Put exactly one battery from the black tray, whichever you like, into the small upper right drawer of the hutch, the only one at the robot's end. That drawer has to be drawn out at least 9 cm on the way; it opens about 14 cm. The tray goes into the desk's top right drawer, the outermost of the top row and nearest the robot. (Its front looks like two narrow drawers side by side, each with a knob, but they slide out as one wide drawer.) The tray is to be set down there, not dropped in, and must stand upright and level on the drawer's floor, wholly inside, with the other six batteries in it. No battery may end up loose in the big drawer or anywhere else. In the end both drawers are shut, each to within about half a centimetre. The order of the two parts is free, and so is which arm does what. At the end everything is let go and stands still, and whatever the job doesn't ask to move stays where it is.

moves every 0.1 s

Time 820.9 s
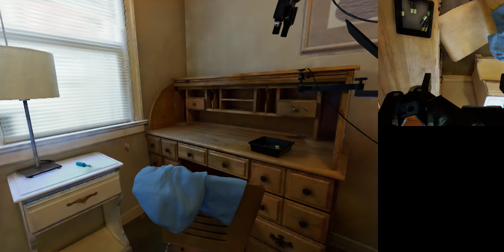C512 R587460438484596522433506426088e665394324

R502511498501502498469
R503523496502504496469
R505536493504506493472
R507544493505507492482
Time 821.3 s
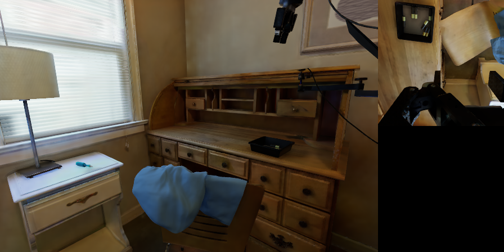C512 R587466436489597523431509428061e665394324

R508541494505507492492
R510541495506507492500
R510542495507507492500
R510544495507508492500
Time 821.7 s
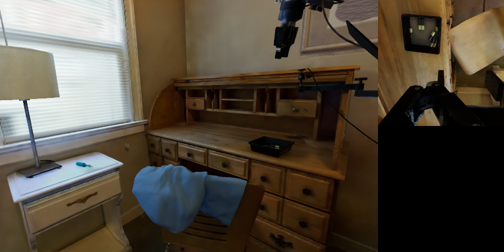C512 R589479433499596527427518433057e662394323

R508532496506506494500
R508533497506506494500
R509534497507506494500
R510541496507507493500
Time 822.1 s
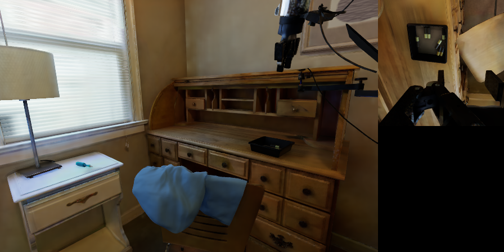C512 R591490431507595531425526439057e659394323

R507532497506506494500
R507533497506506494500
R507535498507506494500
R508541497508507493500
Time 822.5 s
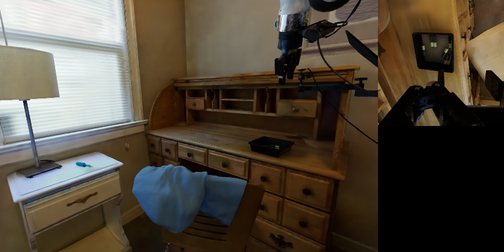C512 R593501429516592535424534445057e655393324

R506532498506505495500
R506534497506505495500
R506536497506506495500
R507542496507506494500
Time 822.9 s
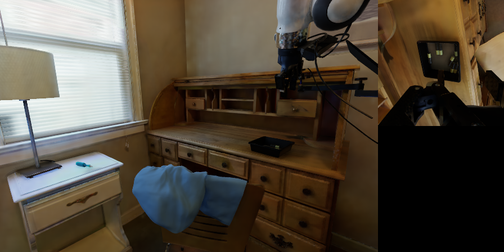C512 R595512427524589539423542452057e650393328

R505533497505505496500
R504535497505505496500
R505536498507505496500
R506542497508506495500
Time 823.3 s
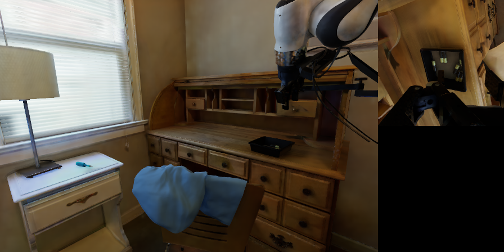C512 R597523425531585543424549458057e644393335

R504534497505505496500
R504536497505505496500
R506537498506506495500
R507541499508507494500
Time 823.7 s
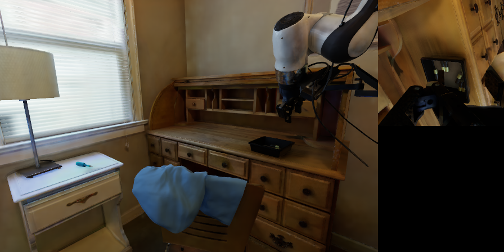C512 R599534422537581546424555465057e639394344

R503532501506505496500
R502534502507506496500
R502537503508506496500
R503542502509506496500
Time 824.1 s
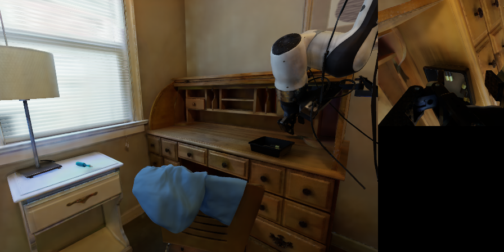C512 R602544420543576549425560473057e633397355

R500534501507505497500
R500536501507505497500
R501538503509505497500
R503543503510506497500
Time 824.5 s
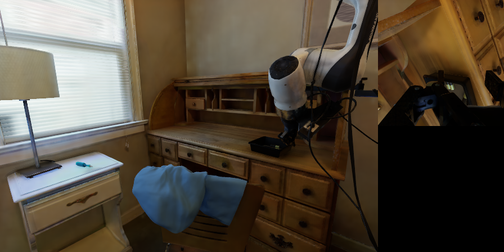C512 R604555419548571551425564481057e626403366

R502535503508504498500
R503538503508505498500
R505540504510505498500
R507544504511505498500
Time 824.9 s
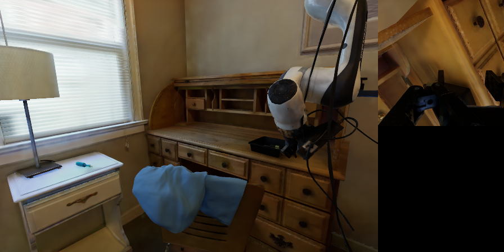C512 R606566418552566554426566490057e618412375

R504535504509504499500
R505538504509504499500
R506540506510504500500
R508545506512504501500
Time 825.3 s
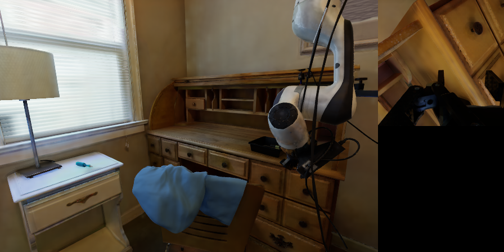C512 R609577417554562557425567499057e610422382

R505535505510503500500
R506538505510503501500
R506539507511503502500
R509544508513504503500
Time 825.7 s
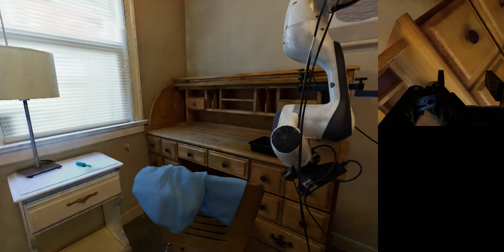C512 R612587417556557560424565508057e603433386

R507534507510503502500
R508537508510502502500
R509536510510502503500
R510536511511502504500
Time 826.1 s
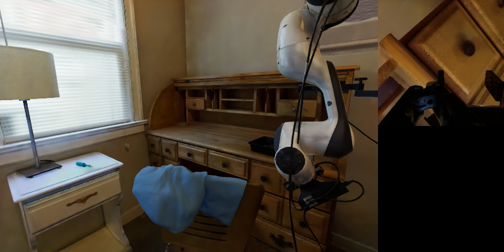C512 R615598417557554562423562516057e598445389

R508530510509501503500
R507526511507501502500
R505521512505500501500
R505517513504499501500
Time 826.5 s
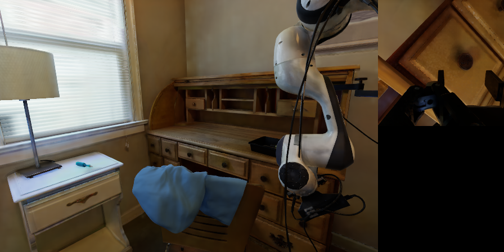C512 R618606419557552564422559521057e596453391

R504514513503499501500
R504512511503499501500
R503511509
R502510508
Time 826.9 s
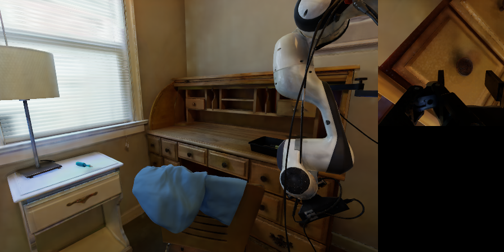C512 R620609421557551565422559522057e596457392

R502510508
R502510508
R502508507
R501506506
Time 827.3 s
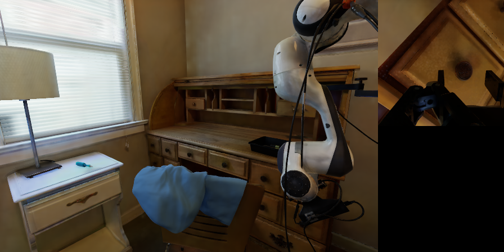C512 R621611422557550565422559522057e595459392

R500504505e503505504
R499503505
R499502504
R500501503
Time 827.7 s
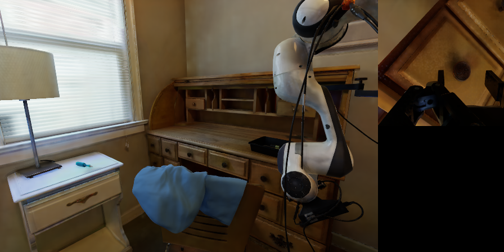C512 R621612422556551566422558522057e595460393

R501501502
hold
hold
hold
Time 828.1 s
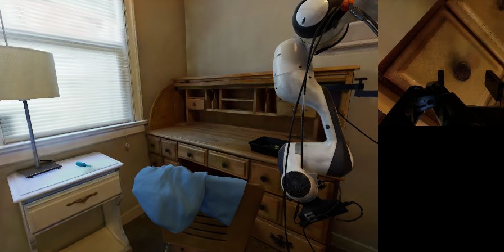C512 R621612423556551566421558522057e596460393

hold
R498499499
hold
hold
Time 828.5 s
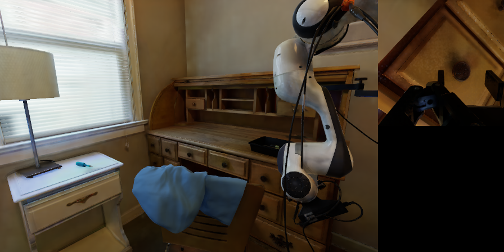C512 R621612423556550566421558522057e596460393

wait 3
R505505508
R510510516
R512513519500500500491
R513514519500500500491
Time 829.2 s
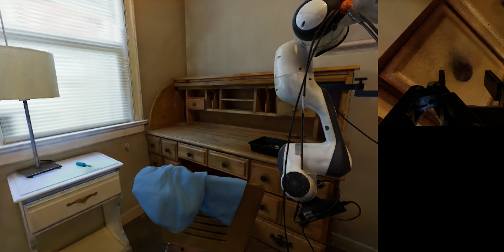C512 R623613427556550566422558523052e597462395

R510513513499500500493
R506511509
R502508505
R500506503
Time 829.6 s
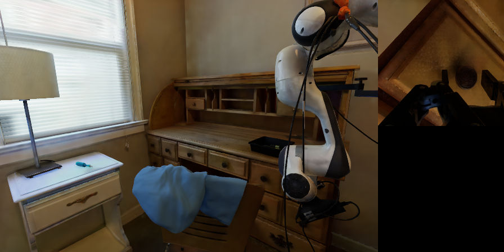C512 R625615429556549566422558524048e599464396

R499505502
R499504501
R500503501499500500460e503501502
R500501501499499499460e502501502
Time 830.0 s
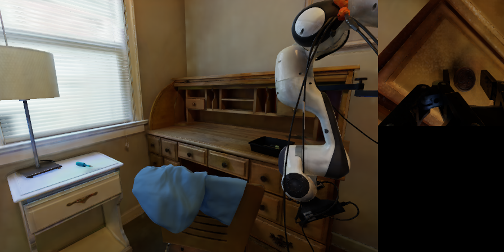C512 R625616430556550566421557523040e599464396

R499501500499499499460
R500500500499500499464
R499500500500500500468
R499500500500500500468
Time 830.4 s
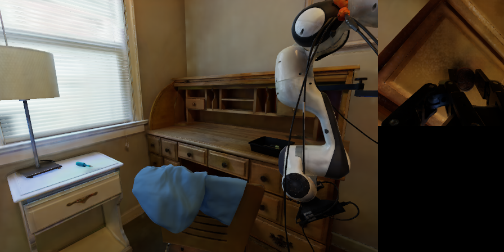C512 R625616430556550566421557523032e599465396

R499500500500500500468
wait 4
R491500491
R482500481
R473500470
R464500461
R464500461
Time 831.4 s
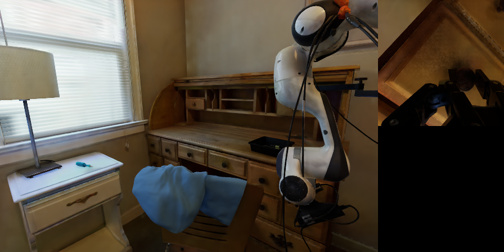C512 R620616424556550566421557523032e598465395

R462500459
R462500458
R465500462
R464500461
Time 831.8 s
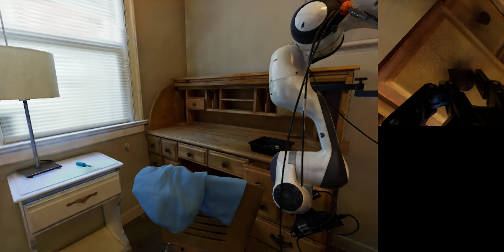C512 R611616413556551565421557523032e593466391

R464500460
R466501463
R465501461
R464501460
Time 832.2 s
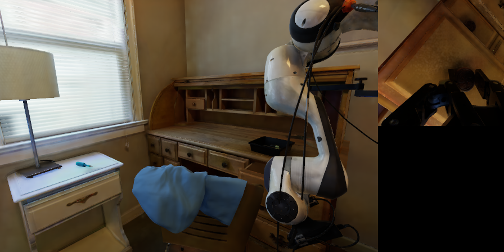C512 R602616404556551565421557523032e589468387

R466501462
R464501461
R465501461
R467501463e478508470
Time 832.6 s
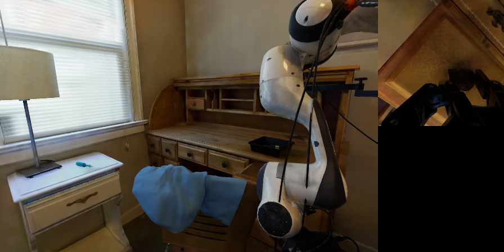C512 R593616394556551565421557523032e585470382

R474501472e482506474
R478501475
R480501478
R482501480
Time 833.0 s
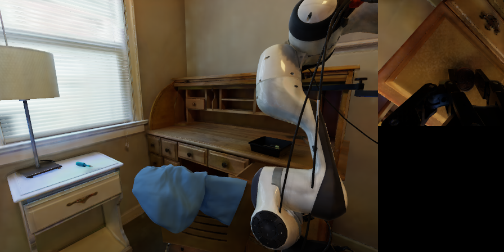C512 R588616388556551566421557522032e581471377

R484501482
R485501484
R486501485
R487501485
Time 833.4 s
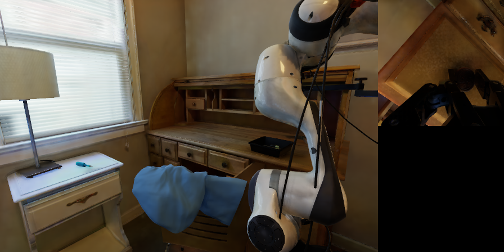C512 R585616385556551566421557522032e580472376

R487501486
R487501486e489503481
R488501487e490502482
R490501489
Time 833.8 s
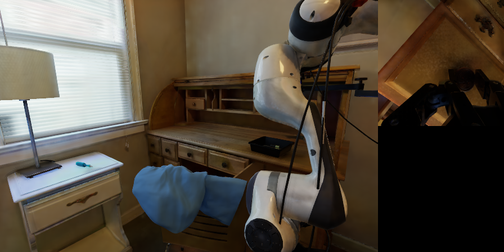C512 R583616382556551566421557522032e579472374

R493501492
R495501494
R496501496
R497501496
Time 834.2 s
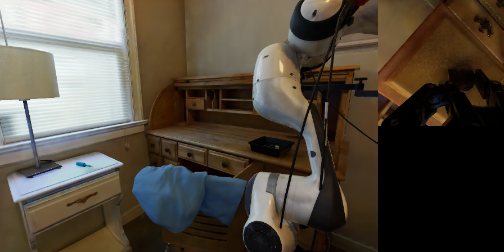C512 R582616381556550566421558522032e578473372

R498501497
R499501499
hold
hold
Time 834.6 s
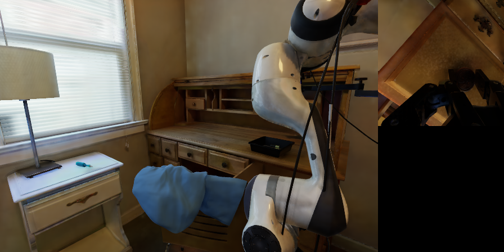C512 R581616380556550567422558523032e577473370

R501501501
R501501501
R501501501
R501501501
R501501501
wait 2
R500500500499501500514
R500500500499501500514
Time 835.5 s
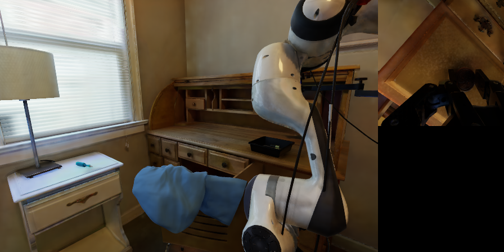C512 R581616380556550566422558523034e577473370

R499499499499501500514
R500498498500500500508
R502485492499500499500
R501474487
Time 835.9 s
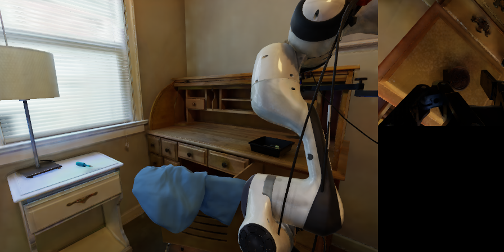C512 R579617380556551566421557523046e577472370

R500460483497501500500
R500447483497501500500
R506432489496502501500e514431506
R513422496495502502500e522417509
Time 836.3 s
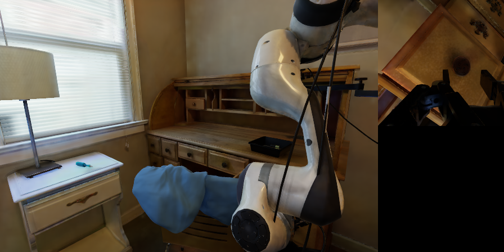C512 R576608375557555562420555524046e579464371

R521414506494504505500
R523431507495502504500
R528428512494503505500
R532431519493505507489
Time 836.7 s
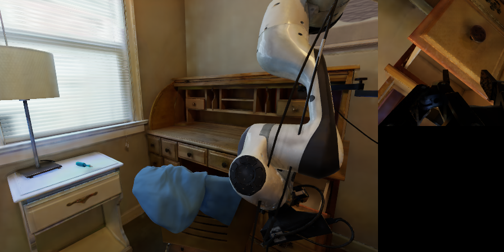C512 R576592378556562555418551526044e587445375

R533430526492506509489
R532437536493506510492e565417502
R532445540494506509500e562427496
R531455536496505508500
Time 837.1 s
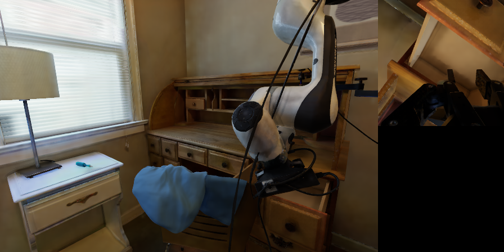C512 R578578389552573544415543529034e601427379

R530465535497505507500
R528474536497505506500
R527480538497506506500
R525484527497504503500
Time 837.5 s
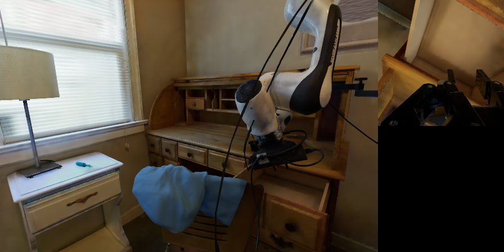C512 R581573403548579538413536534034e612419380

R524487527497504503500
R522489528497505504500
R520489534497506505500
R518490527498504503500
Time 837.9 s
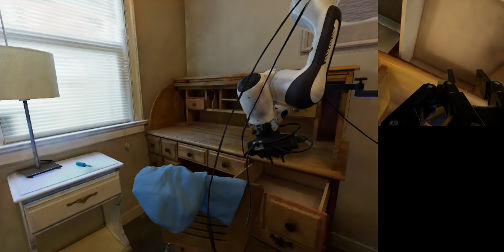C512 R583571414544583533413531539034e618417383

R518491528497505503500
R516492529496505503500
R516492534495506504500
R515493525496505503500
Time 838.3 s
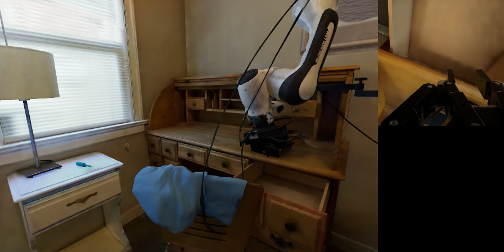C512 R584570426541587527414527544034e623417385

R515494526496505503500e512496502
R515495527495506503500e511499504
R514496532495507504500
R513497523496505502500
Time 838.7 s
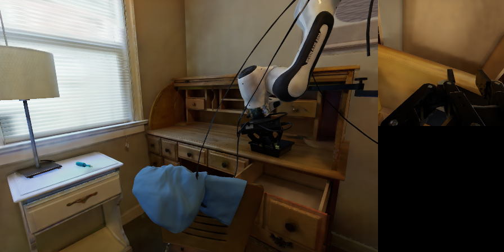C512 R585568438537590522416523549034e626417387

R513499524495505502500
R511502524494506503500
R510503530493507504500
R510505522493506503500
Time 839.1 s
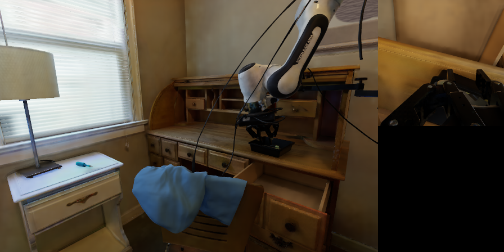C512 R586566450534593517418520554034e629419391

R510506524493506503500
R509506525492507503500
R507505530492508504500
R507505521493506502500
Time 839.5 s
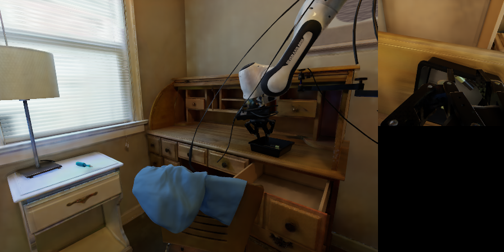C512 R588566462529595511421517559034e633423395

R508505522492506501500
R507505522491507501500
R506503528490508502500
R505503519491506501500
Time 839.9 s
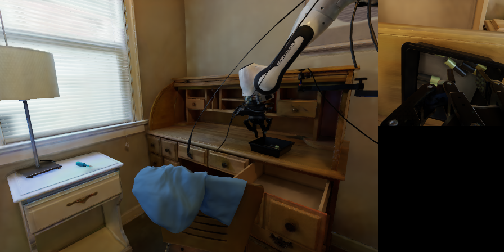C512 R589566473525597505425516564034e635429400

R505504521491506502500e503523515
R504506523490507502500e501527516
R505505528490508502500
R505505519491506501500
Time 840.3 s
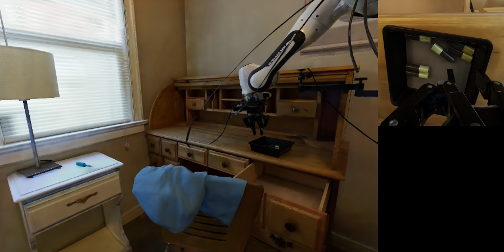C512 R590565484521598499429516569034e635435404

R505509518491506502500
R505511516491505502500
R505511515491505502500
R504510510492504501500
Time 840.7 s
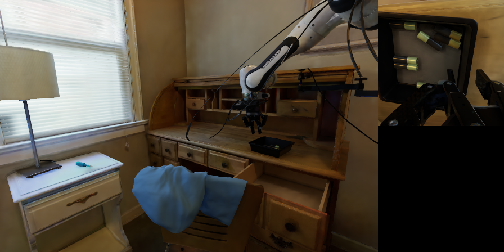C512 R591567493517598494433516572034e636443408

R503510506493504501500
R503510502493503501500
R502509499493503501500
R502508497493502501500
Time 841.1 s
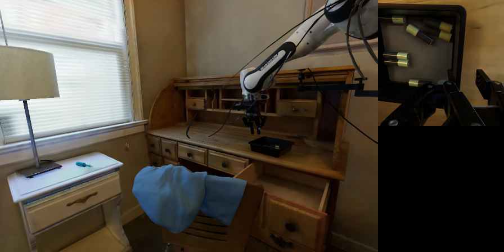C512 R592569498515599492435516574034e635449410

R502507496493502501500
R502506495493502501500
R502506494493502501500
R502506494493501501500
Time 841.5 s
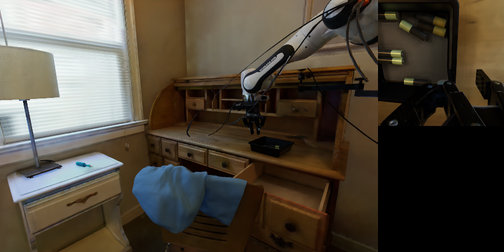C512 R592570502513599491436515576034e635453411

R501505491493501500500
R501504488494500500500
R499503486494500500500
R499502484494500500500
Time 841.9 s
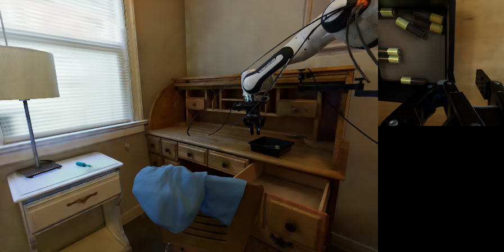C512 R593571503512599490437515576034e635456412

R499501484494500499500
R500501484494500499500
R500501487495500500500
R500501491497500500500
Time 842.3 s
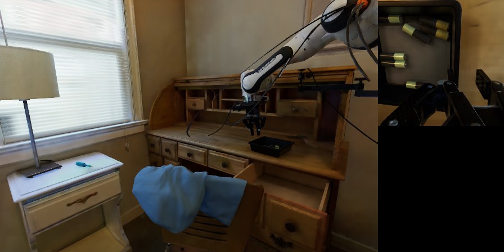C512 R592571500513598486437519575034e635456412

R501501495
R502500498
hold
hold
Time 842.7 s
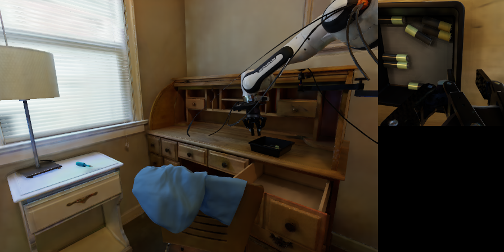C512 R593571499512598485437520575034e636456412

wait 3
R500507494
R501514490
R501514490
R502517493
R503517497
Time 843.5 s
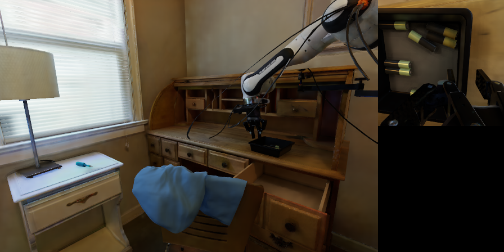C512 R593575496512598483436521574034e636456412

R503517499
R503514500
R503513501503500499500
R504512502503500499500
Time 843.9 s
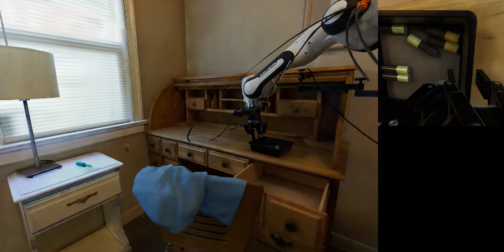C512 R593578495511598482436521574034e636458413

R504512503503500499500
R505511504503500498500
R505510504503500498500
R504508505504500498500
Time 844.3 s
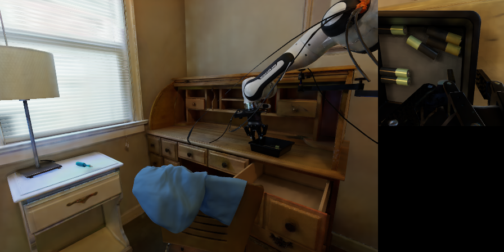C512 R593581494511598482436521574034e636459413

R504507506504500498500
R504506506504500498500
R504505505504500498500
R504504505504500498500
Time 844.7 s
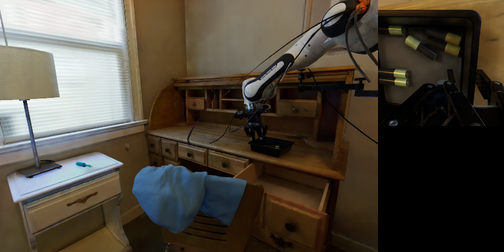C512 R593582494511598482436521574034e636459413

R504504505504500498465
R504503505503500498465
R504503505503500498468
R503503504503500498478
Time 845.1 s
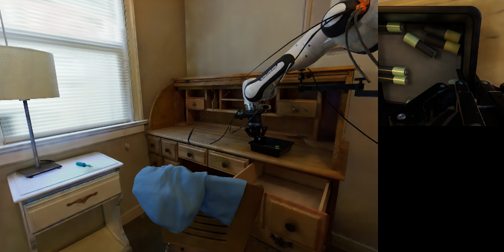C512 R594582495512598484436520574008e636459413

R501502502502500499488
hold
hold
hold
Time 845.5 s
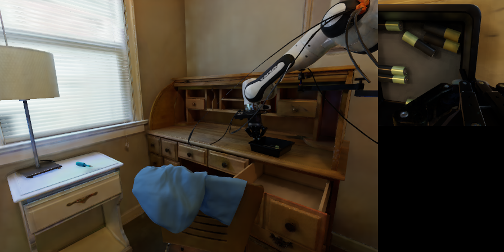C512 R594582495512598484436520574004e636459413

hold
hold
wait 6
R500491498
R499480496
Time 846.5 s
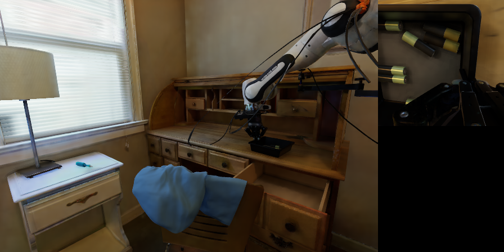C512 R594582495512598485436519574004e636458413

R497471490
R497463484
R496463472499499499496
R494466461
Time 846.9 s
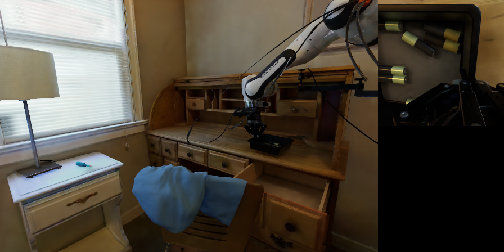C512 R592577492513598487436518575004e637452411

R492473451498498500496
R492479445498497500496
R495482450498497500496
R496483449498497499496
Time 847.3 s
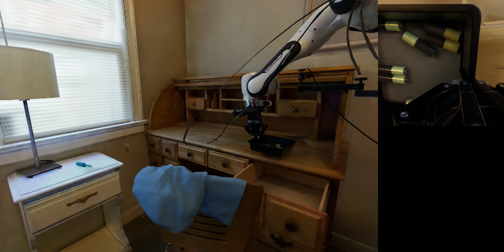C512 R588575479513598487434518573004e637443408

R496483449499497499496e501460480
R496483454499497499496e500463481
R495483453499497499496
R494483452499497499496
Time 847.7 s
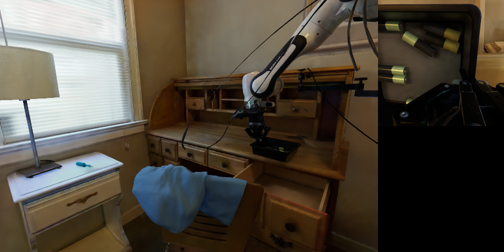C512 R586575466513598486432519571004e637436405

R494483456
R494483454500497499496
R493483454500497499496
R494484458500497499496
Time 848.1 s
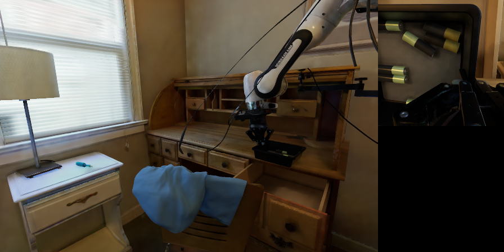C512 R583575453513598486430519569004e636430401

R493485457501496499496
R493485457501496499496e491473478
R494486461501496498496e491475478
R495489466501497498496
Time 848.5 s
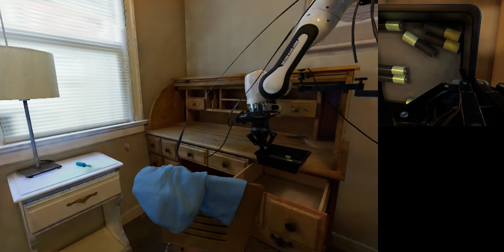C512 R581576440513598486428519567004e635425397

R496491473501498498496
R498494480
R499494488
R500496494
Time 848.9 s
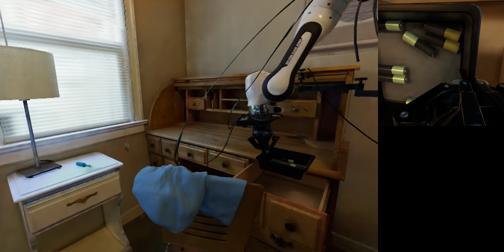C512 R580577432513598486428519566004e633424396

R500497499501498499496
R500498501
R498499502
R497501501
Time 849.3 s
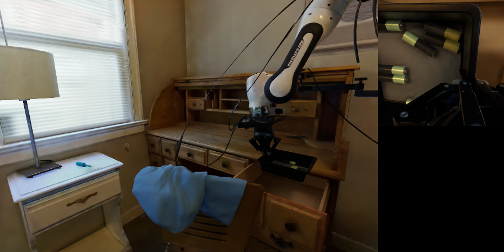C512 R580578431513598486427519566004e632424396

R496502501
R495503501
R495501503
R495499504
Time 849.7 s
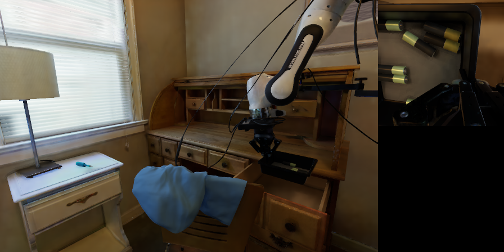C512 R580580430514598487427519566004e632424396

R496497505
R496497506
R496496506
R496496506
R496497505
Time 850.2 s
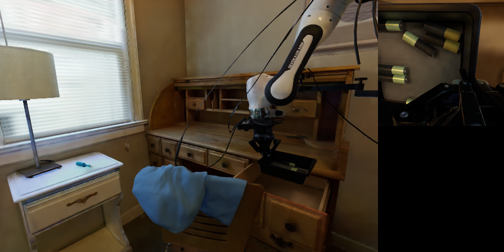C512 R580580430513598487427518566004e631424396

R498498503
R500499501
hold
hold
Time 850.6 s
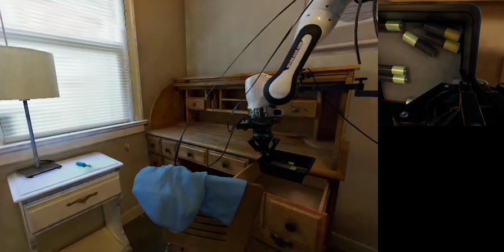C512 R579579431514598487427519565004e631424396

hold
hold
hold
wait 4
R500510500
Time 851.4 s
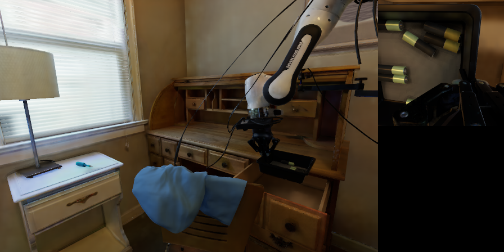C512 R579580431514598487427519565004e631425396

R500519499
R500531500
R499540501
R498548502
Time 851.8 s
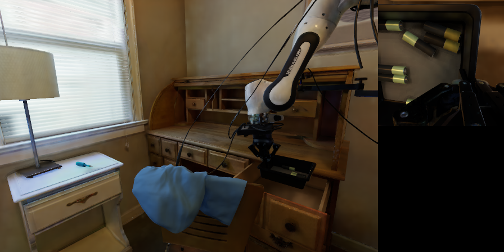C512 R580587430515598486426521564004e630430399

R496552502
R496553503
R496553504
R496553505e476541510
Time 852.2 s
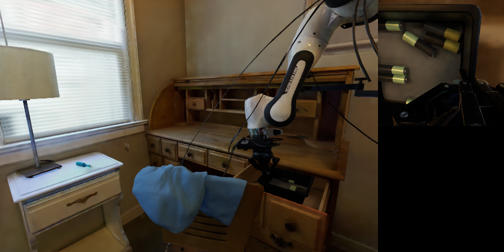C512 R580601429515598485426521564004e626441404

R496550505e476539508
R496538505
R495532504
R496526505
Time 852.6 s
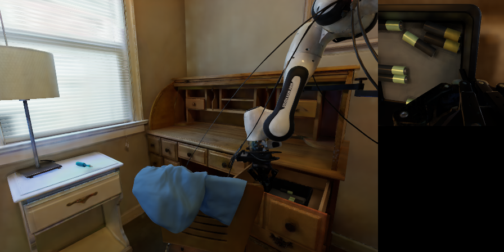C512 R580613429515598485426521564004e621450406

R497522505
R498520505
R498518504
R498515504
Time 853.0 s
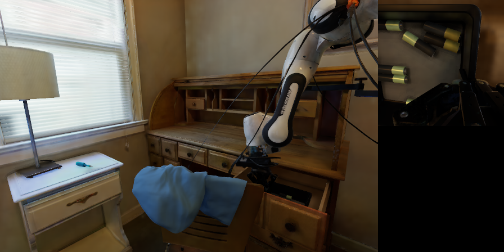C512 R580619430515598485426521564004e620455407

R498511503
R499510503
R499509503
R499510503
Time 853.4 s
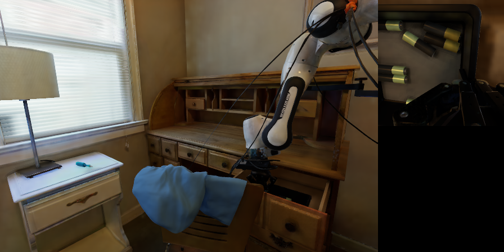C512 R579621430515598485426521564004e620458408

R499510503
R499508503
R500505503
R500503503
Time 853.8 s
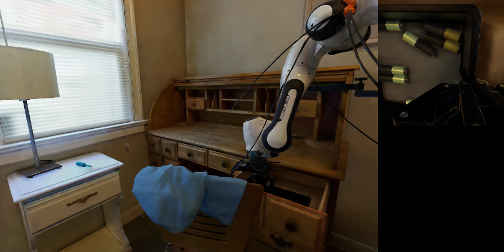C512 R579623430515598485427521565004e619460408

R500502502
R500501502
R500501502
hold
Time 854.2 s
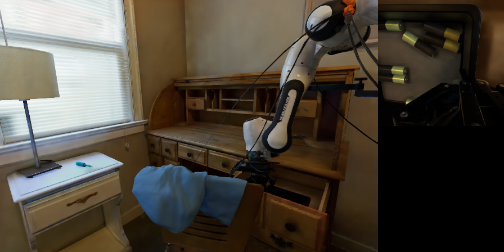C512 R579623431515598486426520565004e619460408

hold
hold
hold
R500500499501500500536
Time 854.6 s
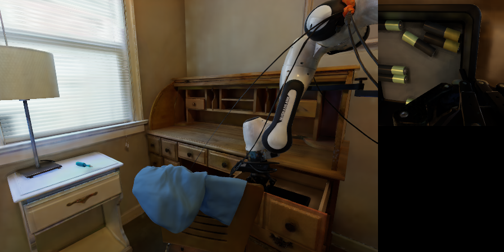C512 R579623431515598487427520565004e618460407

R500500499501500500536
R501500499500500500534
R501500498500500500525
R501499498499500500515
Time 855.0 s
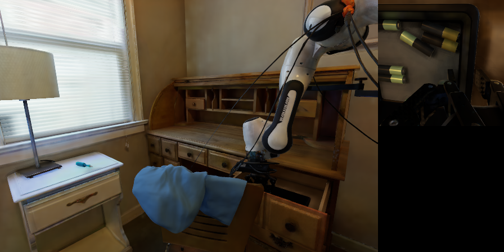C512 R579624431515598488426519565037e617460407

R502499498499500500506
R501499498
R501499498
hold
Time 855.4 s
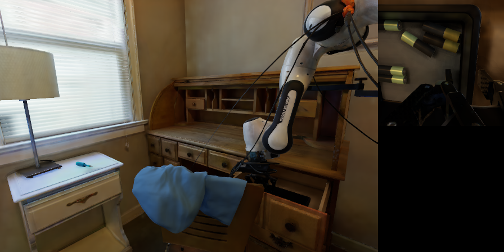C512 R579624431515598488427519565039e617459407

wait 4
R498487501
R495475503
R496461506501499500500
R498451508501498498500
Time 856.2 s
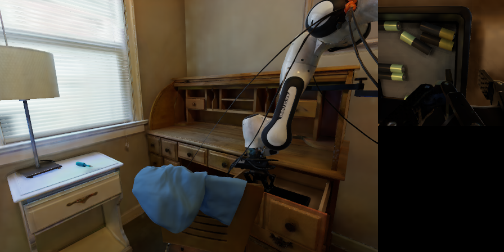C512 R577619432514598488427518565039e618456407

R504445511504496495509
R509442512507494493509
R517443516510492490507
R523444519514490487500
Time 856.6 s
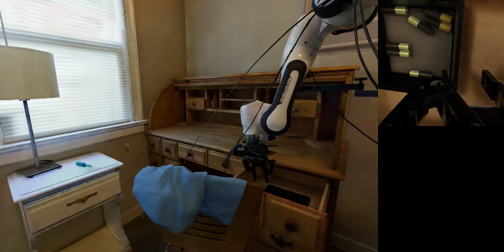C512 R579604437519598495424518563049e618444402

R529444525517489484500e476451461
R532443529519488483500e475454458
R533442532520488482500
R533442534520488481500
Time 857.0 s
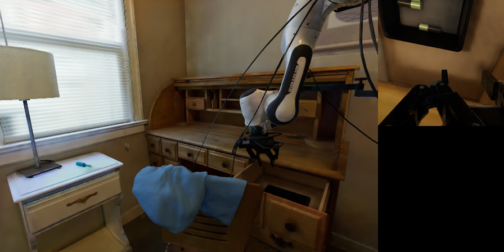C512 R588590446533593515420520556049e613432393

R535444537519489481500
R536446539519489481500
R537449541518489481500
R537451543518489480500
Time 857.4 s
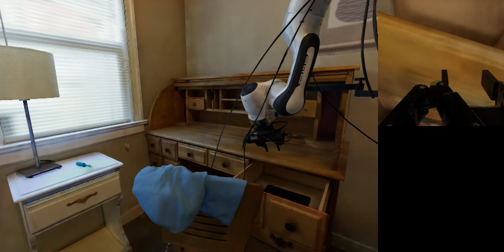C512 R600575458548581535418527551049e610426386

R538453544517490480500
R537455546517490479500
R533460543515491481500
R528464541514491482500
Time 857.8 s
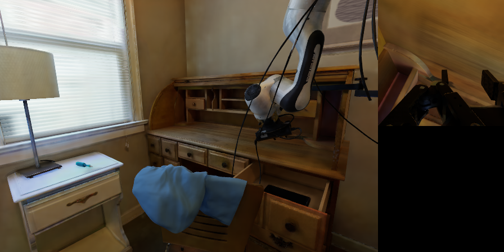C512 R613564470559564549420536548049e609424383

R523468539513492484500
R521471539512493485500
R520473540512493484500
R519475541512493484500
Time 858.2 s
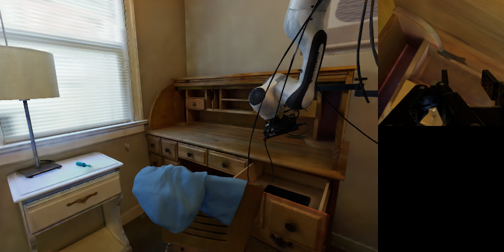C512 R623556479565549558424544548049e608424382

R518476543512493484500
R517476545512493483500
R517476545512493483500
R516477546512493483500
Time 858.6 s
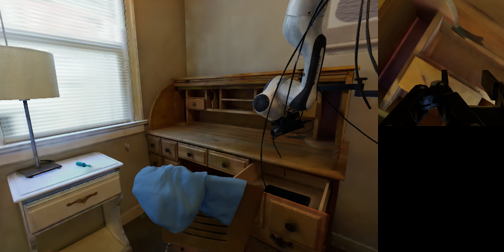C512 R633549488570533564430552549049e606427384

R516477546512493484500
R516477547512493484500
R507483538510494488500
R508485539508494490500
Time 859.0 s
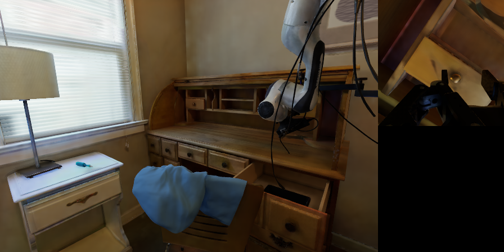C512 R641543497571519567436557552049e604432387

R508486540508495491500
R510486542508495491500e491526511
R507489536507495493500
R504493534505495494500
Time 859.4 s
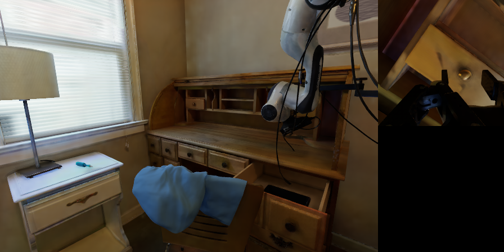C512 R648540504572511569440559554049e604436389

R501496531504495496500
R500496530504495497500
R499497529503495498500
R498497527503496499500
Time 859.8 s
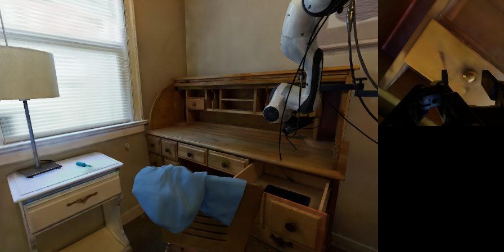C512 R652539508572508569441560555049e604439391

R496498525502496499500
R494499524502495499500
R494499524502495499500
R494500524502495499500
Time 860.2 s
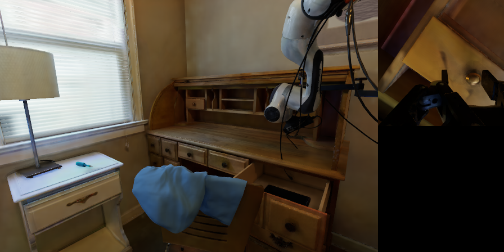C512 R654539510572506569442560555049e605440392

R493500522501495499500
R491500520501495500500
R489500518501495500500
R488499517501495500500
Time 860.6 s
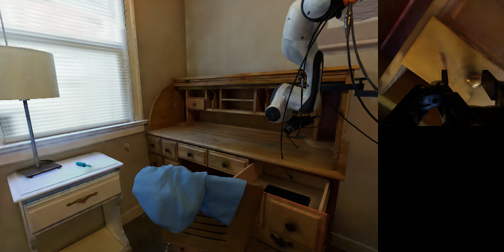C512 R655539511572506569442560555049e605441393

R487499516501495500500
R487499516501495499500
R490500513501496499500
R494501509
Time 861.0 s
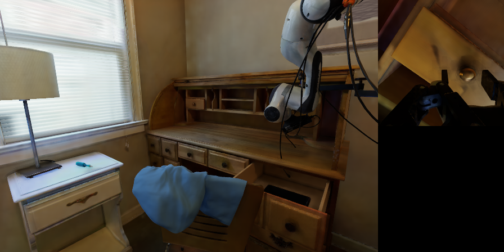C512 R652538515570506571440560553049e605442393

R497501505
R499500502
hold
hold
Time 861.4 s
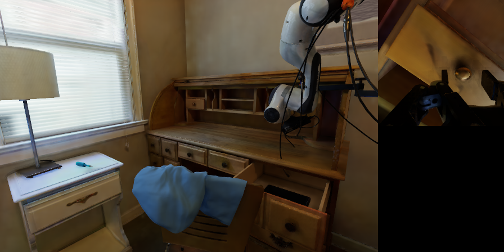C512 R652539516569505572440560553049e605443394

hold
R499499498
R499499498
R499499498
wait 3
R501499498
R501499498
R504500501
R507501504
R508501505
R507502506
R505503506
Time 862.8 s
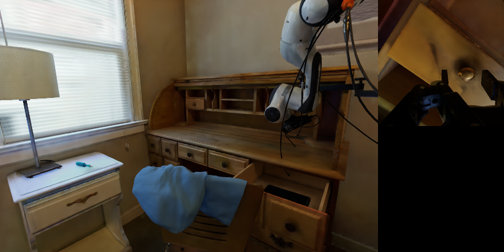C512 R653538516569505572440560553049e605443394

R504504505
R503504505
R502504506
R502504506500500501460
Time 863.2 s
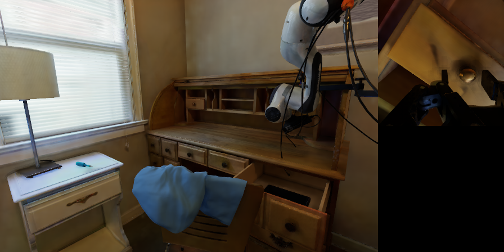C512 R654538516569505572440560553047e605443394

R502504505500500501460
R501503505500500500460
R500503504500500500464
R503501502501501499474
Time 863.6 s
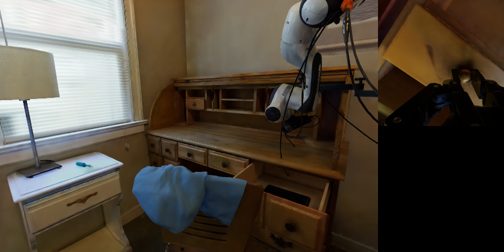C512 R653539518569506572439560553023e605443395

R503500501501501500476
R502500500501501500476
R501500499501501500476
hold
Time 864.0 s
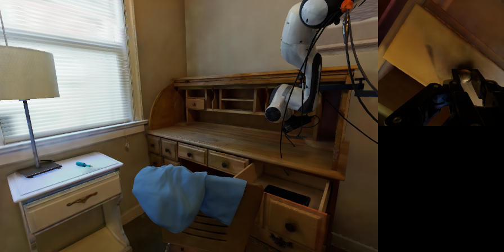C512 R654539518569506572440559553023e606444395

hold
hold
hold
R493500490
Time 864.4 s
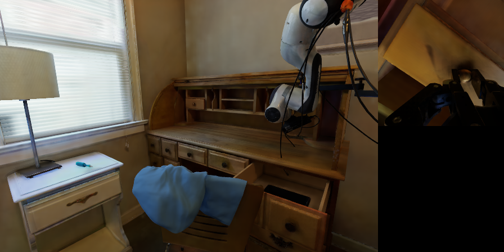C512 R654539518569505572440559553023e606444395

R484500480
R475500469
R466500460
R466500460
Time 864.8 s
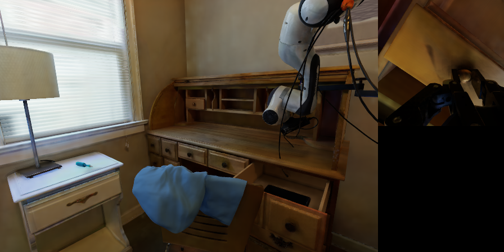C512 R650539513570502572441559555023e603443393

R463500457
R464500458497499502490
R466500460497499502490
R473500468497499502490
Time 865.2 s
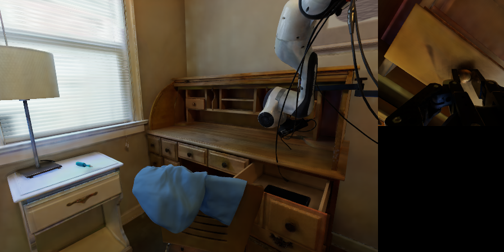C512 R642539505570502571442559556023e600441388

R476500471497499502490
R479500474497499502490
R480500475497499502490
R481500476497499502490
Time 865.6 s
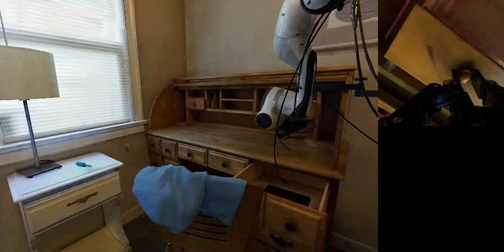C512 R638539500570502571442559556023e598439386

R482500478497499502490
R484500479497499502490
R484500480497499502490
R485500480497499502490
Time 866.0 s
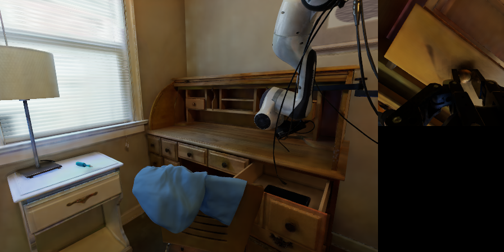C512 R636539498570502571442559556023e597438384

R485500480497499502490
R487500482497499502490
R489500484497499502490
R490500486497499502490
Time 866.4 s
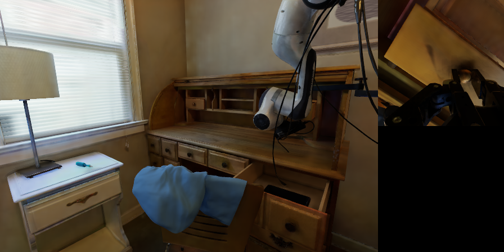C512 R634539496570502571442559556023e597438383

R491500487497499502490
R492500489497499502490
R495500492497499502490
R499500496
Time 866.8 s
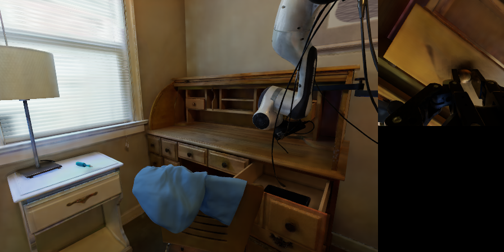C512 R632539493569504572440559554023e596436382

R502500499
R504500501
R505500502
R505500503
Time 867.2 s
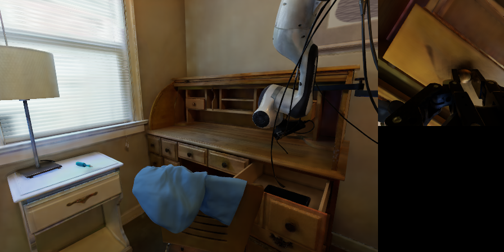C512 R631539492569506572439559553023e597434381

R505500503
R505500503
R505500503
R505500502
R504500502
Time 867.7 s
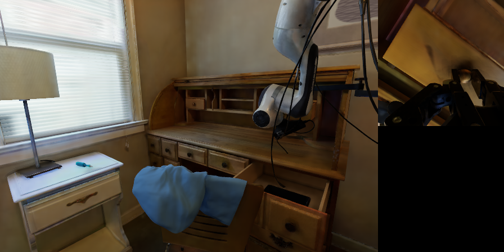C512 R632539493569506572439559553023e597434381

R504500501
R503500501
R503500501
R502500499500501499514
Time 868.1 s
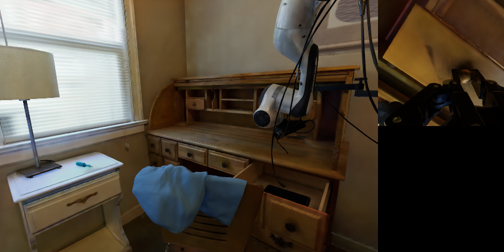C512 R632539493569506572439559553023e597434381

R500500497500501499507
R499500496500501499507
R495499496
R485500488501500502500
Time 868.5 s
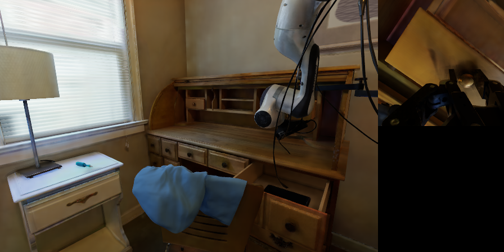C512 R633540493569506572440561552030e597434381

R477502479500500504500
R469506468499501508500
R462507461498501511500
R463504464499500511500
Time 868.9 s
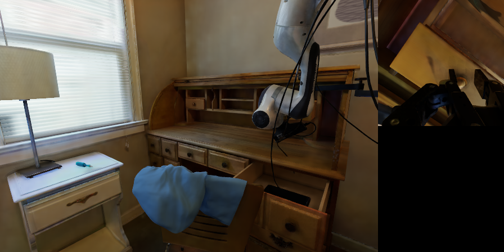C512 R628543485569512571438560551030e597432379

R465507463498500514535
R468512462496501518535
R473512466496502517532
R474514466495503519523
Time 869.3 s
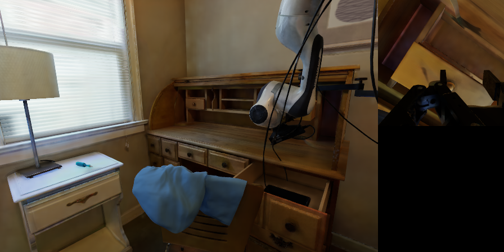C512 R622548476567525569431554547057e599427376

R474518465494504522513
R479514472496504518500
R480516471496505519500
R479520469494506521500
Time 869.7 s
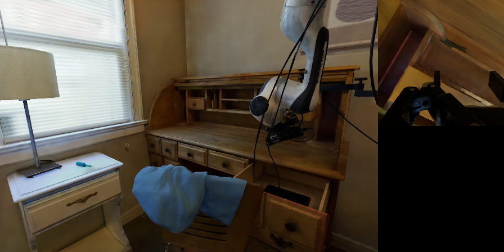C512 R617555467564542565424545546066e602423375

R482515476496505517500
R481516474495506518500
R479520471494507520500
R481515476496506516500
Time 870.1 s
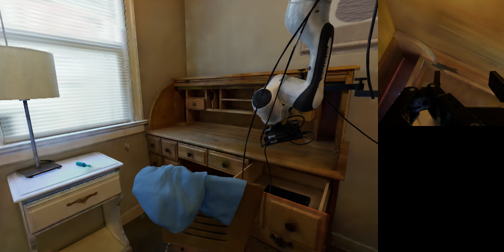C512 R614562460558557558419536546066e605420375

R481518475495507517500
R480522472494508519500
R483517477495507515500
R483520476494508516500
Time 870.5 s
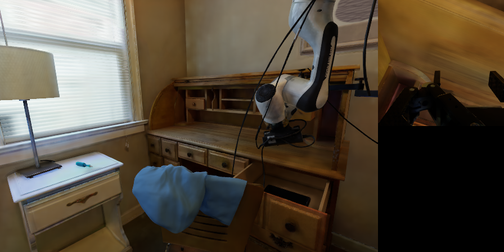C512 R611569453551570550416527547066e608419377

R481524474493509518500
R483518479495508514500
R484522478494509515500
R482527476493510516500
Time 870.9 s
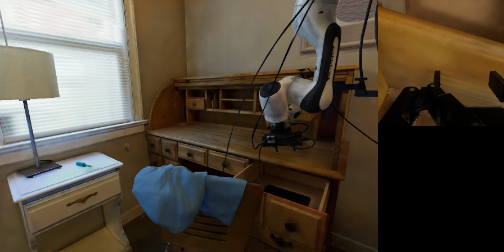C512 R607575447542581541416519550066e610420379

R484524480494508514500
R486530479493509514500
R485536478492511515500
R486532482493510512500
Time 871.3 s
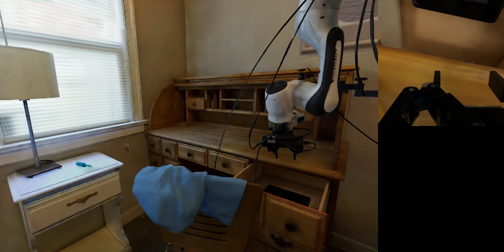C512 R605582440532590531417511555066e612421383

R487537482492510512500
R486541482491511514500
R486537487493510512500
R488543490493510512500
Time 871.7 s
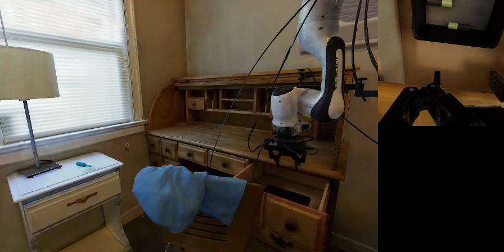C512 R604591433522596519420506560066e614427389

R488545492493510511500
R487546493493510511500
R488537497495508508500
R488534500496506507500
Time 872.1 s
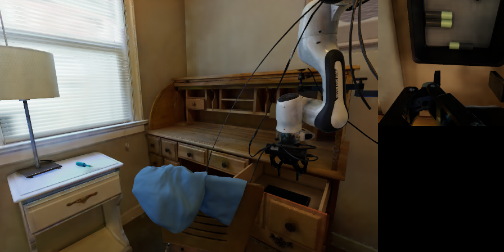C512 R604600430513598511424503565066e615434396

R488531501497505505500
R489529502498504505500e493529512
R490527502498504504500e492528510
R491525502499503503500
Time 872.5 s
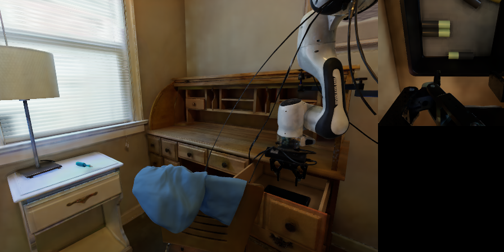C512 R603606429508599507426501567066e616439399

R492523503499502503500
R494521503e496522508
R494520504499502502500
R494520504499502502500
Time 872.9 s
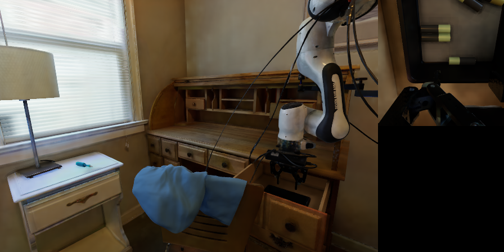C512 R602609429506600506426501568066e616443401

R493517503499503502500e498518507
R493515503e495515504
R493512502
R493511503
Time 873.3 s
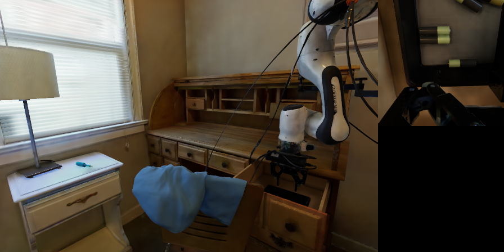C512 R602611429504600504428500569066e617445402

R493510503
R493510503
R494509502
R495507501
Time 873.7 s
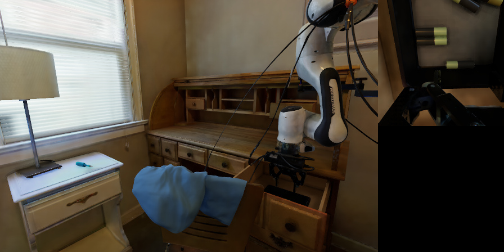C512 R601612429504600505428500569066e616446402

R497504500
hold
hold
R502498501
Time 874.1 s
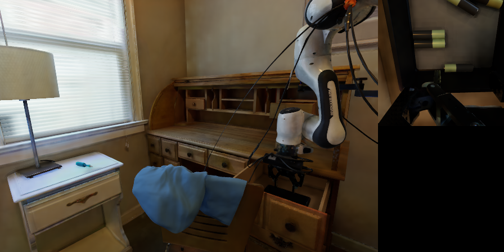C512 R600614430505600505428500569066e615448402

R502498500
R502498500
R502498500
R502498500
R502498500
R502498500
R501498500
R501498500
R501498499
R501508500500499500500
R502517500
R501525500
R499531501500497500500
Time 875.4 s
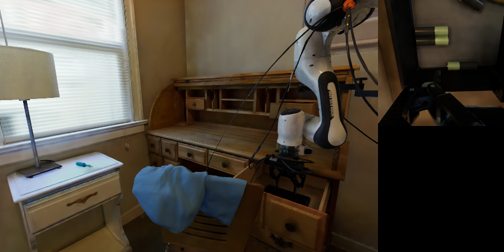C512 R602616430506600505428501569066e614449403

R497532501500497501500
R495526502
R495522502
R495519503e487522499
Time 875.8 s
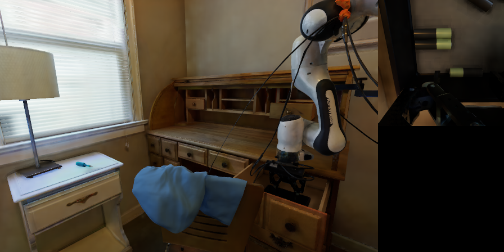C512 R603621430506600504427501569066e612455403

R496518503
R496518502501497501500
R496518500501496501500
R497518501501496501500
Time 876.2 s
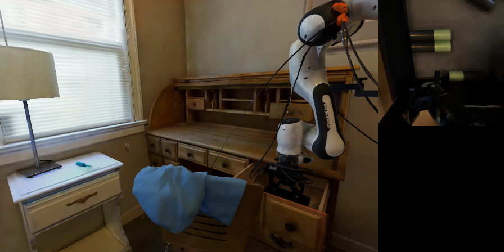C512 R602624430506600505428501569066e610458403

R497516502500496501500e495519501
R497513502500497501500e498515502
R496510502500497501500
R496508502500497501500
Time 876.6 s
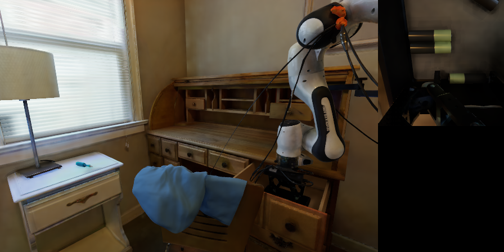C512 R602626430506600505427501568066e609460403

R496508501500497501500
R497508501500497501500
R497507500
R497506499
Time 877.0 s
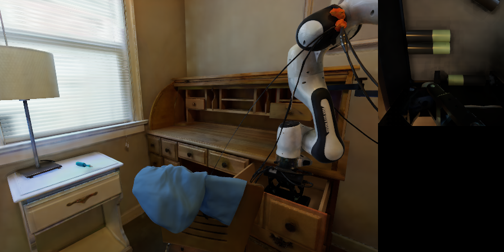C512 R602627430505600505426500567066e609461403

R498503499
hold
hold
R500498501
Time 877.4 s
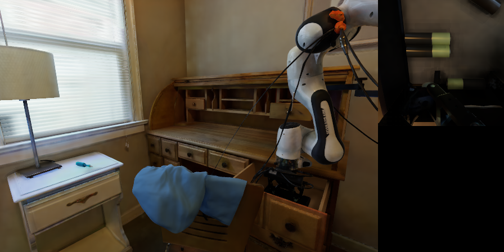C512 R601628430505600505425500566066e609463403

R500498501
R501498500
R501498500
R501498500
R501498500
R501498500
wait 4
R500499499500501500460
R500499499500501500460
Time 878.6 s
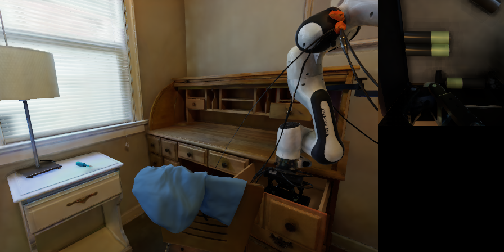C512 R601628430505600505425500566058e608463403

R500499499500501500460
R500499499500501500460
R500499499500501500460
R500499499500501500460
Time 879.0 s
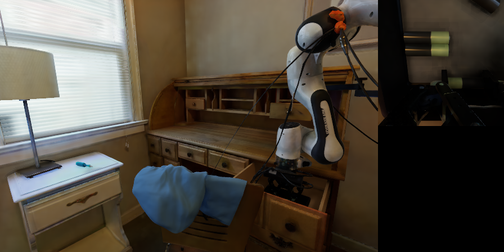C512 R601628430505600505425500566049e608463403

R501499499500500500460
hold
hold
hold
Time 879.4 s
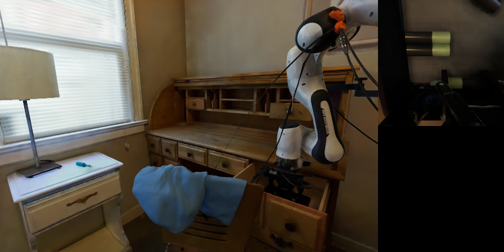C512 R602628430505600505425500566049e608462403

hold
R499487499
R498475499
R498462498
R498452498
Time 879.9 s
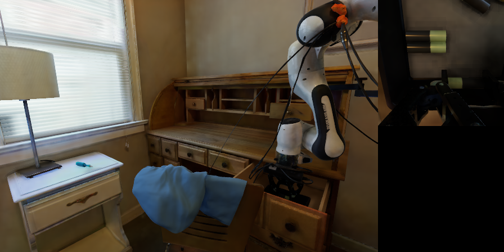C512 R601622431504600506426499567049e609457402

R499446499500499498490
R500443500500498496490
R499435506501496493490
R499429512501495491490
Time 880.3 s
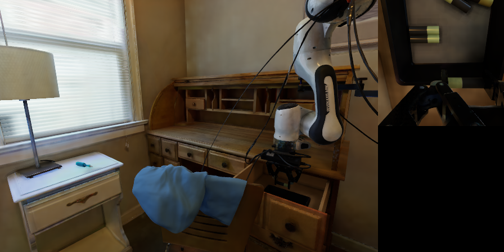C512 R598607432507599507426500567049e614441399

R501423519502494489490
R503419524502494489490e534434469
R507419529501494488490e530441467
R509422530500494488490
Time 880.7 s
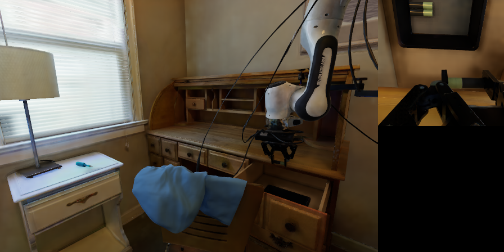C512 R598585440517598511424506564049e623423391

R512425534499494489490
R515429537498494490490
R519433543497494491490
R520436549497494491490
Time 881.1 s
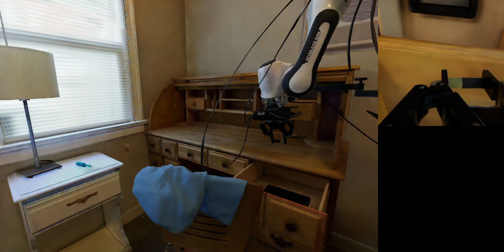C512 R601564450527596512422514561049e629412383

R520440554496494491490
R520443557496494492490
R519446559495494492490
R520447560495495493490
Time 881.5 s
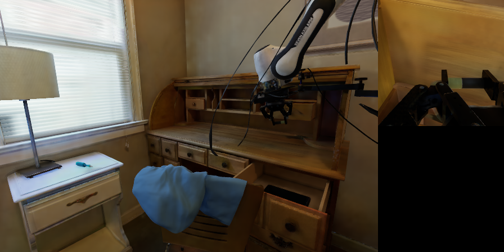C512 R608546465535593511421523557049e633409380

R520448560494495493490
R520448560494495493490
R520449561494495493490
R520451563494496493490
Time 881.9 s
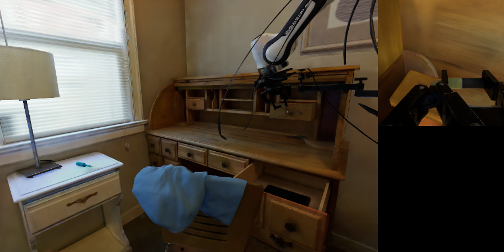C512 R615528481542590510421531553049e634409381

R523459564493497493490
R525466566492497493490
R528479562492498493490e490539541
R529489558493499494490e489543542
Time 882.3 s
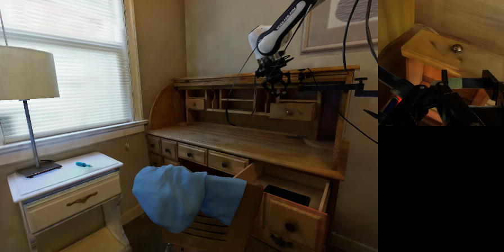C512 R624515496548587507422539549049e634414386

R523498547494499495490
R524506542495499494490
R527511538495499493490
R522511531496499494490
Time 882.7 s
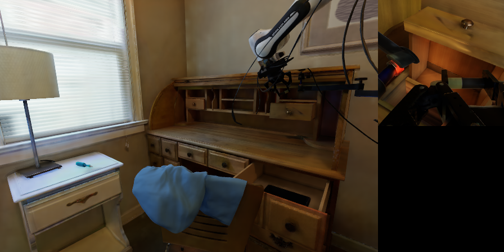C512 R631515505552585504424544548049e633421393

R528515527498498493490
R533517524500497492490
R538520520501496491490
R540522518503495491490
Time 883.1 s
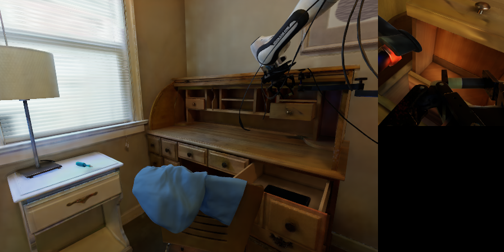C512 R640520509558581504427549547049e633425397

R541525514504494492490
R540527509505494492490
R537529503505498493490
R533530500506501495490
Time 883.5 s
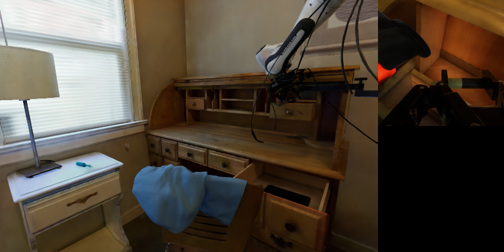C512 R651527510563577510429553547049e634426398

R522521501504501497490
R516520501504503498490
R513519502504505498490
R512521502504507499490
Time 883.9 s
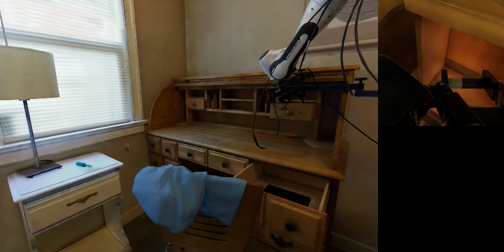C512 R655533508565576509432552552049e634426398

R511522503504507499490
R510521504504506499490
R507516506503504499490
R506514506502504500490
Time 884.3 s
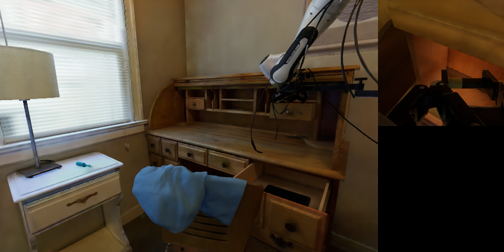C512 R657537506566575506436551557049e634428399

R505513506502504500490
R505513506502505500490
R504515506502506500490
R504516506502506501490
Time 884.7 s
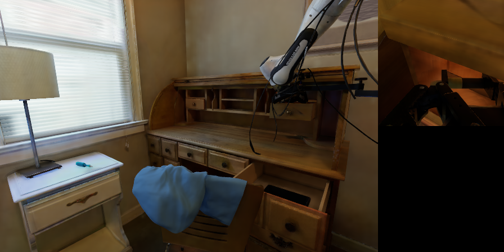C512 R657539505566575505438550561049e634429400

R504513507501505500490
R504510508501503500490
R503507509
R503505510
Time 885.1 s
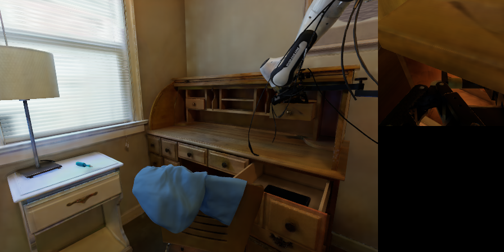C512 R658541505566575504440549563049e634430401

R503505510
R503505510
R502505508
R502504506
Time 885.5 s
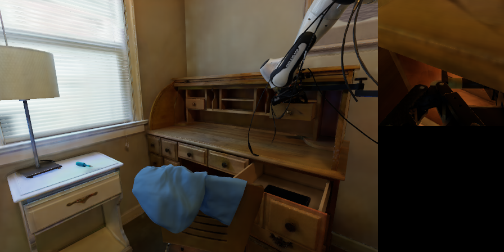C512 R658542507566575504440549563049e634432402

R501502503
hold
R499498500
R498498499
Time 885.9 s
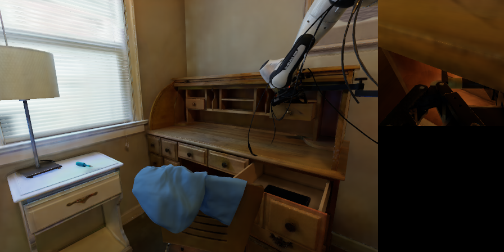C512 R659542508566575504441549564049e634433403

R498499498
R499499498
R500500498
R501499498
R501499498
hold
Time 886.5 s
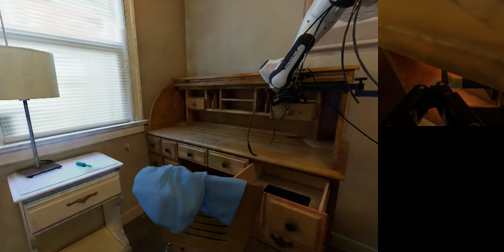C512 R658542508566575504441549564049e634433403

hold
hold
hold
R500499498500500500514
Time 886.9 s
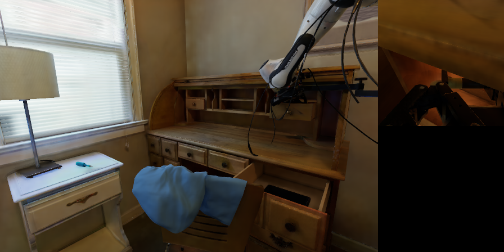C512 R658543508566575504440549563049e634433403

R500499498500500500511
R500499498500500500511
R500499498500500500506
hold
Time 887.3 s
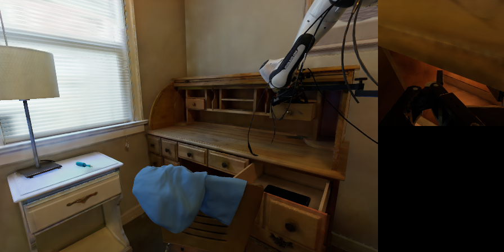C512 R658542508566575504440549563060e634433402

hold
hold
hold
hold
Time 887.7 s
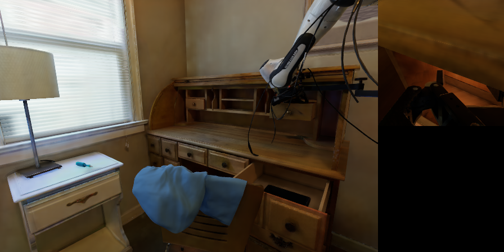C512 R658542507566575503440549563060e634432402

hold
hold
R500493504499496499500
R500487507499492498500
R498476510497487497500
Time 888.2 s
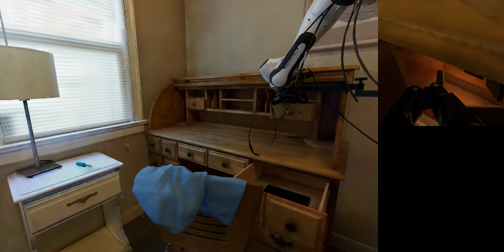C512 R658540508566575504439551561060e634432402

R496468513497484496500
R486463513496486497500
R478460512495488498500
R468461508494494499500
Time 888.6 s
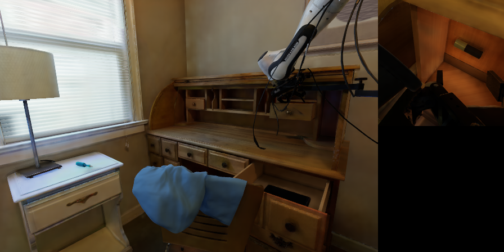C512 R654530510566575509432554550060e634428399

R460463506493499500500
R456470502494501500460
R454477500496501500460
R464486500498501499460
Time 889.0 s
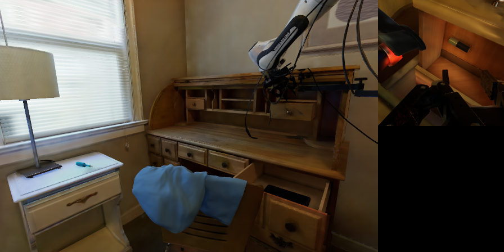C512 R641520509566575506431556547042e630427397

R465492496500499497460
R465495492502498495463
R463496488504498494473
R462498483507496492483
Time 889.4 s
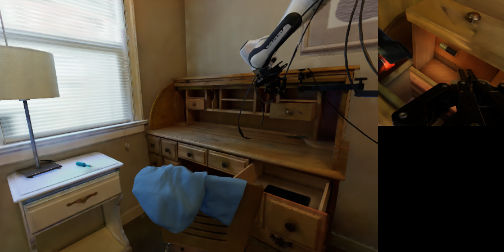C512 R629518506567574508431558544003e626426395

R464500478509495490493
R477500481507496491500
R483508483508495491500
R489514486508495492500
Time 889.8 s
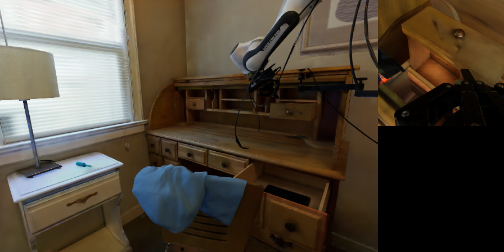C512 R619520499572567516434561544000e621424391

R495527491509494492500
R497538494510493493500
R500532499508494495500
R503531503507495496500
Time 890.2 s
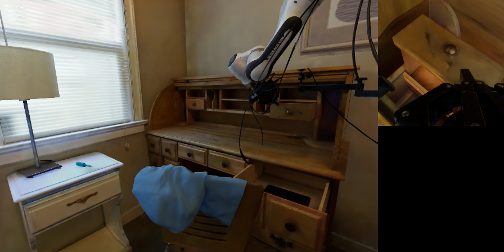C512 R618529494575562523435562543000e618424390

R504530508507496497500e487512503
R507523514506497498500e489513505
R508517518505497498500
R510510522505498498500
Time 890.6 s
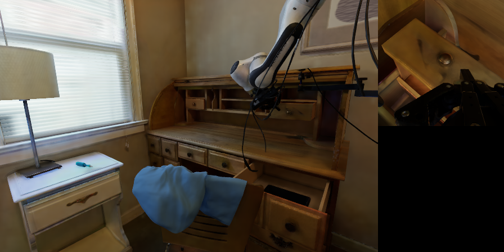C512 R620535495575561526435562543000e617426391

R512505526504498498500
R514503529504498499500
R514504533504498499500
R518504538503498499500
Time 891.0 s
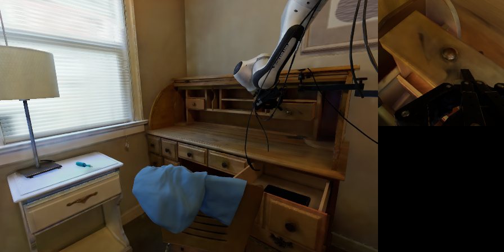C512 R625535499575560527435562545000e618426392

R521505542502498499500
R523505546502498499500
R525506548502498498500
R526506549502498498500
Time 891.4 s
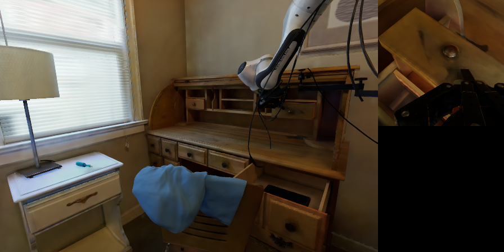C512 R632534506575561527435561545000e620429395

R526506549502498498500
R524506547502498498500
R521506544502497498500
R515506537502497498500
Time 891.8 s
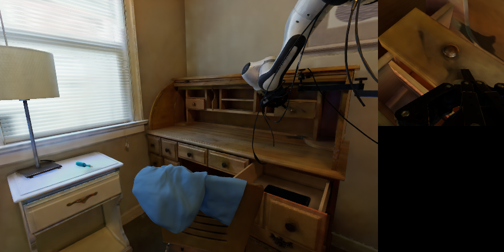C512 R639535514575560526435561545000e623433399

R512506534502497498500
R509505531502497498500
R507505528502498498500
R506505527502498498500
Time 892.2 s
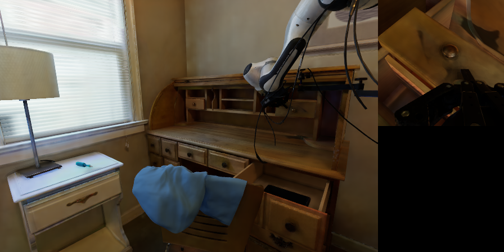C512 R642535518575560527435561545000e624436401

R506505526502498499500
R505505524502498499500
R505504523502497499500
R505504523502497499500
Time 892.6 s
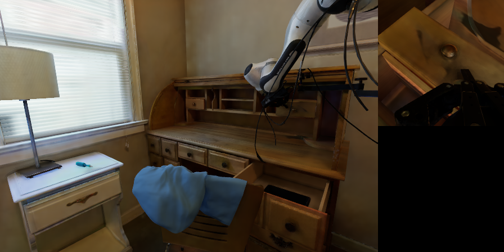C512 R644535520575560527435561545000e624437402

R505504523501497499500
R506504523501498499500
R504505522502498499500
R503505520
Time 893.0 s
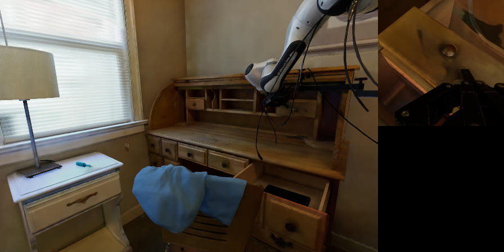C512 R645535522575560527435561545000e625438403

R501505518
R500505517
R500505516
R500504515
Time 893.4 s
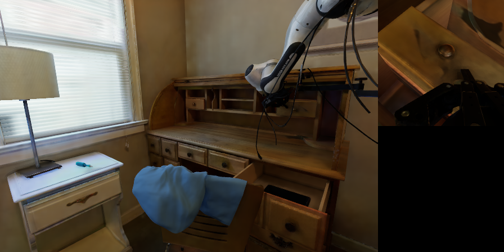C512 R645536524575560528435561545000e625440403

R500502512
R499499508
R499498504
R500496502
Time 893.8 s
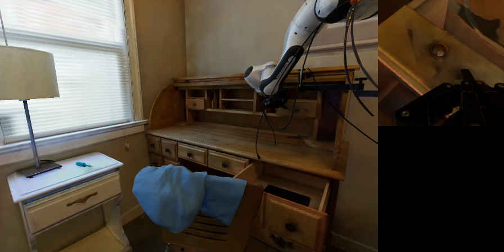C512 R645537526575559529435561545000e624442404

R501496501
R501496501
R501496501
R501496501
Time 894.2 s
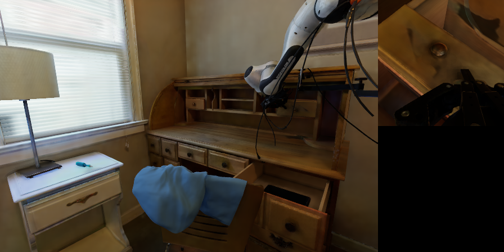C512 R645537526575559529435561545000e624442404

R501497501
R502497501
R502497501
R502497501
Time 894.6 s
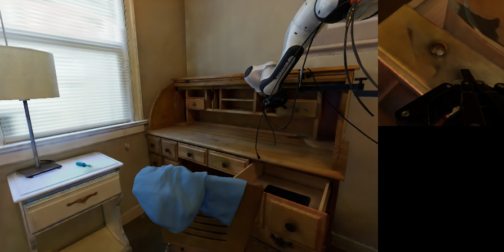C512 R645537526575559529435561545000e624442404

R502497501
R502497501
R502497501
R496500490499500498500
R491502479499499497500
R485506466498499497500
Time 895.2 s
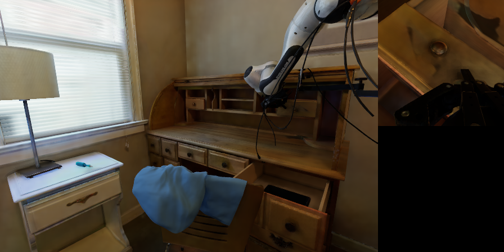C512 R644537526575559530435562544000e624442404

R480510452498499497500
R479511444498499498500
R480509438498499499500
R482507435498498500500
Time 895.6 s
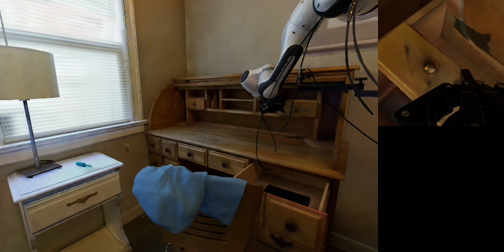C512 R638541517576557531435565540000e620439401

R483507433499498501500
R488504443
R487505442499498503500
R486506440499497503500
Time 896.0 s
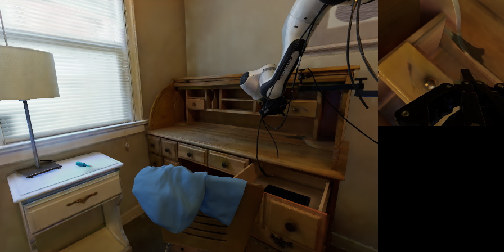C512 R633544506575558532434565538000e618433396

R484508436499497503500
R486506443499498503500
R485506441499498503500
R485507440500497503500
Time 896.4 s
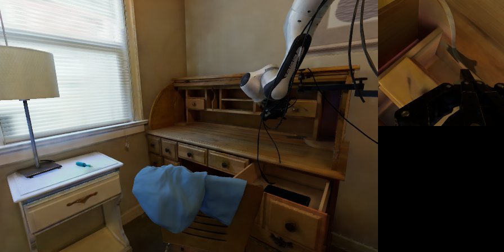C512 R629547495573559534432564535000e617428392

R484508436500496503500
R487506443500497502500
R487505442499497502500
R486505441499497503500
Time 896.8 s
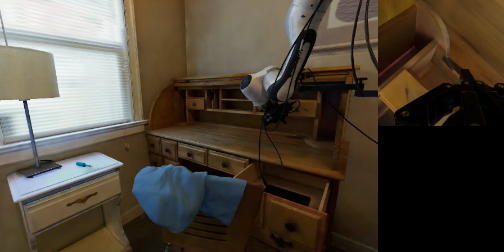C512 R624551484571560537430564531000e616424388

R485506438500497503500
R489504445500498503500e499477476
R488504444500497502500
R488504443500497502500
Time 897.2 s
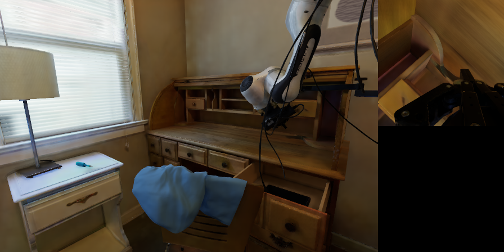C512 R619554473569562538428563528000e614421384

R487506439500497502500
R492503447500497502500
R491503446500497502500
R490504444500497502500
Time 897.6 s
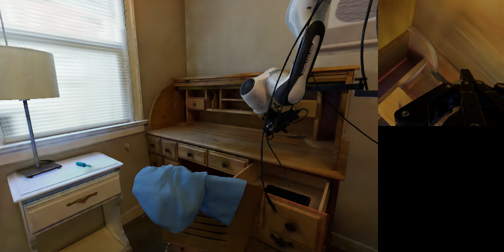C512 R614557463567562540426563524000e612419381

R488505439501497502500
R492503447501497502500
R492503446501497502500
R492503445500497502500
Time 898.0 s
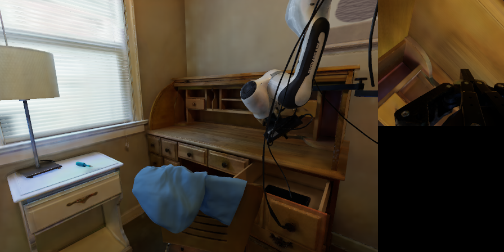C512 R609561451565563543425562521000e610418378

R490504442500496502500
R494501450501497502500
R493501449501497502500
R493502447501497502500
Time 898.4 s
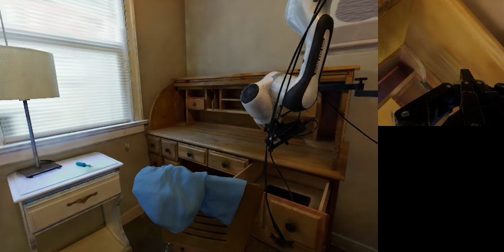C512 R605564441562564545423562518000e608417375

R492503443501496502500
R495501450501497501500
R495501450501497501500
R495501449501497501500
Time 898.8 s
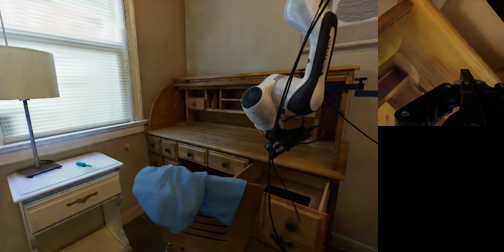C512 R599567429559565547422561514000e605417372

R495503445501496501500
R499501452501497500500
R499502451502497500500
R498503450502498500500
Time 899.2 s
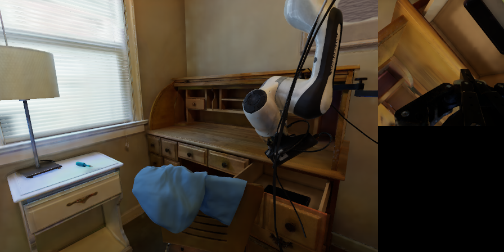C512 R594570418556567549420560510000e603417368

R497505446502497500500
R501503454
R501505453502499498500
R501506452502499498500
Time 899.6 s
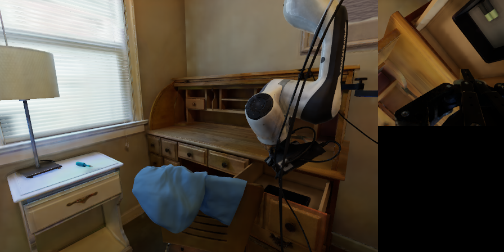C512 R589573407553568552419558506000e600418365

R499508448502498498500
R503505456502499498500
R502508457503499498500
R501511457503499497500
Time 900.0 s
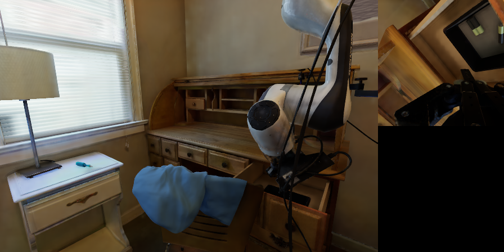C512 R585577396550568553419558503000e595421362

R499515455503499497500
R501512462503499497500
R500518465504499497500e477519484
R499522466504499497500
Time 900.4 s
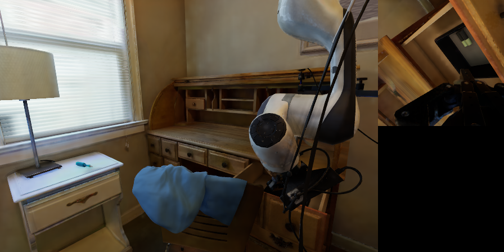C512 R582582387549568555419559500000e589426359

R498527465504499496500
R501522471504500496500
R502527475505500496500
R502531478505500496500
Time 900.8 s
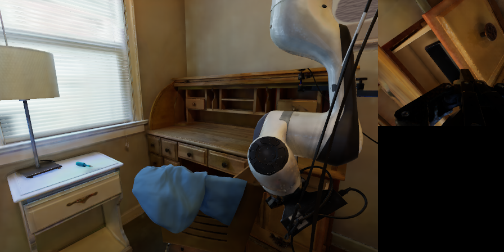C512 R578591380548566558420560498000e582434355

R501537478505500496500
R503529481505500496500
R504533484505500496500
R504535488505500496500
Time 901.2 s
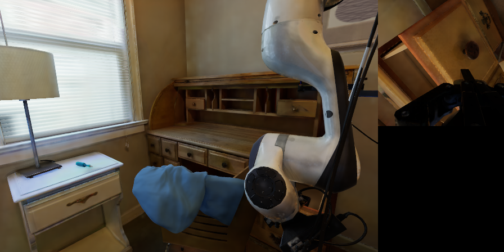C512 R576602376549564560422562497000e576446353

R504533490505500496500
R505533493506501496500
R506532495506501496500
R508525498506501497500
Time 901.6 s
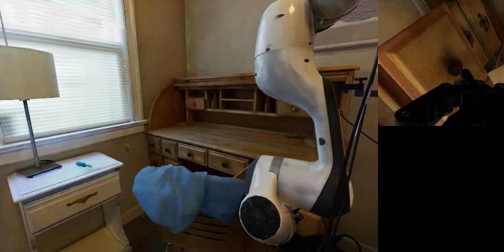C512 R574613375550561561423564498000e573457352

R511518500506501497500e493525487
R516508504505501498500e496513491
R520500507504501498500
R523495509503501499500
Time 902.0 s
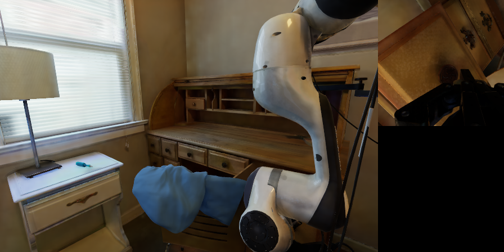C512 R576618379551559563425566500000e571464351

R525494510
R531493515
R539492521
R549491527
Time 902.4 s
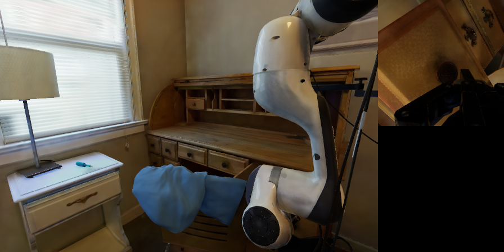C512 R579619385550559564424565499000e572464353

R555489531502502499500
R552488525501503499500
R553487524501503499500
R552487523501503499500
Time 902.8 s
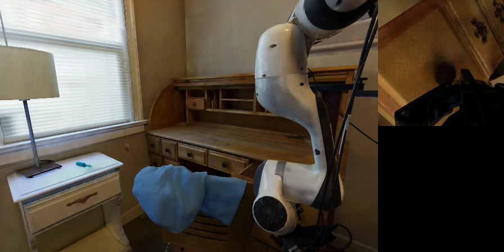C512 R588620396550558564424566500000e573464357

R547486517
R548485519
R550485521
R546485517
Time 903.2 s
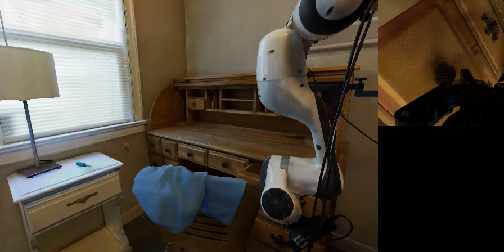C512 R596620405550558565424566499000e574464361

R549485520
R550485522500503499500
R547485518501503499500e506489510
R549485520501503499500e506490510
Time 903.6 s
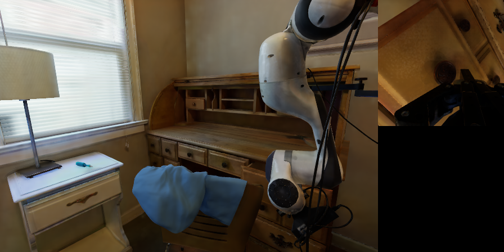C512 R603619414550558564424565499000e576464365

R549486520501503499500
R545487514501503499500
R544489512501503499500
R541490509501504499500
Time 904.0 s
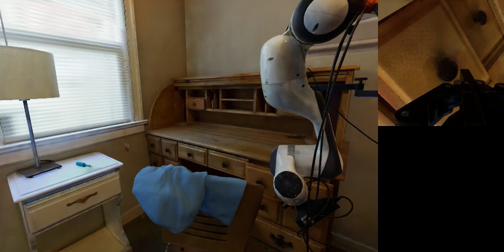C512 R611618422550558565425566499000e577464368

R535491503501504500500
R533492501501504500500
R531492499500503500500
R529493497500503500500
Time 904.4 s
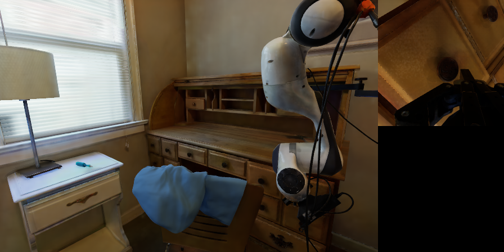C512 R614618426550558565425566499000e578464370

R529493496500503499500
R528493496501504499500
R526493494501504500500
R526493494500504500500
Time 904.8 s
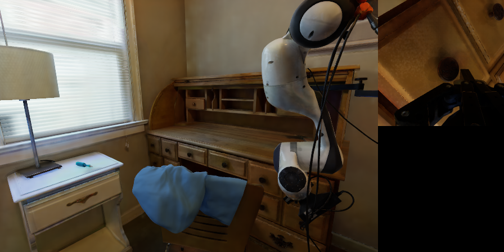C512 R616618428550558565425566499000e578465371

R525494494500504500500
R526494495500504500500
R526494495500504500500
R525494494501504500500
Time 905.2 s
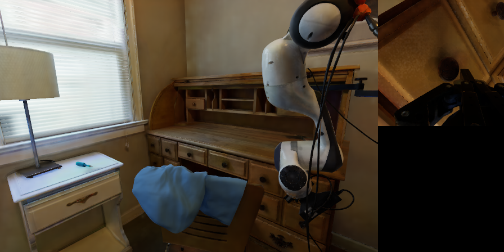C512 R618618430550558565425566499000e579465371

R524494493501504500500
R522494491501504500500
R521494490500503500500
R520494490500503500500
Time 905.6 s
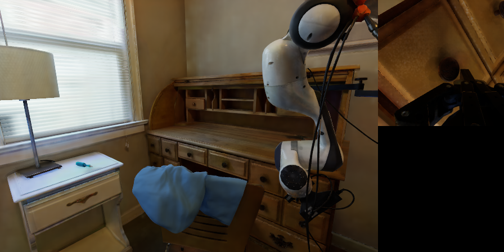C512 R618618430550558565425566499000e579465372

R520494490500503500500
R519494490500504499500
R515494492500503499500
R510494496
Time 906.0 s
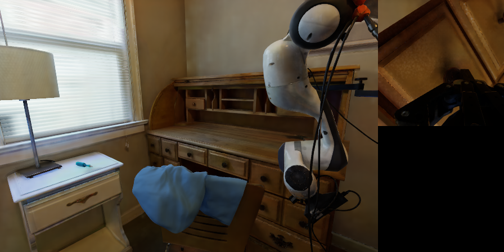C512 R622618427551558563425566500000e579465372

R506494499
R503494502
R501495504
R500495505
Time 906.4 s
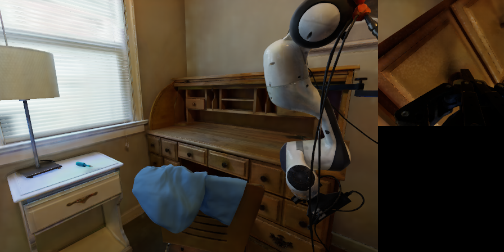C512 R624617426551558563425566500000e579464372

R499495506
R499495506
R499495506
R499495506
R499495506
R499495506
R499495506
R494492500
R489489494
R482482487502500500540
R476477481501500500540
R470471479501499500540
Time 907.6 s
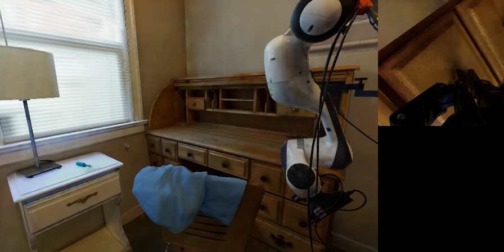C512 R623614424553558562425566503017e579461371

R468467478500498500540
R468463479500497499540
R470460481499497499540
R475469485499498499540
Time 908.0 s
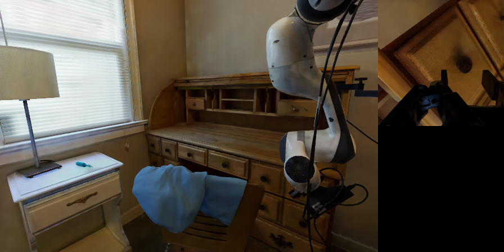C512 R619605420553557563425566504054e579452368

R479480489499498500538
R483489492499498500529
R484495493499497499520
R484498495499497499510
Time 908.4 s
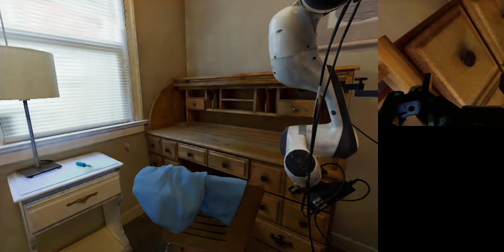C512 R619602418553557563425566504088e580448366

R483499495499497499500
R483498496
R487499498
R492500501
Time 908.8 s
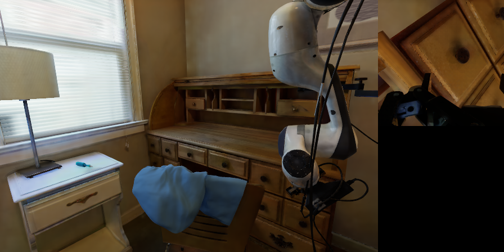C512 R615601417552557564425566501088e580447365

R497501502
R500502502
R501502502
R502502501
R502502501
R502502501
R502502501
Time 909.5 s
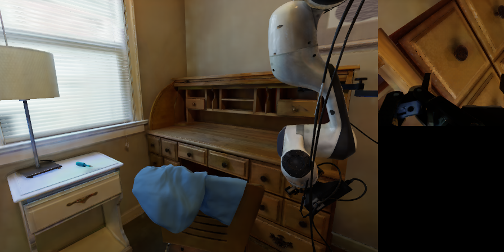C512 R614601417552557564425566501088e580446364

R502502501
R501502501
R500502500
R500502500
R500502500
R500502499
hold
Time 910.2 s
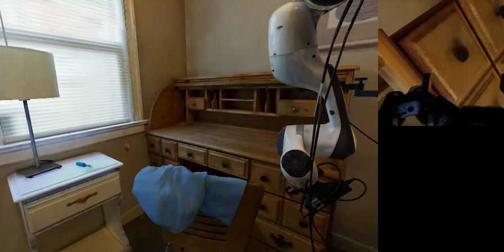C512 R615601418552557564425566502088e580447365

hold
hold
hold
hold
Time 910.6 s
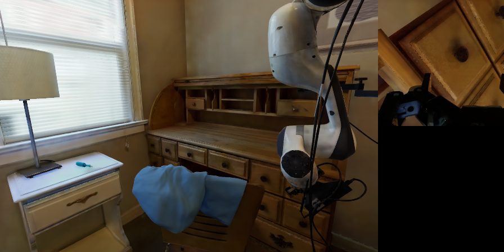C512 R615601418552557564425567502088e580447365

hold
hold
hold
hold
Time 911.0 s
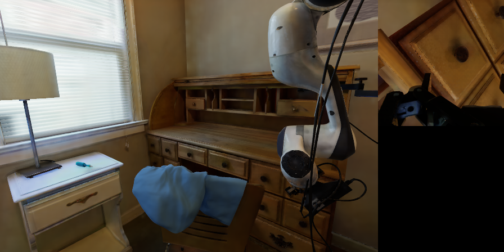C512 R615601417552557564425567502088e580447365

hold
hold
hold
hold
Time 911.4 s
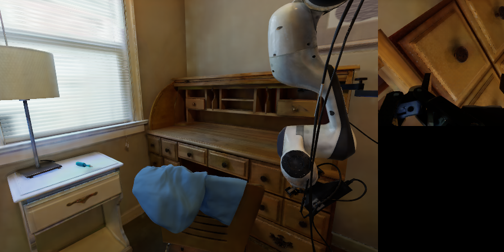C512 R614601417552557563425566501088e580447365

done
